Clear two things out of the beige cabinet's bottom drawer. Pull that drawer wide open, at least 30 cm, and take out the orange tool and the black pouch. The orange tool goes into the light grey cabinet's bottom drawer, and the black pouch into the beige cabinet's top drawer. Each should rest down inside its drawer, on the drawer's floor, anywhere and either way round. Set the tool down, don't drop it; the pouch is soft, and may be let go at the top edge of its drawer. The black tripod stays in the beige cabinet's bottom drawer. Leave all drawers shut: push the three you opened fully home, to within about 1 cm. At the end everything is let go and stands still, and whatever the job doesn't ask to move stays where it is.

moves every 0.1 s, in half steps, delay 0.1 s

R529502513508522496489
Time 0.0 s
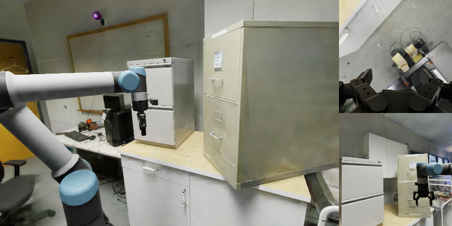C514 R464574446500600499527499404085

R559506526516544491489
R581508536521562489479
R581510536521562489489
R581512536521560489480
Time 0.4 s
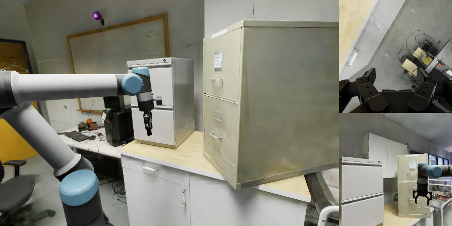C514 R475574450507599508501508400068

R581514536519560488489
R583514535519560490480
R585512535521562490489
R591514537521560489482
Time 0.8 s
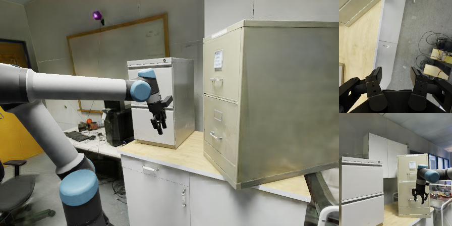C514 R490575457520597516465522409047

R596514539521560489491
R605516540521560490486
R610514542521560490494
R613512546519556490491
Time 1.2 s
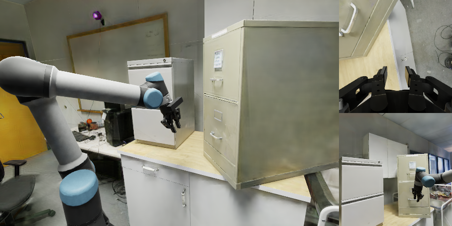C514 R509576465534592519436537433031

R613512546517552489500
R612510543516544491500
R612510543514540492500
R612510543513538494500
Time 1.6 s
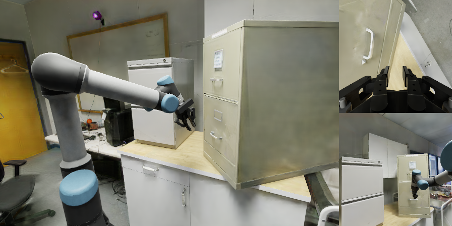C514 R530578473546587516422548461025

R612510543513538494500
R571510528508524496500
R528506512503510499500
R497504501
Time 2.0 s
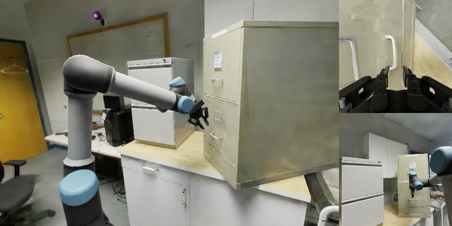C514 R547579479552585513418553480025

R497504501
R497504501
R496504501
R498504499
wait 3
R515526493
R530550488
R542564483
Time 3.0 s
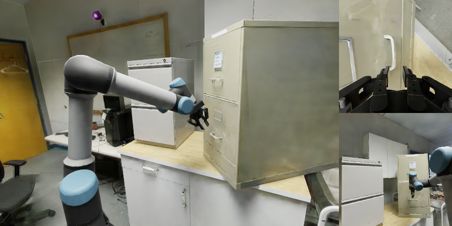C514 R548581479551585512417553480025

R542562485
R536552490
R527544495
R522532499
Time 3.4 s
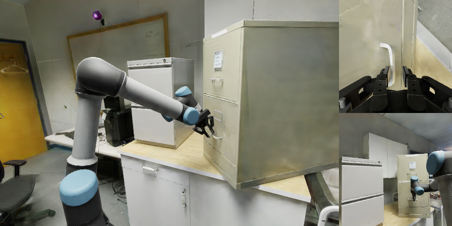C514 R555592477551585512417553480025

R519530501
R500500500
R500500500
R488482498
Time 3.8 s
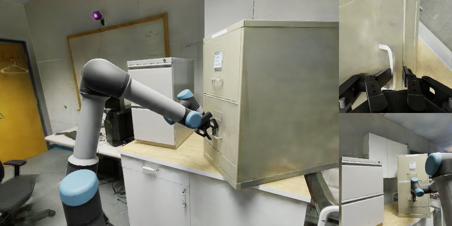C514 R556594477551585512418553480025

hold
hold
hold
R503496497501500498476
R508496495501498498476
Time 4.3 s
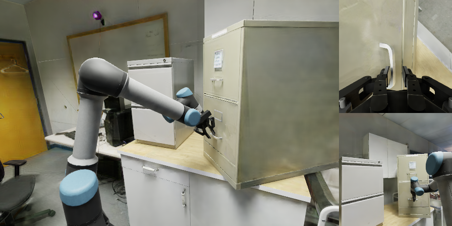C514 R555593477551585512417553480024

R512500496501498498477
R510514497500500500491
R509518499
R500500500
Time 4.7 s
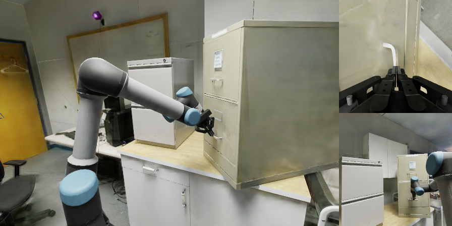C514 R556590477553584514419554480002

R500500500500500500500
hold
R497492501
hold
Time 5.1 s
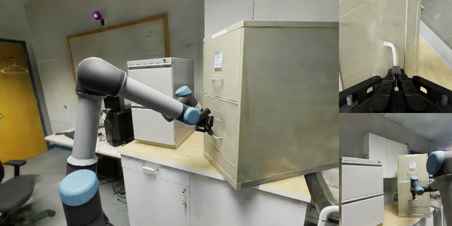C514 R555590477553584514419555480002

hold
R501500496500500500523
R502500494499500502523
R501502492499500504522
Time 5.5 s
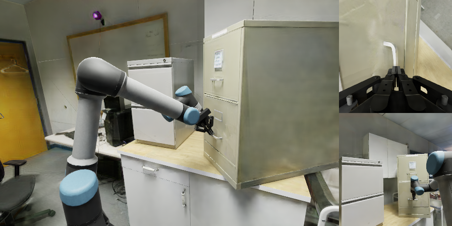C514 R555590477553584514419554480008

R501500492499500504510
R500498494
R503494497
R503494499
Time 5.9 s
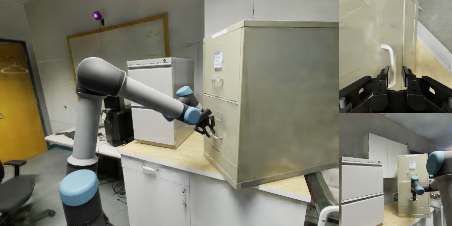C514 R555591476551585513417552479024

R503494499
R501496498
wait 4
R508506503
R513516505
R518522504
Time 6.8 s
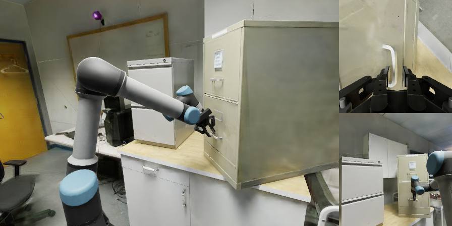C514 R556590476551585513418553479024

R516524504
R512520502
R509518503
R506512500500502500476
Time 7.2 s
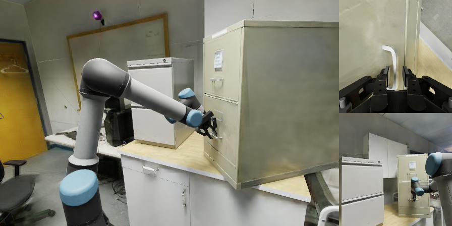C514 R558594477551585513418553479024

R504508499500502500476
R502506501500500500477
R496504501500500500489
R499504502500500500489
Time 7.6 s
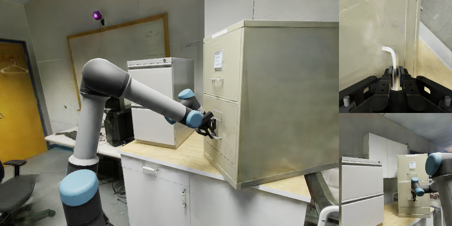C514 R558594476551585513418553480011

R499504502500500500489
R499504502
R499504502
R499504502
R499504502
R499504502
hold
R488504498
R478504496
R458504491
R447504487
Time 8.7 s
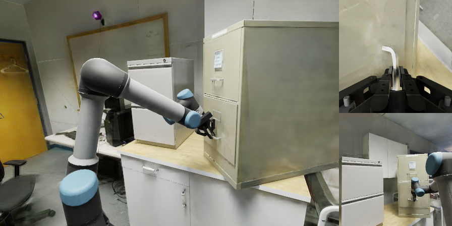C514 R556594476552585513418553480011

R421504482
R408504477
R382504472
R369504467
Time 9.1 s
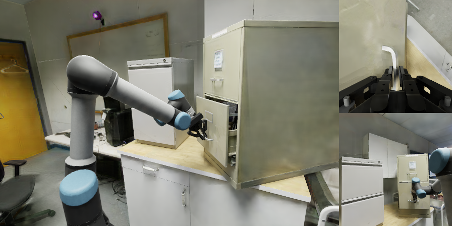C514 R542594473552584513418554480011

R357504465
R359504466
R359502466
R359502466
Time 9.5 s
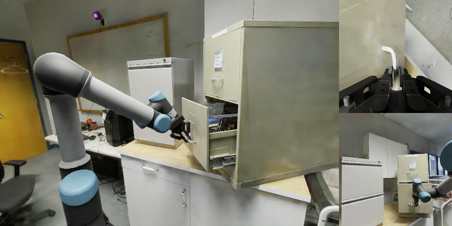C514 R518594467552584513418553480011

R359504466
R359502466
R359502466
R357502465
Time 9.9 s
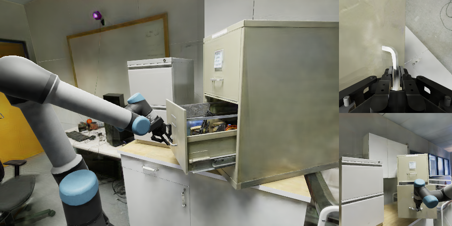C514 R493594460552585513418553480011

R359502466
R359502466
R371502468
R382502472
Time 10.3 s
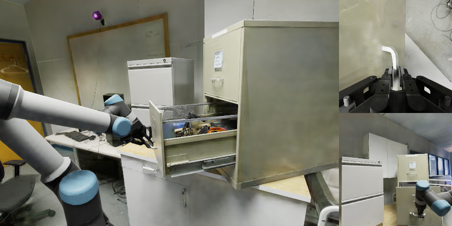C514 R468594454552585513418553480011

R404502478
R418502481
R443502488
R457502491
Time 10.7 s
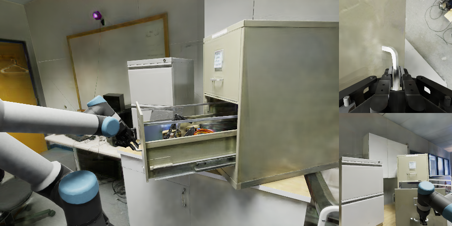C514 R452594450552585513418553480011

R478502496
R488502498
R496502501
R496502501
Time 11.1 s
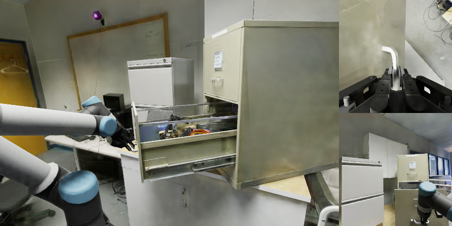C514 R448594449552585513418553480011

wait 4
R496500501500500500517
R494500500500500500517
R492496499500500500517
R490492498500500500508
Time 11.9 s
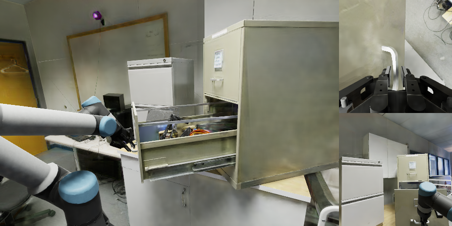C514 R447594449552585513418553480024

R480458497
R470428495
R474386501
R485370507
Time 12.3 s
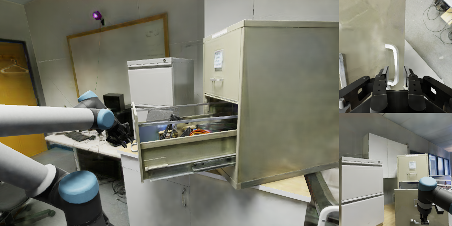C514 R444585448552585513418553480028

R498356512499500504500
R500356513500500506500
R507356511497500514500
R509358510496500518500
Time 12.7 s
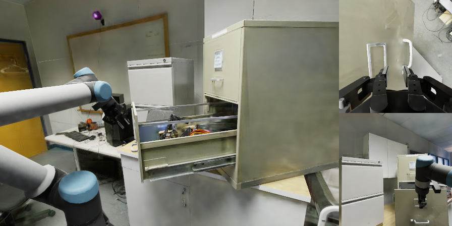C514 R443560450549586512416551480028

R523360506491496524500
R531364507490492528500
R572402507481472523509
R605438509477454517509
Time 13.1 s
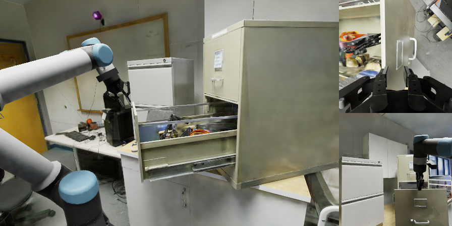C514 R447535452536593509411537474028

R634494506473438505518
R638520506474434501509
R640540506475430497517
R640540506475430497509
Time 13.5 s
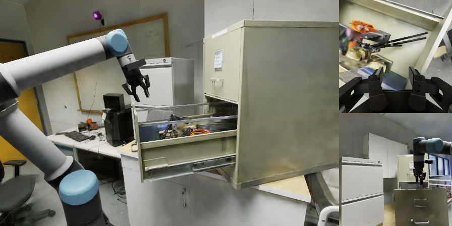C514 R470532453529595506427527438046

R638542506475430497518
R639544504475430497510
R638546506475430497517
R636544507477432498509
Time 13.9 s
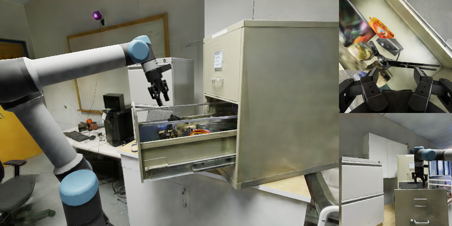C514 R496540454529596504462516409064

R624552509480438497512
R616558510484444498505
R599568515490452498506
R587574517494458500500
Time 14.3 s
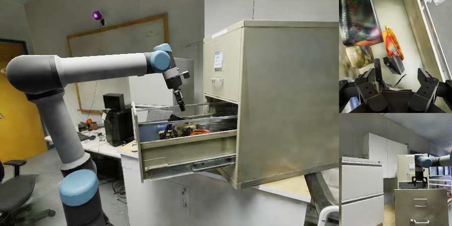C514 R518549456529596504500504400077

R574578519498462499500
R568580518500466500500
R541554511499478502500
R518526504499492502500
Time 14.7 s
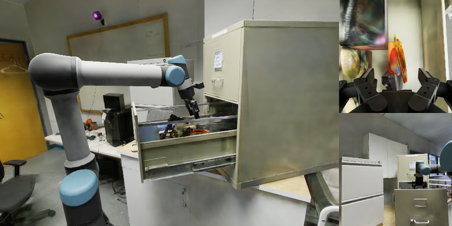C514 R532562459528595510523503403078

R501506498
R500504500
R500504500
R500504500
hold
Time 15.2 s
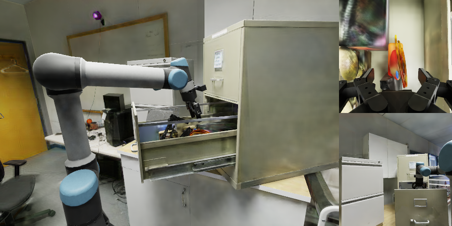C514 R533564460528596510525503403078

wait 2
R509528503499500504500
R521556508499500508500
R528574510498500510500
R526570510499500508500
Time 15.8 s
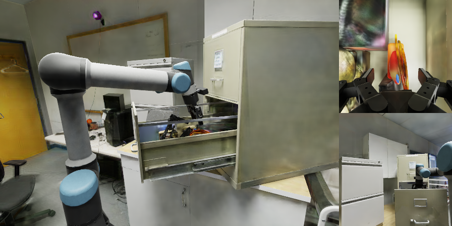C514 R535570460525596509525503403078

R523566508
R521564508
R519560507
R517556506
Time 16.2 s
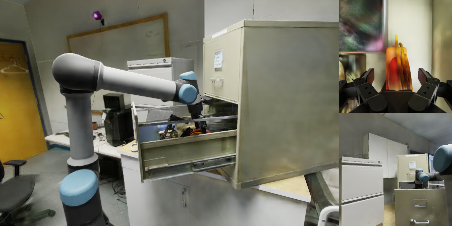C514 R539582462522597509525503403078

R514548503
R512542502
R506524500500500500460
R502510501500500500460
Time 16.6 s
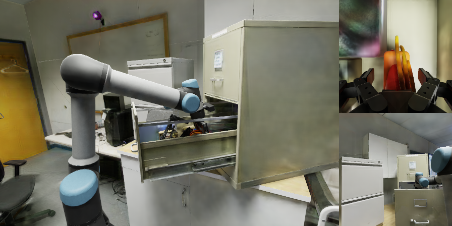C514 R541590463522597509525503403078

R500500500500500500460
R500500500500500500460
R500500500500500500460
R500500500500500500461
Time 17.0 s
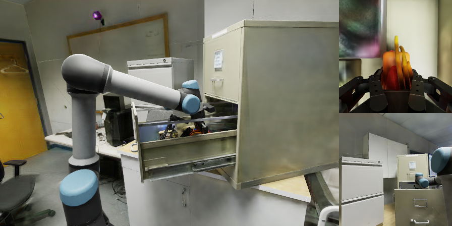C514 R542591463522597509525503403039

R500500500500500500461
R500500500500500500461
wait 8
R509478493501500492490
R518454485504500484490
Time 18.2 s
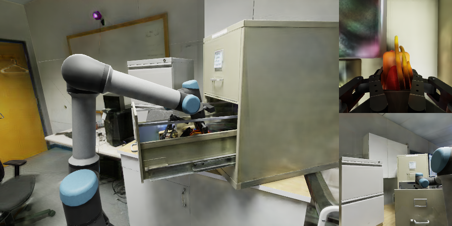C514 R542590463522597509525503403039

R521430478506500479490
R517422476506500479490
R499412478505500481490
R486404480504500484490
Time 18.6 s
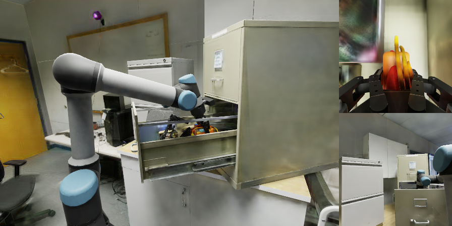C514 R544580459533594511525503403039

R465396479502500488490
R455394477501500492490
R442386472
R435380468501500498490
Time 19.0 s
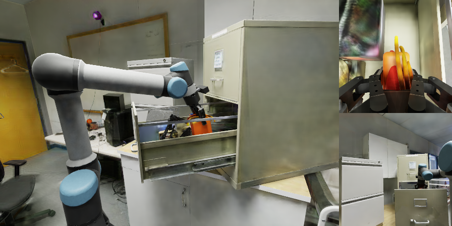C514 R538564455538592512525502403039

R428376463502500501490
R428376465501502503490
R421374482500518506490
R415370499499532508490
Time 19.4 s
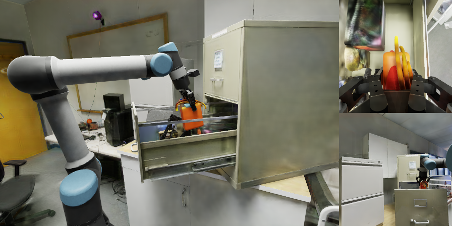C514 R525544449536593512524503403039

R409372516500546513490
R405376521502548513490
R394390523502556511490
R384402521501558509490
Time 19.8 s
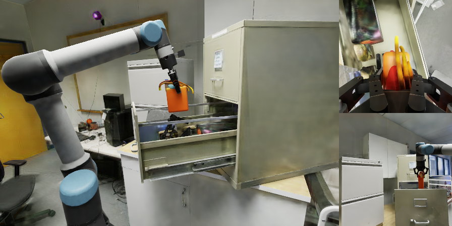C514 R508522452529596502496503400039

R370426517502562507490
R363440514502562505490
R354462509502564501490
R350470507500564500490
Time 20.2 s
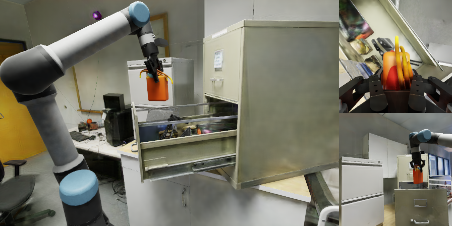C514 R485510455523597492458502409039

R349478505501564498490
R349480505501562498490
R352490503501562496490
R352496503501562498490
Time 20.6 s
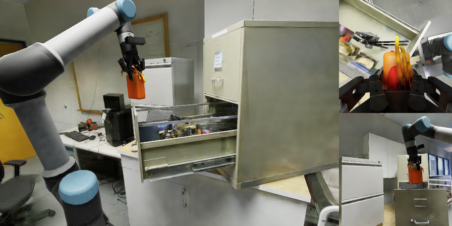C514 R457508456517597483425502433039

R367530503501558498490
R380560503501552498490
R417600500501536498490
R443616498503524499490
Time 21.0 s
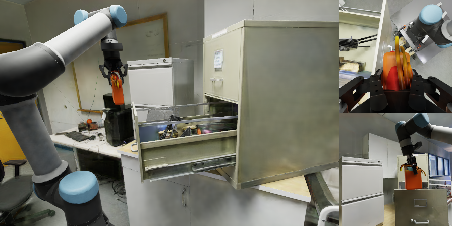C514 R434515456511597477407502463038

R474630497503512499490
R484630496503508499490
R492632497
R492632497503504499490
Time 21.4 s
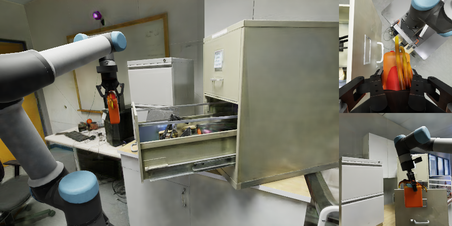C514 R429540456509597477404502472038

R496624499503506499490
R503618499503506499490
R519584505
R535556509
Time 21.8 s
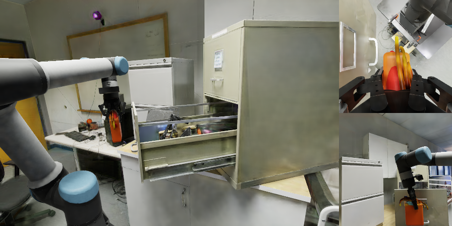C514 R428563456509597477403503475038

R529520508
R514508503
hold
hold
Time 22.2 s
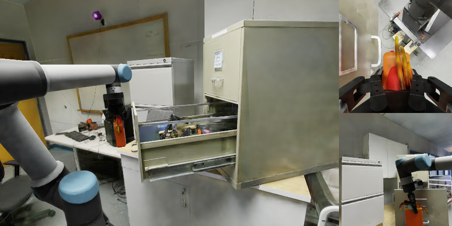C514 R432568457509597477403503475038

hold
R509498503
R518498504
R523498506
R525498507
R533498510
R538496512
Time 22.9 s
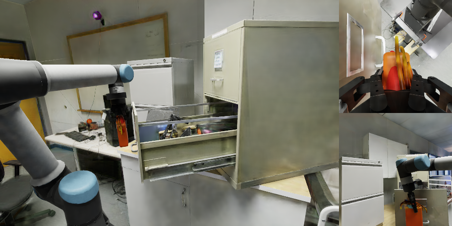C514 R436568458509597477403503475038

R552496515
R564496517
R585498523
R599498527
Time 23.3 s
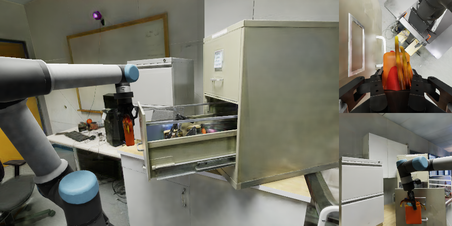C514 R445568460508597477403503475038

R624498533
R640498536
R652498538
R650498538
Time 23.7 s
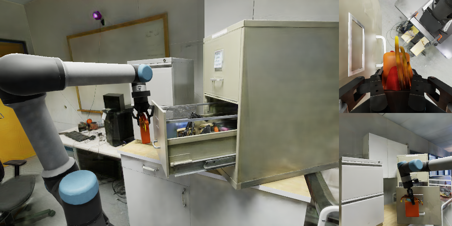C514 R470568466508597477403503475038

R650498538
R650498538
R652498538
R652498538
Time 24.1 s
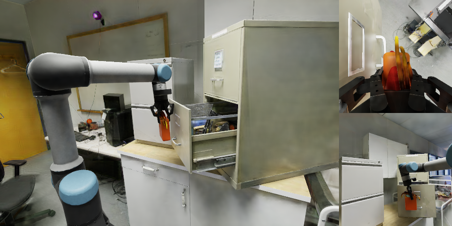C514 R493568472508597477403503475038

R650498538
R650498538
R638498535
R629498532
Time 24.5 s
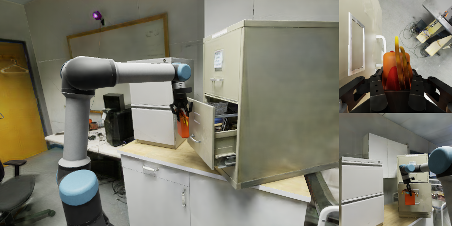C514 R519568479509597477403503475038

R604500525
R588500521
R561500514
R545500510
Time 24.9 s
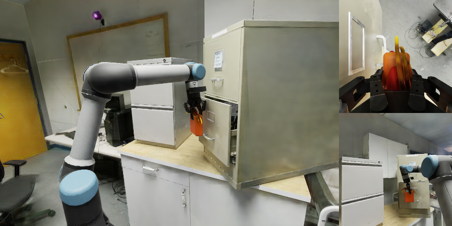C514 R537568483509597478403503475038

R522500504
R512498502
R504498499
R504498499
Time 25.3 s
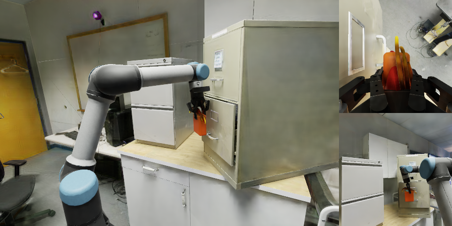C514 R541568484509597478403503475038

R504500499
R504500499
R504498499
R504498499
R473514505500504500490
R440528508500506500490
R432558546500516500490
R448574579501524498490
R462592603501530498490
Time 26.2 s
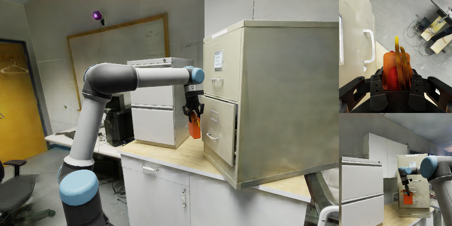C514 R533575489507597477402503481038

R461596601500530500490
R470604583500524500490
R477612564500518500490
R488620534500508500490
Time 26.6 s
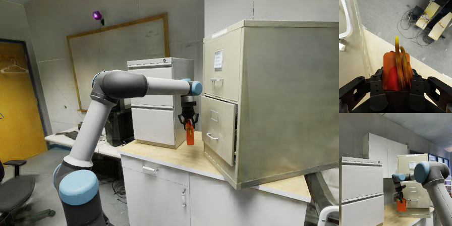C514 R527593505503597476400503498038

R492624516
R494606504
R495586502
R497562503
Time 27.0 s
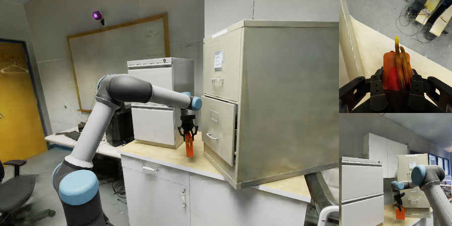C514 R526614508503597476400503501038

R495554502
R495538502
R496532501
R496518501
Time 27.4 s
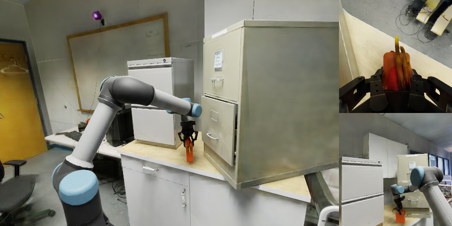C514 R526622508503597476400503501038

R495510502
R495504502
R497502501
R497502501
R497502501
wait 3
R497502501500500500528
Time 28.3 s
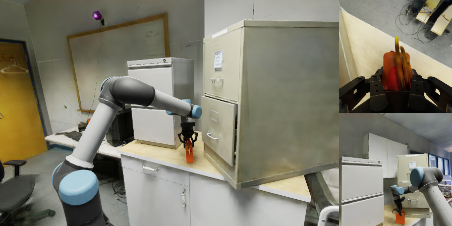C514 R526624508503597476400503501038

R497504501500500500528
R498504499500500500528
R500502500500500500521
R499490502500500500509
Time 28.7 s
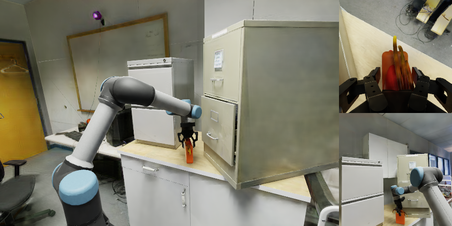C514 R526624508503597476400503501061

R498476506
R496432516
R497394526
R480366525509492488500
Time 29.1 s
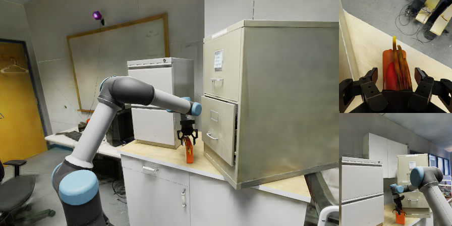C514 R525617510502597475400503501066

R462366518517484476500
R434368501532472459500
R419370494539464450500
R403376490545458442500
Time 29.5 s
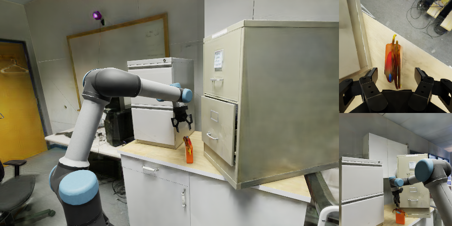C514 R517595512521597489402520491066

R399382497545456440500
R391402512549456437491
R385418522549454437491
R380440537549454437481
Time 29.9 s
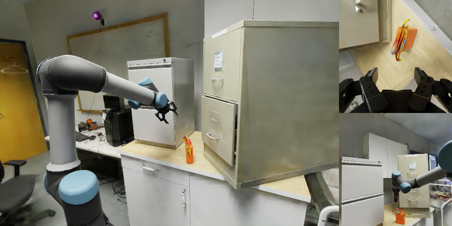C514 R499575513554580527423559478061

R376452542547454436489
R377462547547456436480
R377466547547456436489
R392472556546456438483
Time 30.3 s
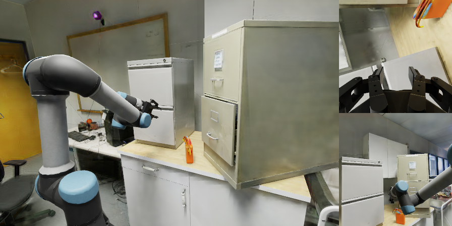C514 R474565522565534568465593487036

R405478563543458441492
R435486579540460444491
R455490588538462448500
R483496560524476468500
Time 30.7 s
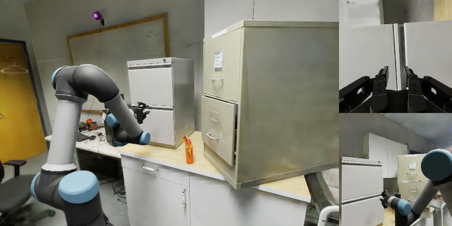C514 R461561534552496585498600506027

R496500524509492486500
hold
hold
hold
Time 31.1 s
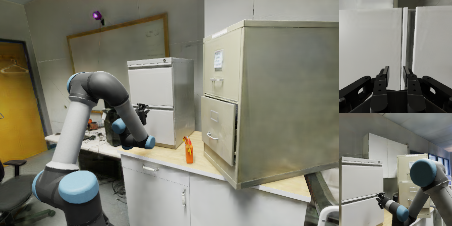C514 R459561539545485588507599514026

hold
R515504535495498502500
R529508572492498505500
R539510593489498507500
R538512588489500507500
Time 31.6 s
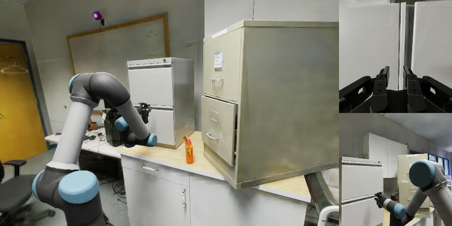C514 R462562547544489589505599510026

R532508571490500503500
R529506562492500504500
R520504539
R515504529
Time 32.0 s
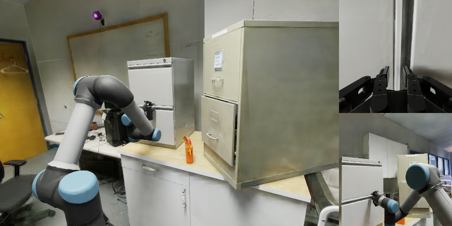C514 R468563560544495589502600505026

R511502517
R509502516
R505502508
R505504504
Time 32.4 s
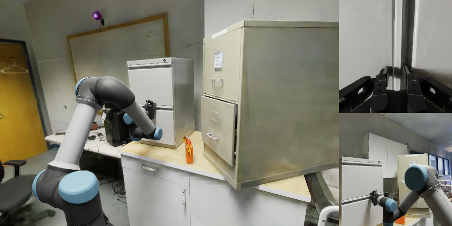C514 R469563563544495589502600505026

R502504501
R502504501
R502504501
R502504501
R502504501
R502504501
R501504498
R501504498
R501504496500500500474
R503502497500500500474
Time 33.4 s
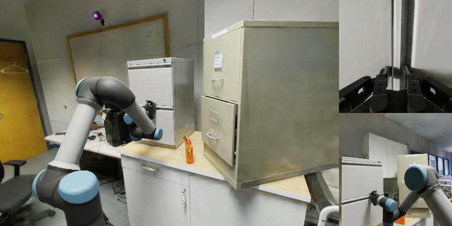C514 R469563563544495589502600504025

R501502498500500500475
R500500500500500500487
R496500492500500500487
R494500487500500500487
R487500472
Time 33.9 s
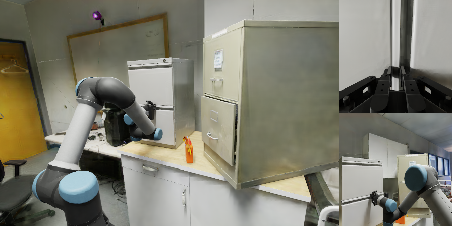C514 R469563562544495590502600504014

R481500463
R471500440
R464498429
R452500404
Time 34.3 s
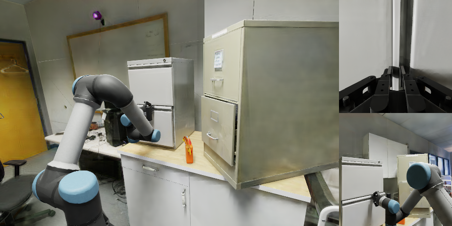C514 R465563555544495590502600504014

R445500388
R439498376
R438498377
R443498388
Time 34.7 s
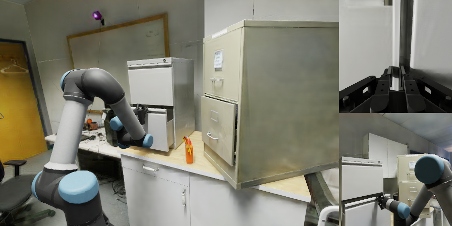C514 R456563535544495590502600504014

R448498396
R458498417
R464498429
R477498453
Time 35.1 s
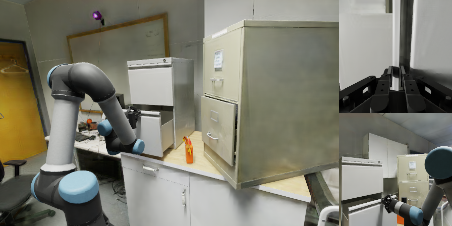C514 R447563518544495590502600504014

R483498466
R491498484
R495498492
R497498497
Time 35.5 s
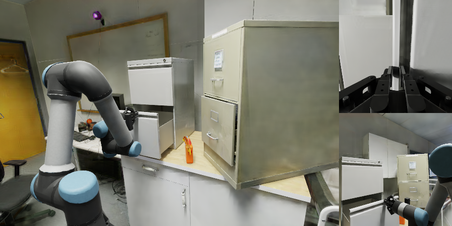C514 R445563513544495590502600504014

R497498497
R497498497
R497498497
R497498497
R497498497
R498498495500500500514
R496498494500500500514
R493498489500500500514
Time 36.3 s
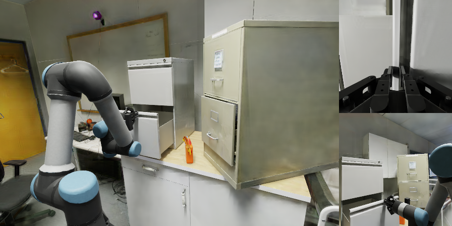C514 R445563513544495590502600504017

R492498486501500498507
R507490451492510510508
R522480421484518522508
R561466416471530538521
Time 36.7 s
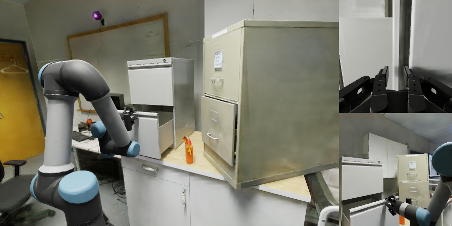C514 R445563508547500588499600501032

R556470450478524530514
R577466464475528533514
R555476473483520524500
R579466465472528535514
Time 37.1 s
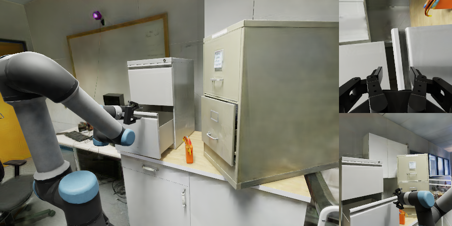C514 R456558498558524577477596487050

R553478477480520525514
R583466466472530537512
R556480476483520524500
R589480479472532537510
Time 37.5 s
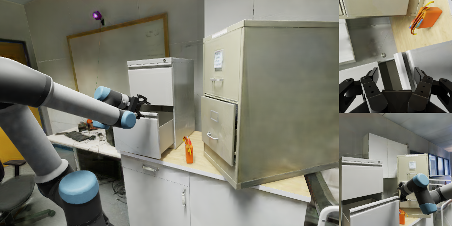C514 R468554493562548562456587477063

R604494489465538545510
R637510505455548558514
R634532523459546555505
R625556550463540550505
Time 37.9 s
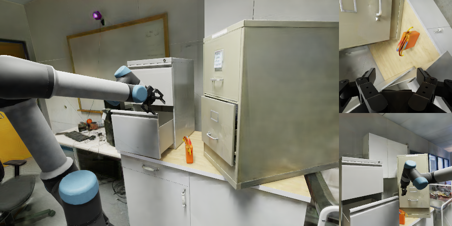C514 R487555492555577533427564474076

R617562560465538545500
R608572567468534541500
R607574569468534541500
R598582563469532540500
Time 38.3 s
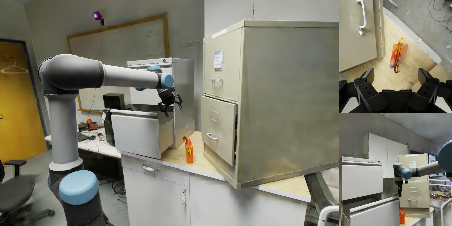C514 R508566503534594503408534482078

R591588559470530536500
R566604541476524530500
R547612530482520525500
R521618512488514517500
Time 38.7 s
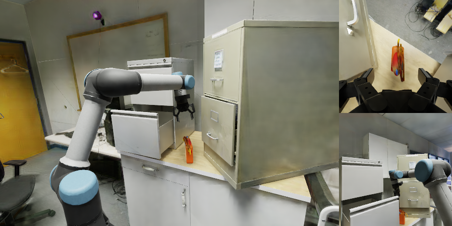C514 R523583513512598482401511495078

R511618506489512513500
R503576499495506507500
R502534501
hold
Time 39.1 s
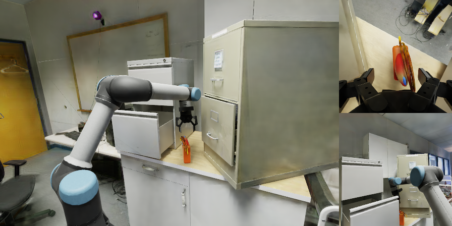C514 R525600514503597476400503501078

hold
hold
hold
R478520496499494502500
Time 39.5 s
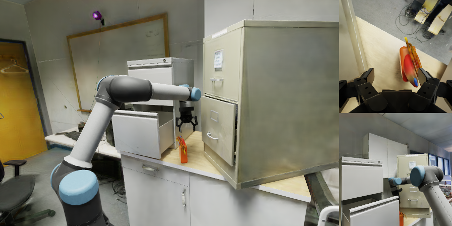C514 R525601514503597476400503501078

R457538495498486506500
R447554493499482508500
R453554494500484506500
R474558490501490504500
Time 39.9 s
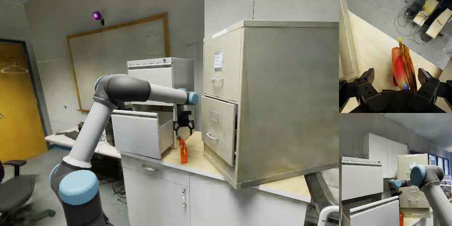C514 R518608513501597475400499493078

R487556489502494501500
R500554489
R500554487
R502544490
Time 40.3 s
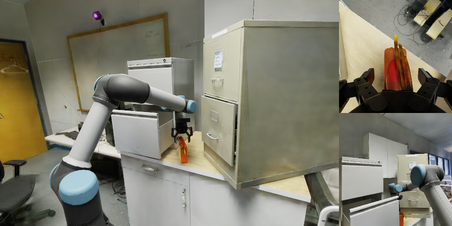C514 R516619511501597476401499490078

R502540490
R500524494497500501460
R501512496497500501460
R501502498500500500460
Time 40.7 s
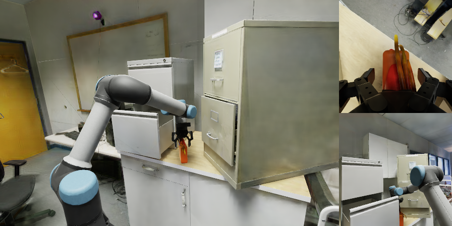C514 R516624510501597476401498490069

R500502500500500500460
R500502500500500500460
R500500500500500500460
R500500500500498500460
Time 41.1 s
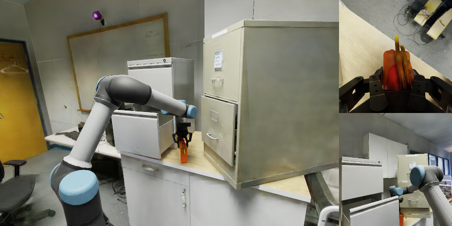C514 R516625510501597476401498490040

R498500499500498500460
R500500500
R500500500
hold
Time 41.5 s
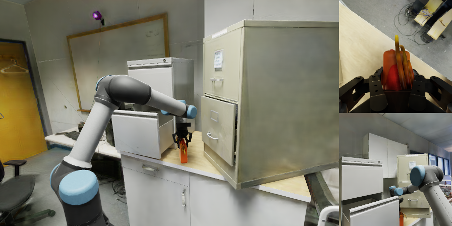C514 R516625510501597476401498489040

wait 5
R498468499
R498436499
R497392501500490500490
R497368503501480498490
R492348505501470498490
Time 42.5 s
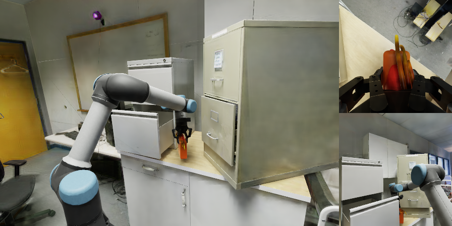C514 R516614509501597475401497486040

R490344505503466499490
R489340507503464499490
R488340504503462499490
R479340510503462497490
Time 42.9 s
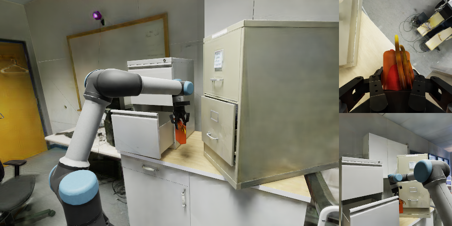C514 R514587510506597476406497465040

R472344511503462499490
R447356528503462497490
R427370537503462499490
R397404554503466497490
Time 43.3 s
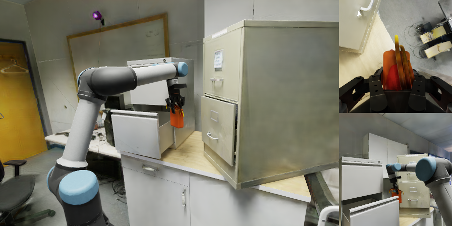C514 R507562513511597478417497444040

R384430560503470499490
R371460568503474499490
R368472569503476499490
R368486571501480498490
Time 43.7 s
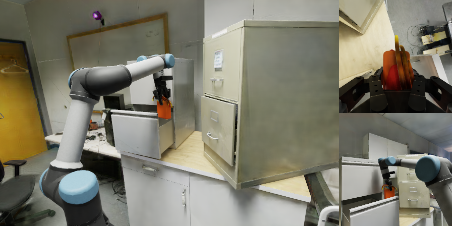C514 R487552524515597481429497429040

R368488571501480498490
R370496570501480498490
R373506569502480501490
R388538561502482501490
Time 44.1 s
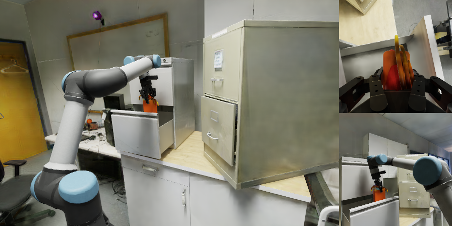C514 R463551536518597483439497421040

R399562555502484501490
R431594539501490498490
R452610527501494498490
R481624512
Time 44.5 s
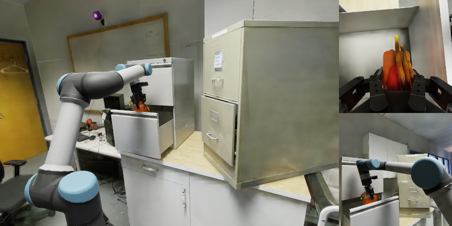C514 R446564545519597485447497415040

R490624505
R497620501
R499620502
R499602502
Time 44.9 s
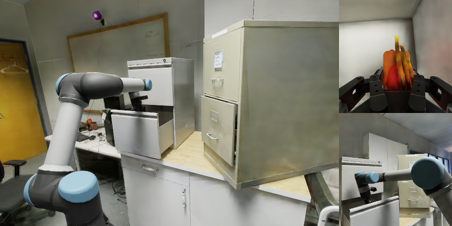C514 R444588546520597485447497415040

R499588502
R499564502
R499554502
R499536502
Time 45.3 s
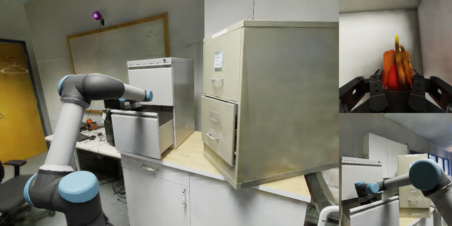C514 R444603546520597485447498415040

R499528502
R499512502
R499504502
hold
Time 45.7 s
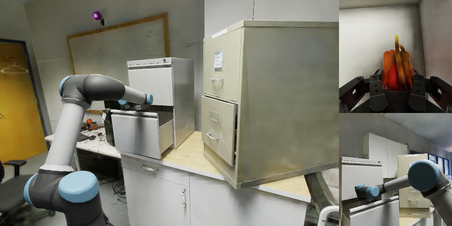C514 R444608546520597485447498415040

hold
R499500502502500501531
R499502502502500501531
R499502502502500501531
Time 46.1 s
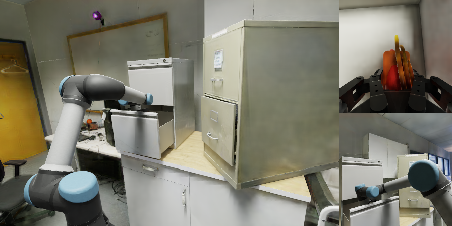C514 R444608546520597485447498415043

R502498501500500500523
R500484500500500500512
R500472500
R498432495
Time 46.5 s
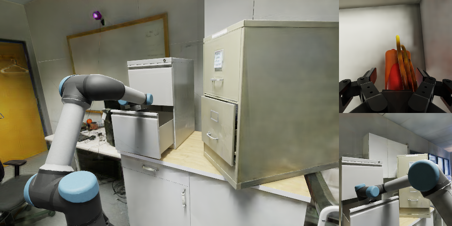C514 R444607546520597486447498415070

R495400490
R490372488
R484370490
R479364492
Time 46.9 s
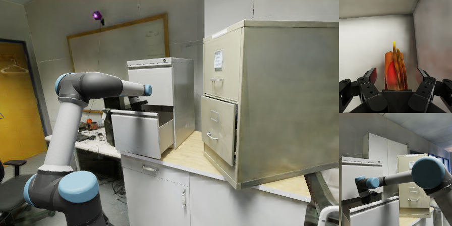C514 R443590544520597485447498415070

R474362495
R467360492503500499500
R462362488506500500500
R448382462522496497481
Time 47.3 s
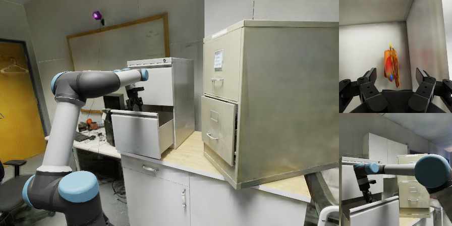C514 R439566543520597486447498415070

R436402436537492497481
R425440409554486492461
R425466402558484492476
R427500397561484490460
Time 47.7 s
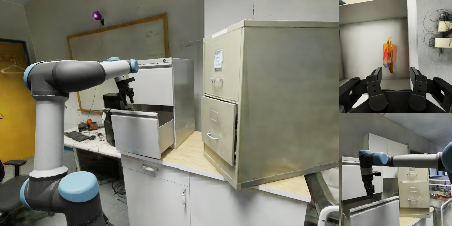C514 R427552532523597511452521414043

R429506402561486490474
R446546427557488491470
R462576452548490490484
R488604487533494491490
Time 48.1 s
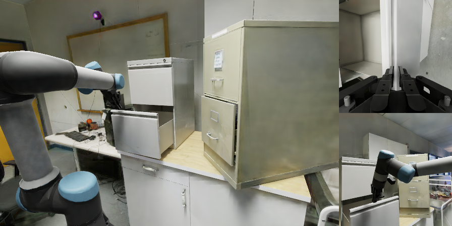C514 R416556516526584547462554425006

R500608506522496491500
R514582531513498494500
R520558539508500496500
R515522529
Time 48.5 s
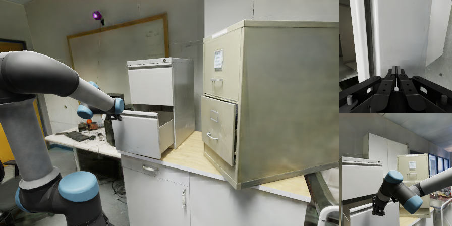C514 R416573518529575559466566433001

R506512513
R502500501
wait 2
R504498508
R509498516
R511498521
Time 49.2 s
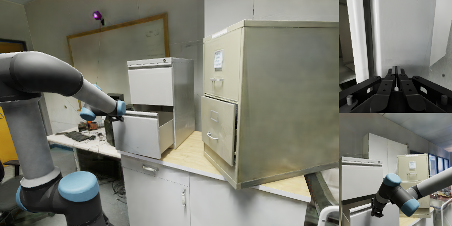C514 R418575521530574560466567434002

R511500521
R514500526
R518502532
R524502545
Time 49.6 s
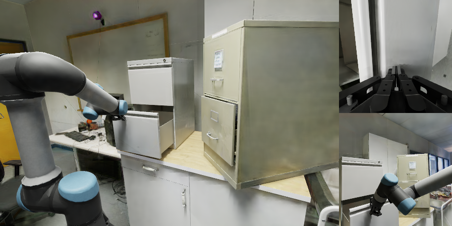C514 R420575526530574560466567434002

R528502553
R538500571
R545500582
R553500605
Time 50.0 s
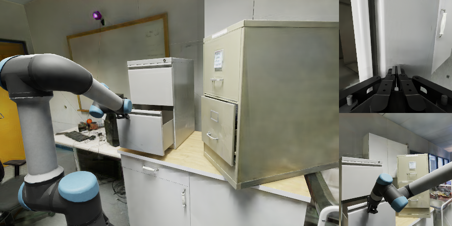C514 R425575536530574560466567434002

R559502617
R561502618
R558502609
R550502591
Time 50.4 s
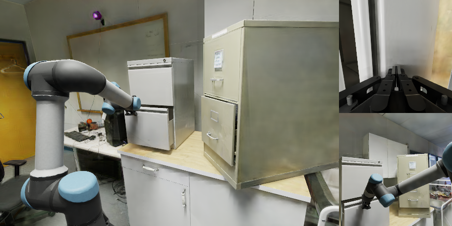C514 R435575556530574560466567434002

R543502580
R532502558
R526504546
R518504528
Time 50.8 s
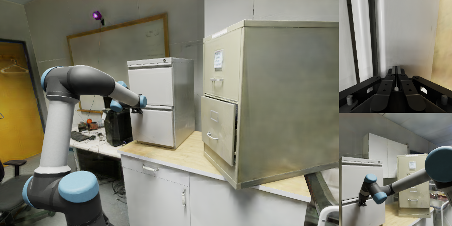C514 R442575569530574560466567434002

R515502523
R509502512
R506504506
R504504501
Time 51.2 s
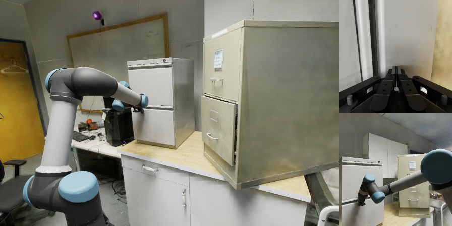C514 R443575573530574560466567434002

R504504501
R504504501
R504504501
R504504501
R504504501
R512496455
R520490411
R538486380498506499499
R548486379498510499499
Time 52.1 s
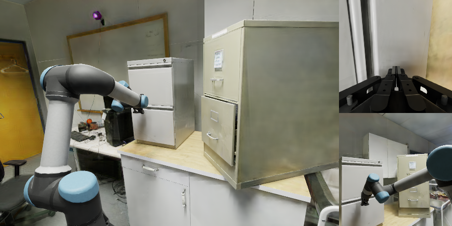C514 R445574563530575559466566433002

R570490383497516501514
R582494385499520504500
R595498392499524504505
R597500393499526504494
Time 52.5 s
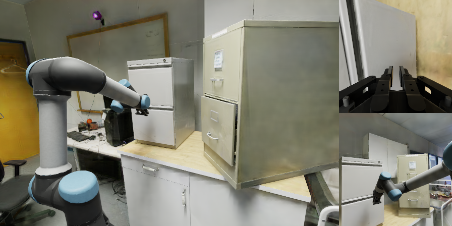C514 R458573542535576555459565436014

R599500393496526505495
R599502391496526505500
R597500391496526505505
R597502391497526503500
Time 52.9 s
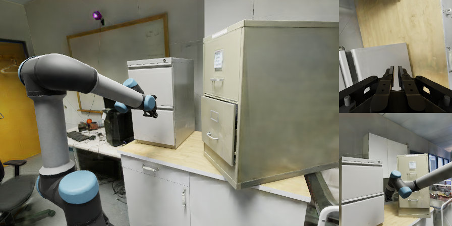C514 R478573520542578546446562444010

R597500393496526505505
R599502393496526505500
R597502393496526505505
R597502393497526503500
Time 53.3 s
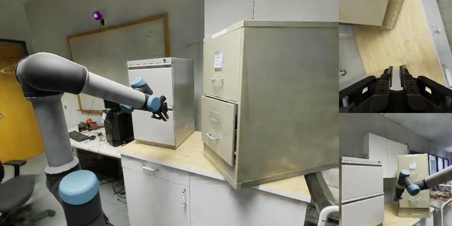C514 R494573504546580538437560451015

R597504393497526503505
R597504393498526506500
R601506403496526505505
R604508412496526505500
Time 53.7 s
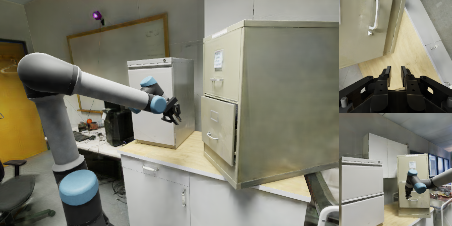C514 R512573485550582529428557461020

R613514435496526505500
R618518450496528505500
R623524479496526505500
R620528497497526503500
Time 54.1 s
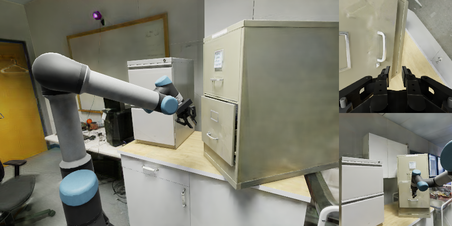C514 R532576473551584518421554473022

R576520507499514504500
R533510502499506502500
hold
hold
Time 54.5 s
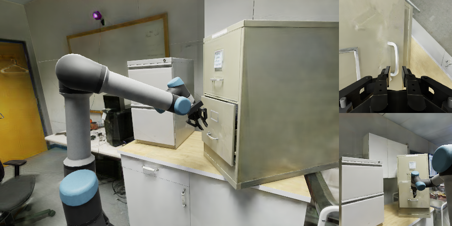C514 R544579474551585513418553479022

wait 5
R512524502
R524548504
R531564507
R530560507
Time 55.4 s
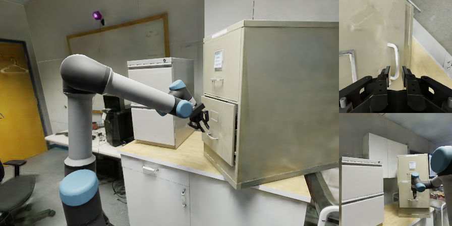C514 R547584474551585513418553479022

R523550506
R519542505
R516534504
R514530503
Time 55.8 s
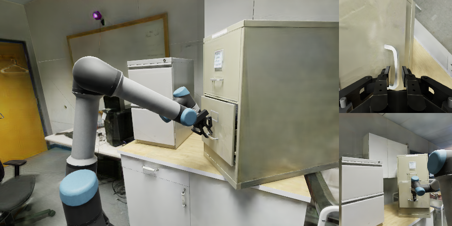C514 R552592475551585513418553479022

R508518501500500500478
R504510499500500500478
R500504500500500500479
R499502502500500500489
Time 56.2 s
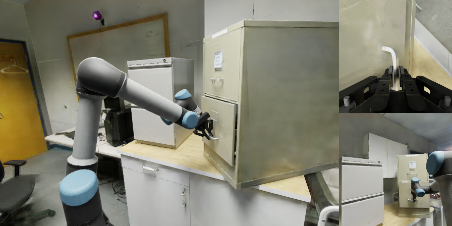C514 R553595475551585513418553479011

R500502500500502500489
R500502500500502500489
hold
hold
R490502498
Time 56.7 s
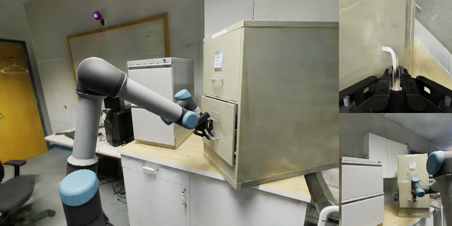C514 R553595475551585513418553479011

R478502496
R457502491
R442502485
R418502481
R402502477
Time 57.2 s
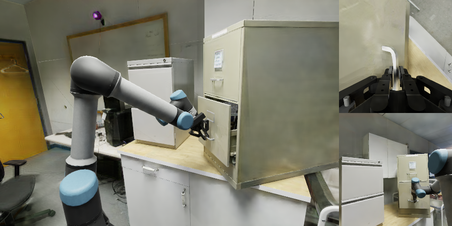C514 R546595474552585513418553480011

R375502469
R359502466
R348502462
R350502462
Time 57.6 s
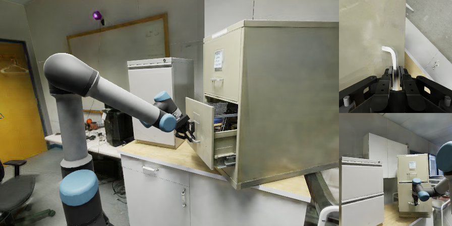C514 R521595467552585513418553480011

R350502462
R350502462
R348502462
R348502462
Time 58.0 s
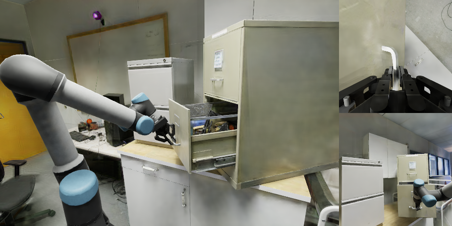C514 R494595461552585513418553480011

R350502462
R350502462
R361502466
R373502469
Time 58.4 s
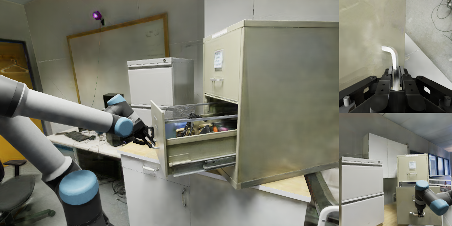C514 R471595455552585512418553480011

R398502476
R412502479
R437502486
R453502489
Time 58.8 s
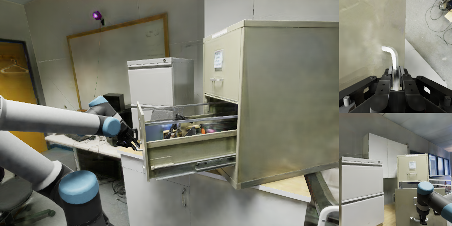C514 R453595450552585512418553480011

R476502496
R488502498
R496502501
R496502501
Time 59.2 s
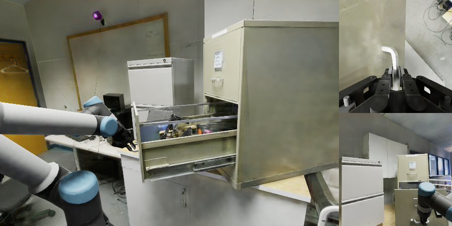C514 R449595449552585512418553480011

R496502501
R496502501
R496502501
R496502501
R494500500500498500517
R494500500500498500517
R490496498502498501517
R490492498502500501508
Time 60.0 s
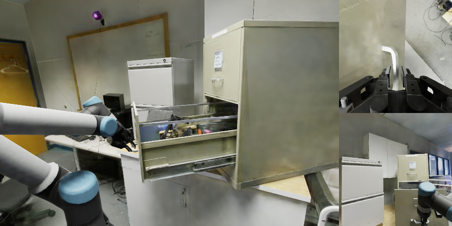C514 R448594449552585513418553479024

R478458496
R470426495
R474382501
R486364508
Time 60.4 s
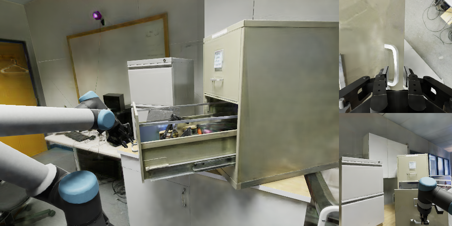C514 R445586449551585513418553480028

R498350512
R498348510
R503348510
R505350508
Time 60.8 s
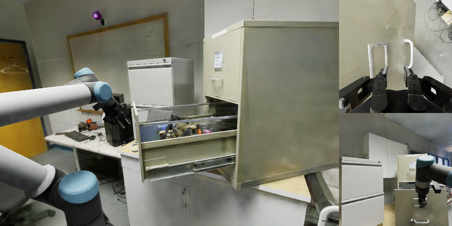C514 R444559450551585513418553480028

R511352506
R511350504
R528356506
R543364511
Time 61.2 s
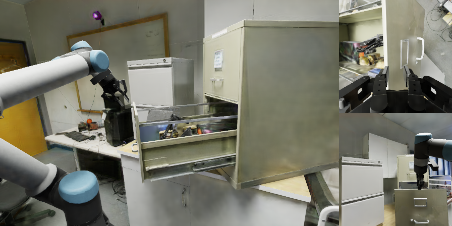C514 R445532451551585513418553480028

R580396519
R606424526
R628458528499500497500
R632470529
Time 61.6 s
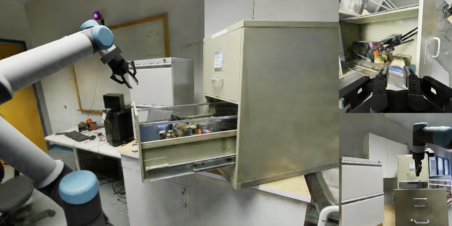C514 R460514455552585513418553480028

R636480530499500496500
R636478530
R636478530501500496500
R637478528
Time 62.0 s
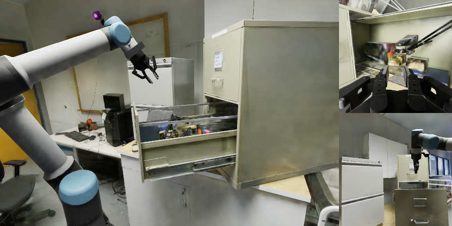C514 R485510460553584513419555480028

R636478530501500496500
R636478530
R634478530501500496500
R634478530
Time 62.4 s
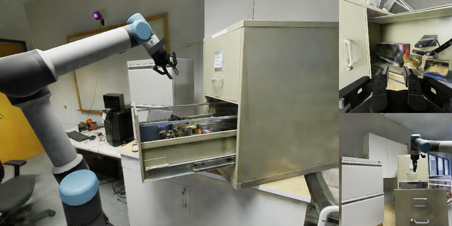C514 R509506466555583513420556480028

R636480530501500496500
R636478530
R637480528499500496500
R636478530
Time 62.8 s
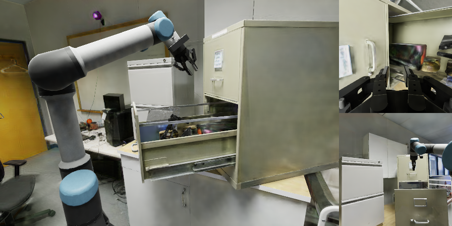C514 R537502472556582514421558481028

R587488519
R538496507
hold
hold
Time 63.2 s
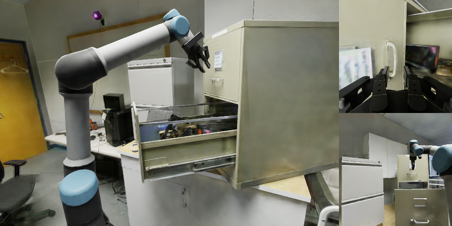C514 R548501474557581514421558481028

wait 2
R514520503502500494500
R529544508503500491500
R537556509504500489500
R535552509502500490500
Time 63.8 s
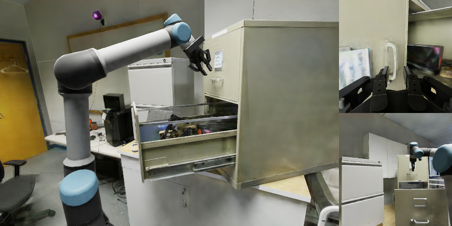C514 R551506475560579515423561481028

R528542506500500494500
R524536504
R519528505
R521528506
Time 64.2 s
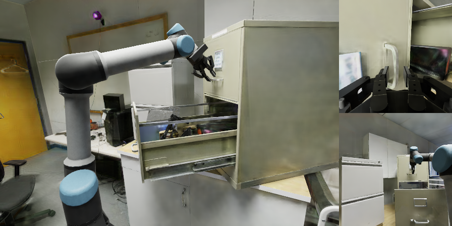C514 R556513476563576515426564482028

R514520503500500500472
R508512501500500500472
R502506501500500500473
R501502503500500500488
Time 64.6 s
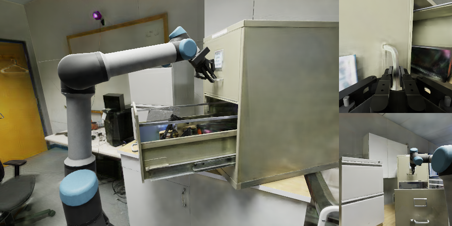C514 R558515477563576515426565482012

R501502503500500500489
R500504500499500502489
R500504500
R501504503
R502502501
hold
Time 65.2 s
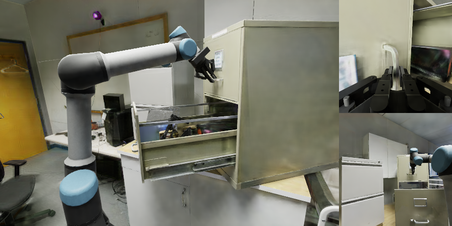C514 R558515477562577515426564482012

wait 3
R490502498
R478504496
R457504491
R442502485
R410504478
R391504473
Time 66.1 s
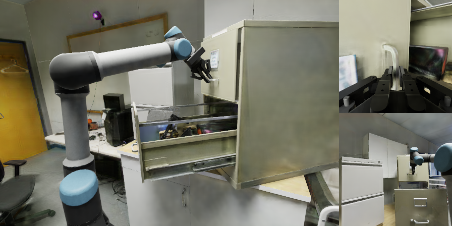C514 R551515475563576515426564482012

R394504474
R416504480
R443502486
R455504490
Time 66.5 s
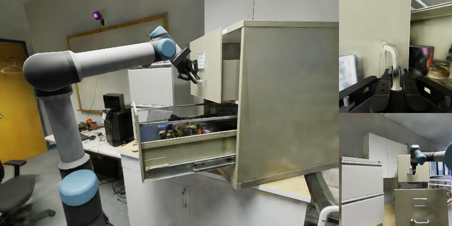C514 R534515471563576515426564482012

R474502495
R484502496
R494504500
R494502500
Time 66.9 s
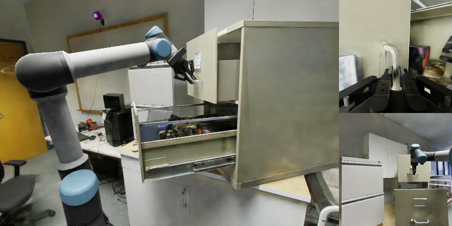C514 R531515470563577515426564482012

R496502501
R496504501
R496502501
R496502501
R494502500500498500517
R492502499500498500517
R488498498500500500517
R488492498500500500508
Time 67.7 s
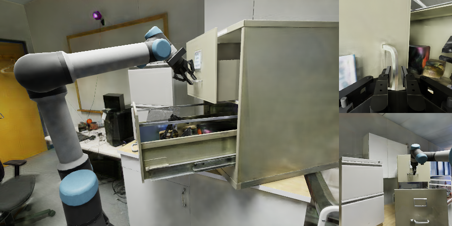C514 R530515470563576516426564481024

R465472490497488497500
R445452482494476494500
R436466470487448484509
R447494466480428478509
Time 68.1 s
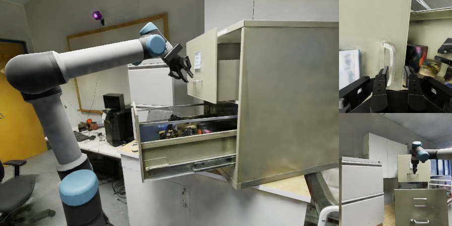C514 R524511468563575520430566472029

R452516461476412472515
R454518464474412471506
R456526463474412471511
R462530465474412471505
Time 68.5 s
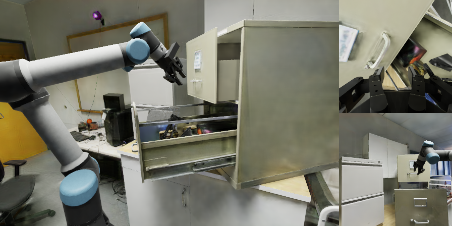C514 R515513462558570541466567434043

R470538466476412472509
R476544466476412472500
R487556465475412474506
R493564466474412473500
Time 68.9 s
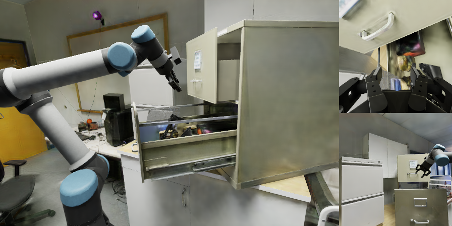C514 R510521455541569559520556420052

R507576469474412473500
R515584469476412472500
R524592475478414473500
R528594481477416475500
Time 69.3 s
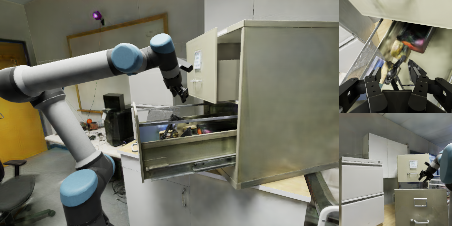C514 R512535450518575564570537438054

R531598496478424477500
R533602508480430478500
R533598525485446482500
R534594534487456484500
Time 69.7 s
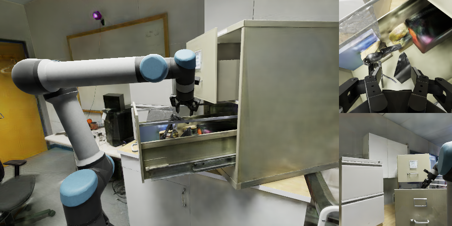C514 R517553449500582558595518474054

R520556527492476493500
R506524513497490497500
hold
hold
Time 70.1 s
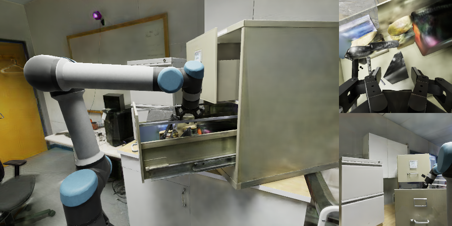C514 R521563453496584554598513488054

hold
hold
R501522515
R502544530
R503558539
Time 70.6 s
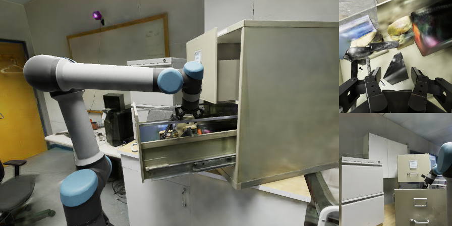C514 R521565454496584554598513488054

R503558539
R503556537
R504554536
R502548530
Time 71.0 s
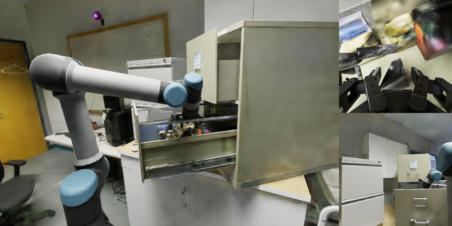C514 R522575461496584554598512488054

R500544528
R498538523
R499534521
R498520512499500502460
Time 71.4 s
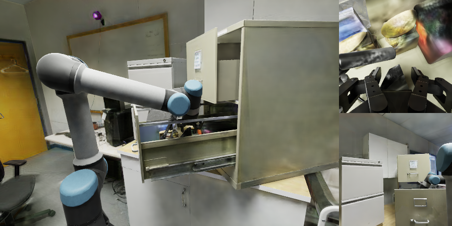C514 R522582466496584554598512488054

R498510506499500502460
R499504502499500502460
R500504500500500500462
R500502500500500500472
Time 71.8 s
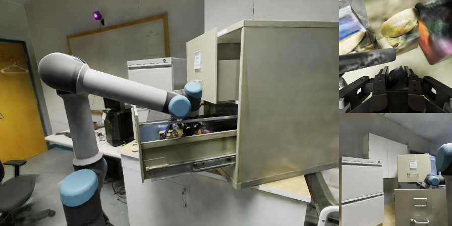C514 R522583467496584554598513488028

R500502500500500500472
R500502500499500502472
hold
hold
hold
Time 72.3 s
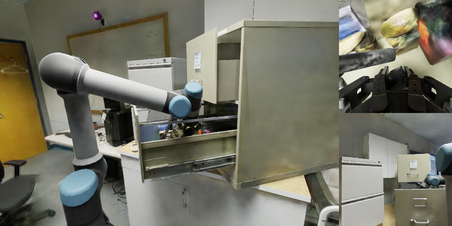C514 R522584467495584554598513488028

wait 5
R510482491502500490490
R521462482502498482490
R527444474503496475490
R527440472503494475490
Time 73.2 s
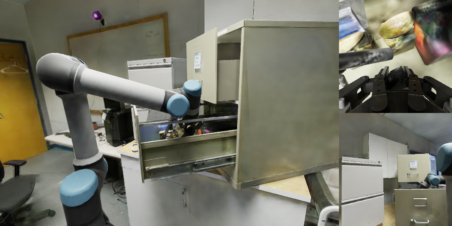C514 R524580465501584555599507488028

R519428471501498475490
R512418472499500474490
R498404476496504477490
R492400476495504479490
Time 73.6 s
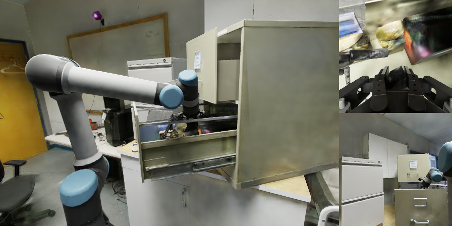C514 R527566460513583554599491490028

R474390473497502484490
R459386472498500487490
R449378471499500491490
R447378470499500491490
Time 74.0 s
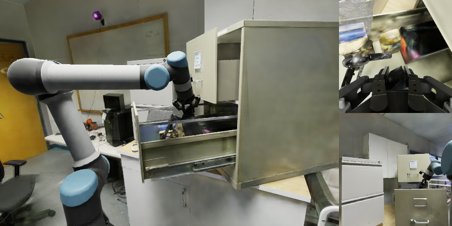C514 R521550456520583552598484489028

R448370474501504492490
R450366480503510491490
R457354491506518489490
R460350494507520488490
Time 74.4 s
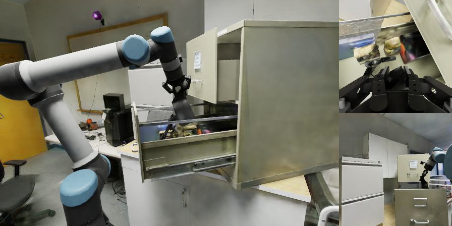C514 R512527452525582552597480485027

R467348498516532487490
R468350499522542487490
R477362500536556488490
R481370499545562487490
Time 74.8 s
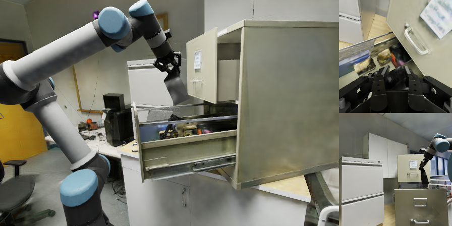C514 R507501451542574552589476462027

R486378497552568487490
R488380498551568489490
R490380498553568489490
R493376502553568489490
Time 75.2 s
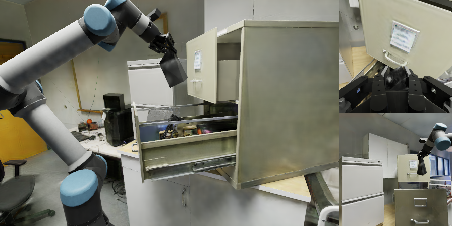C514 R505479451569554548563488423027

R504366506553566488490
R516356510554564486490
R534354519550552484490
R546358525544544484490
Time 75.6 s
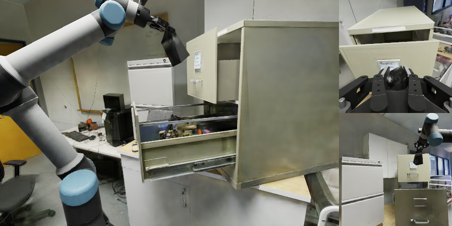C514 R507455452589534530526514405027

R564366534535528485490
R573374539529520485490
R587388540523512489490
R596400541520512492490
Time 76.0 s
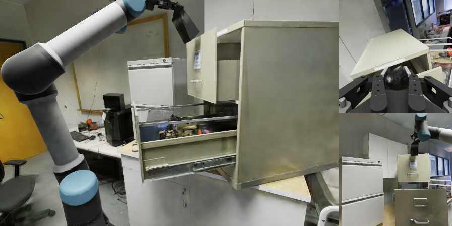C514 R519432458596521518511533406026

R604456531511512510490
R606504524503512527490
R595556513496512539490
R582570509494510540490
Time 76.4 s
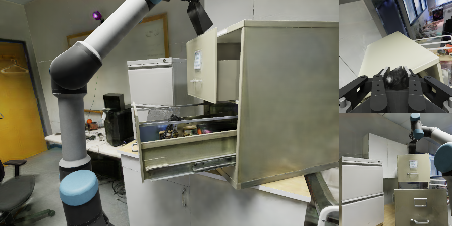C514 R538426464595529512500539408026

R564582506494508534490
R553578507495506526490
R541578511498502516490
R536578513497500514490
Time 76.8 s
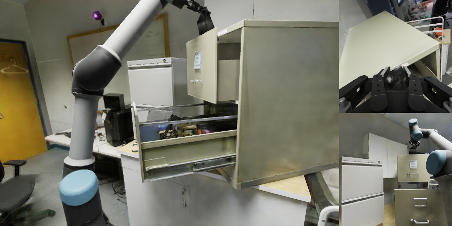C514 R550441466588548506488534407026

R531578514498500510490
R528574510498502510490
R518546504
R505514498
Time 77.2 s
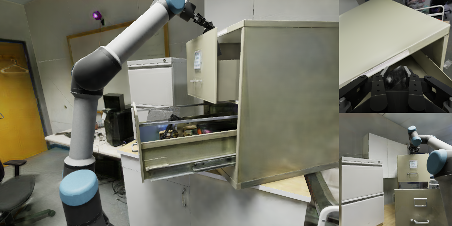C514 R556456469584555505486531406026

R498492495
R498492495
R497494497
R496496499
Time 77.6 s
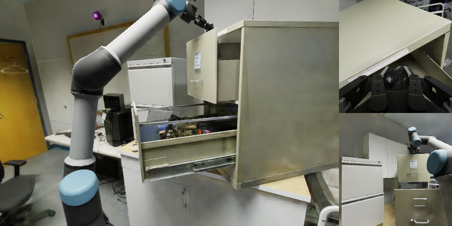C514 R556457469583555505485531406026

R498496499
hold
hold
hold
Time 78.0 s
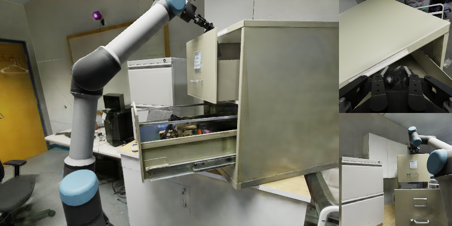C514 R556456469584555505485532406026

hold
R502504501500500500528
R502504501500500500528
R500500500500500500528
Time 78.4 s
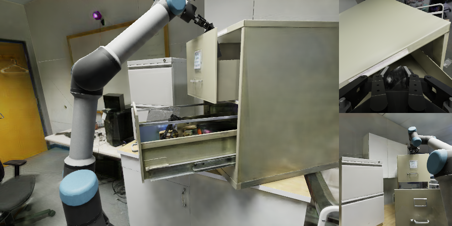C514 R556456469584555505485532406030

R496496499500500500520
R487492500500500500508
R481490499
R444472497495494502494
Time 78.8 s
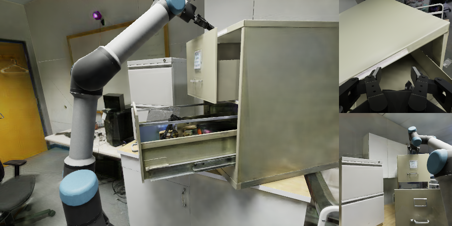C514 R555456469583555505485532406053

R411458493490488503494
R384472492474466512470
R381496493462450518475
R396536494456442516460
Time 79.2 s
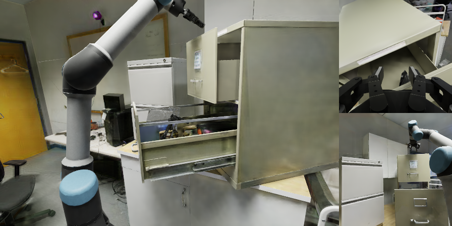C514 R540451468580560510496521402039

R412560496459446506470
R454584498478466490478
R485590501493484478488
R521572506503498480500
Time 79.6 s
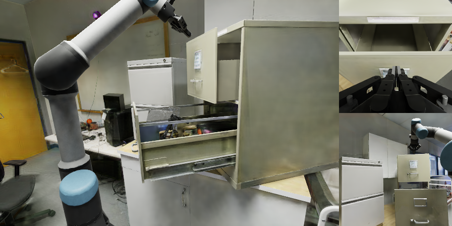C514 R527463467575564519524501403002

R533544510503500486500
R527516508
R511510504
hold
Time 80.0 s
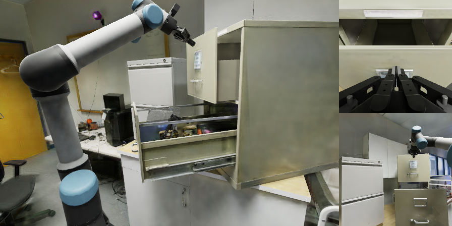C514 R531470468580557520524501403002

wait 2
R509504503
R518504504
R521502506
R521500506
R527500508
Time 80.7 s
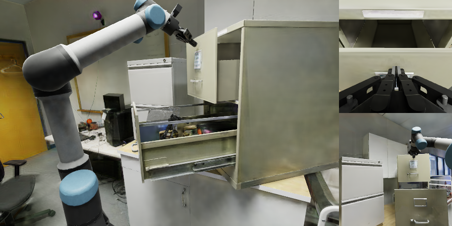C514 R534471469580557520524500403002

R533500508
R545500510
R555500514
R572500518
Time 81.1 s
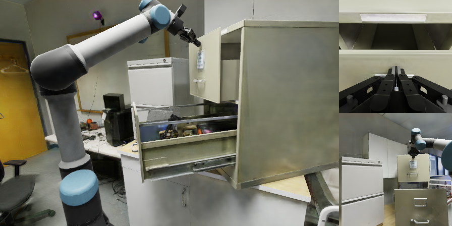C514 R539471471580557520524500403002

R584500520
R584500520
R579500518
R561502514
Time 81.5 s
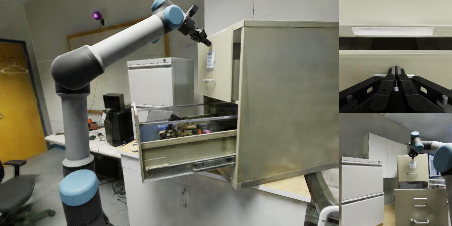C514 R553471474580557520524500403002

R549502511
R531502507
R526502505
R514502503
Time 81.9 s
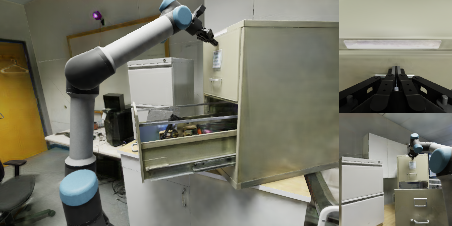C514 R561471476580557520524500403002

R508502501
R504502499
R504502499
R504502499
R504502499
R504502499
R504502499
R460484492499500504499
R416464484
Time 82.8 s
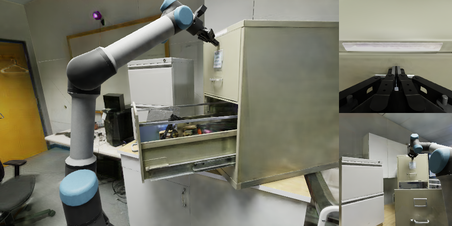C514 R561471476580557520524500403002

R376476483497500509499
R366502487497500514499
R361540496495500519499
R361558501494500521499
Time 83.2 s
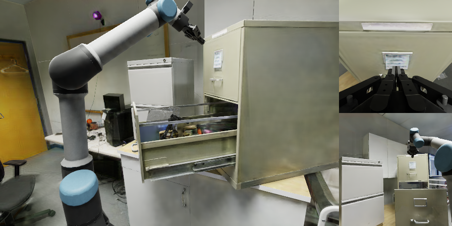C514 R540469473575563518524500403002

R363570501494500523499
R363568501496500524499
R363568501496500524499
R365570502494500523499
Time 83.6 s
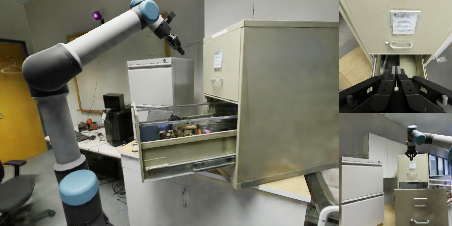C514 R516481474565574516524500403002

R363570501494498523499
R363570501494500523499
R363570501496500524499
R363570501494500523499
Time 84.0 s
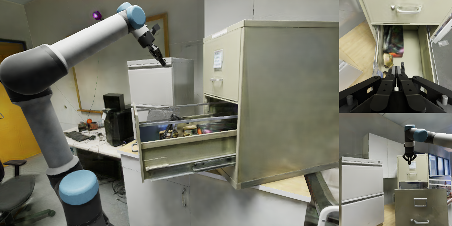C514 R491494474553584513524500403002

R365570502494500523499
R363570501494500523499
R363570501496500524499
R363570501496500524499
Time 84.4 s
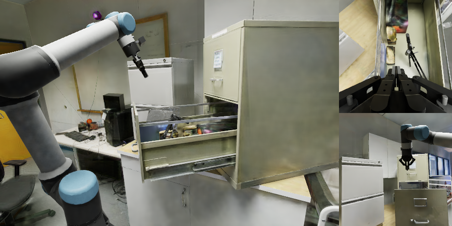C514 R467507474540591510524500403002

R370574501494500521499
R376580502494500521499
R404594501496500516499
R430606500498500512499
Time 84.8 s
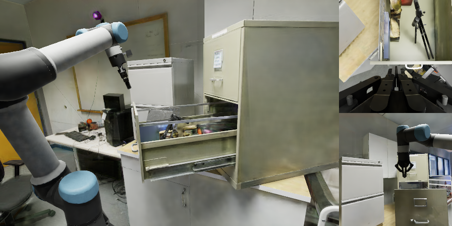C514 R444521475527596506524500403002

R470612500
R493612502
R519580505
R533550508
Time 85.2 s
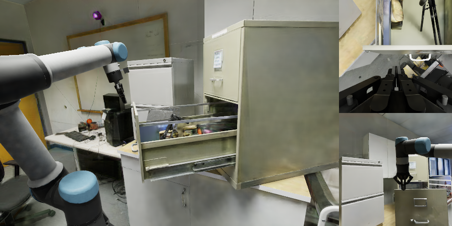C514 R439541475524597506524500403002

R526516505
R512510502
hold
hold
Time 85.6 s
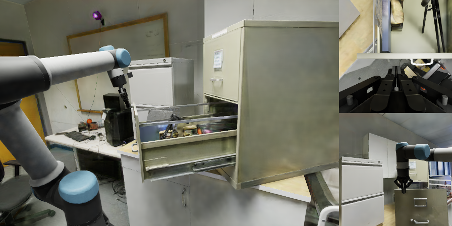C514 R442545476524597506524500403002

hold
R508502503
R515502505
R523500506
R523500506
R531498509
R538498512
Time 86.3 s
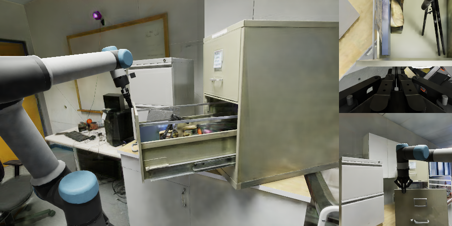C514 R446545477524597506524500403002

R554498515502500494499
R563500519503500491499
R585500523504500484499
R599500526504500482499
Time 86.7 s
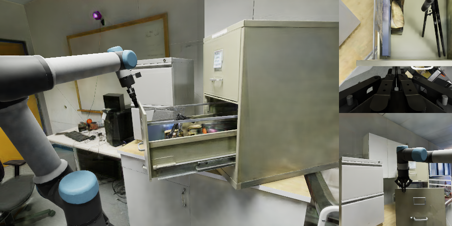C514 R455545479527596507525500403002

R624502533506500479499
R638502535506500477499
R650502538507502475499
R648502537505502474499
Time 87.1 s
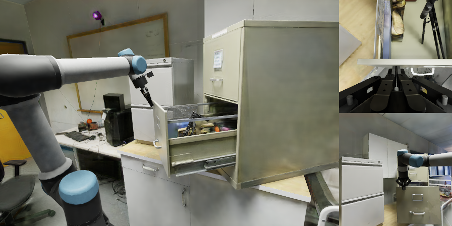C514 R476545485539592510525500403002

R650502538505500474499
R648502537505500474499
R650502538507500475499
R648502537506502477499
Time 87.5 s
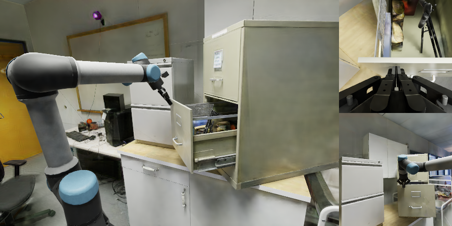C514 R503546492553584513525500403002

R650500538505500487499
R648500537502500494499
R639498534
R629500532
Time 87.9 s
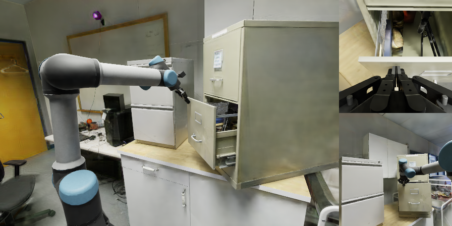C514 R529546498559579515525500403002

R611500528
R598500523
R570500517
R557500512
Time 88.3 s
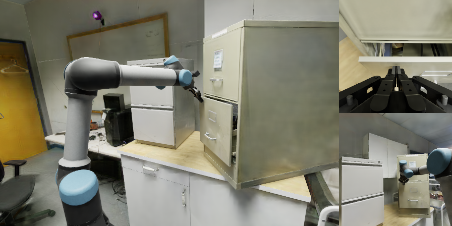C514 R548546503559579515525500403002

R538500507
R530500507
R516500504
R508500501
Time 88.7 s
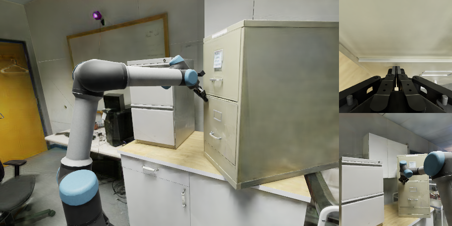C514 R554546505559579515525500403002

R504500499
hold
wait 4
R469490491500500500517
R434480482500500500517
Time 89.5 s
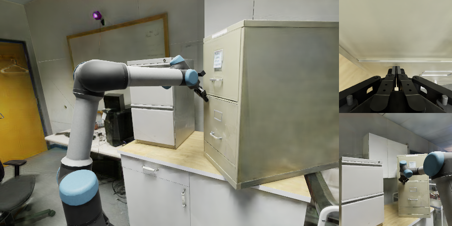C514 R554546505559579515525500403002

R409468475500500500537
R406464477500500500526
R406462477500500500540
R404460478501500498533
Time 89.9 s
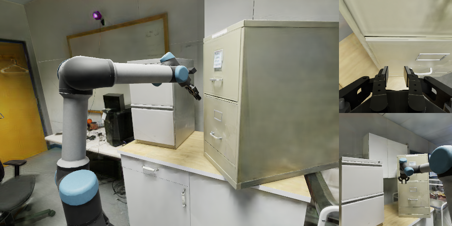C514 R539541501559579515525500403035

R406460477501500498540
R406460477500500500533
R440474484500500500522
R472488494500500500510
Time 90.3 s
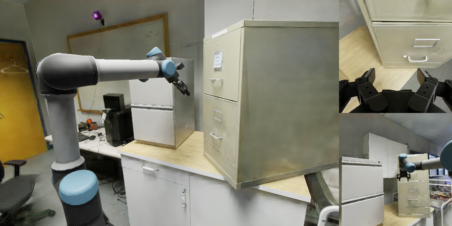C514 R523535496559579515525500403080

hold
hold
hold
hold
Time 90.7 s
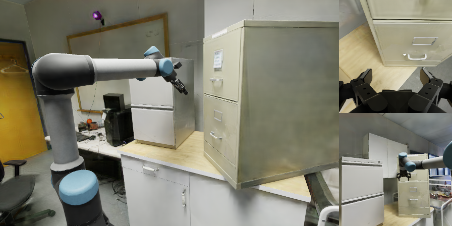C514 R522534496560579515525500403085

hold
hold
hold
hold
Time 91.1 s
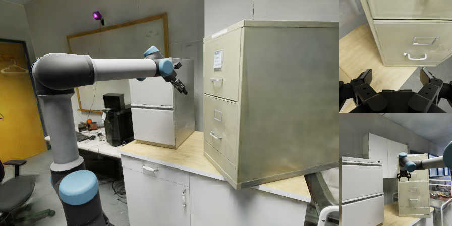C514 R521534496559579515525500403085

hold
hold
hold
hold
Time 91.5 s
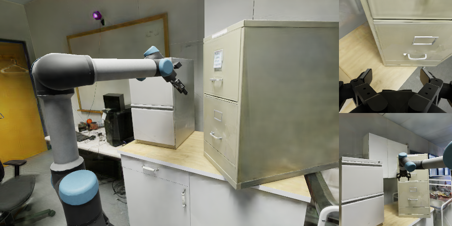C514 R521534496559579515525500403085

hold
hold
hold
hold
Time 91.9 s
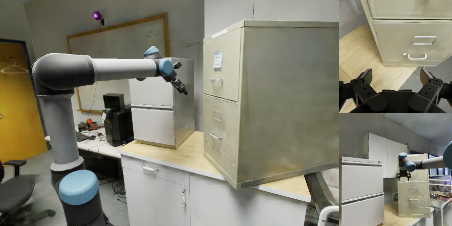C514 R521534496559579515525500403085

done
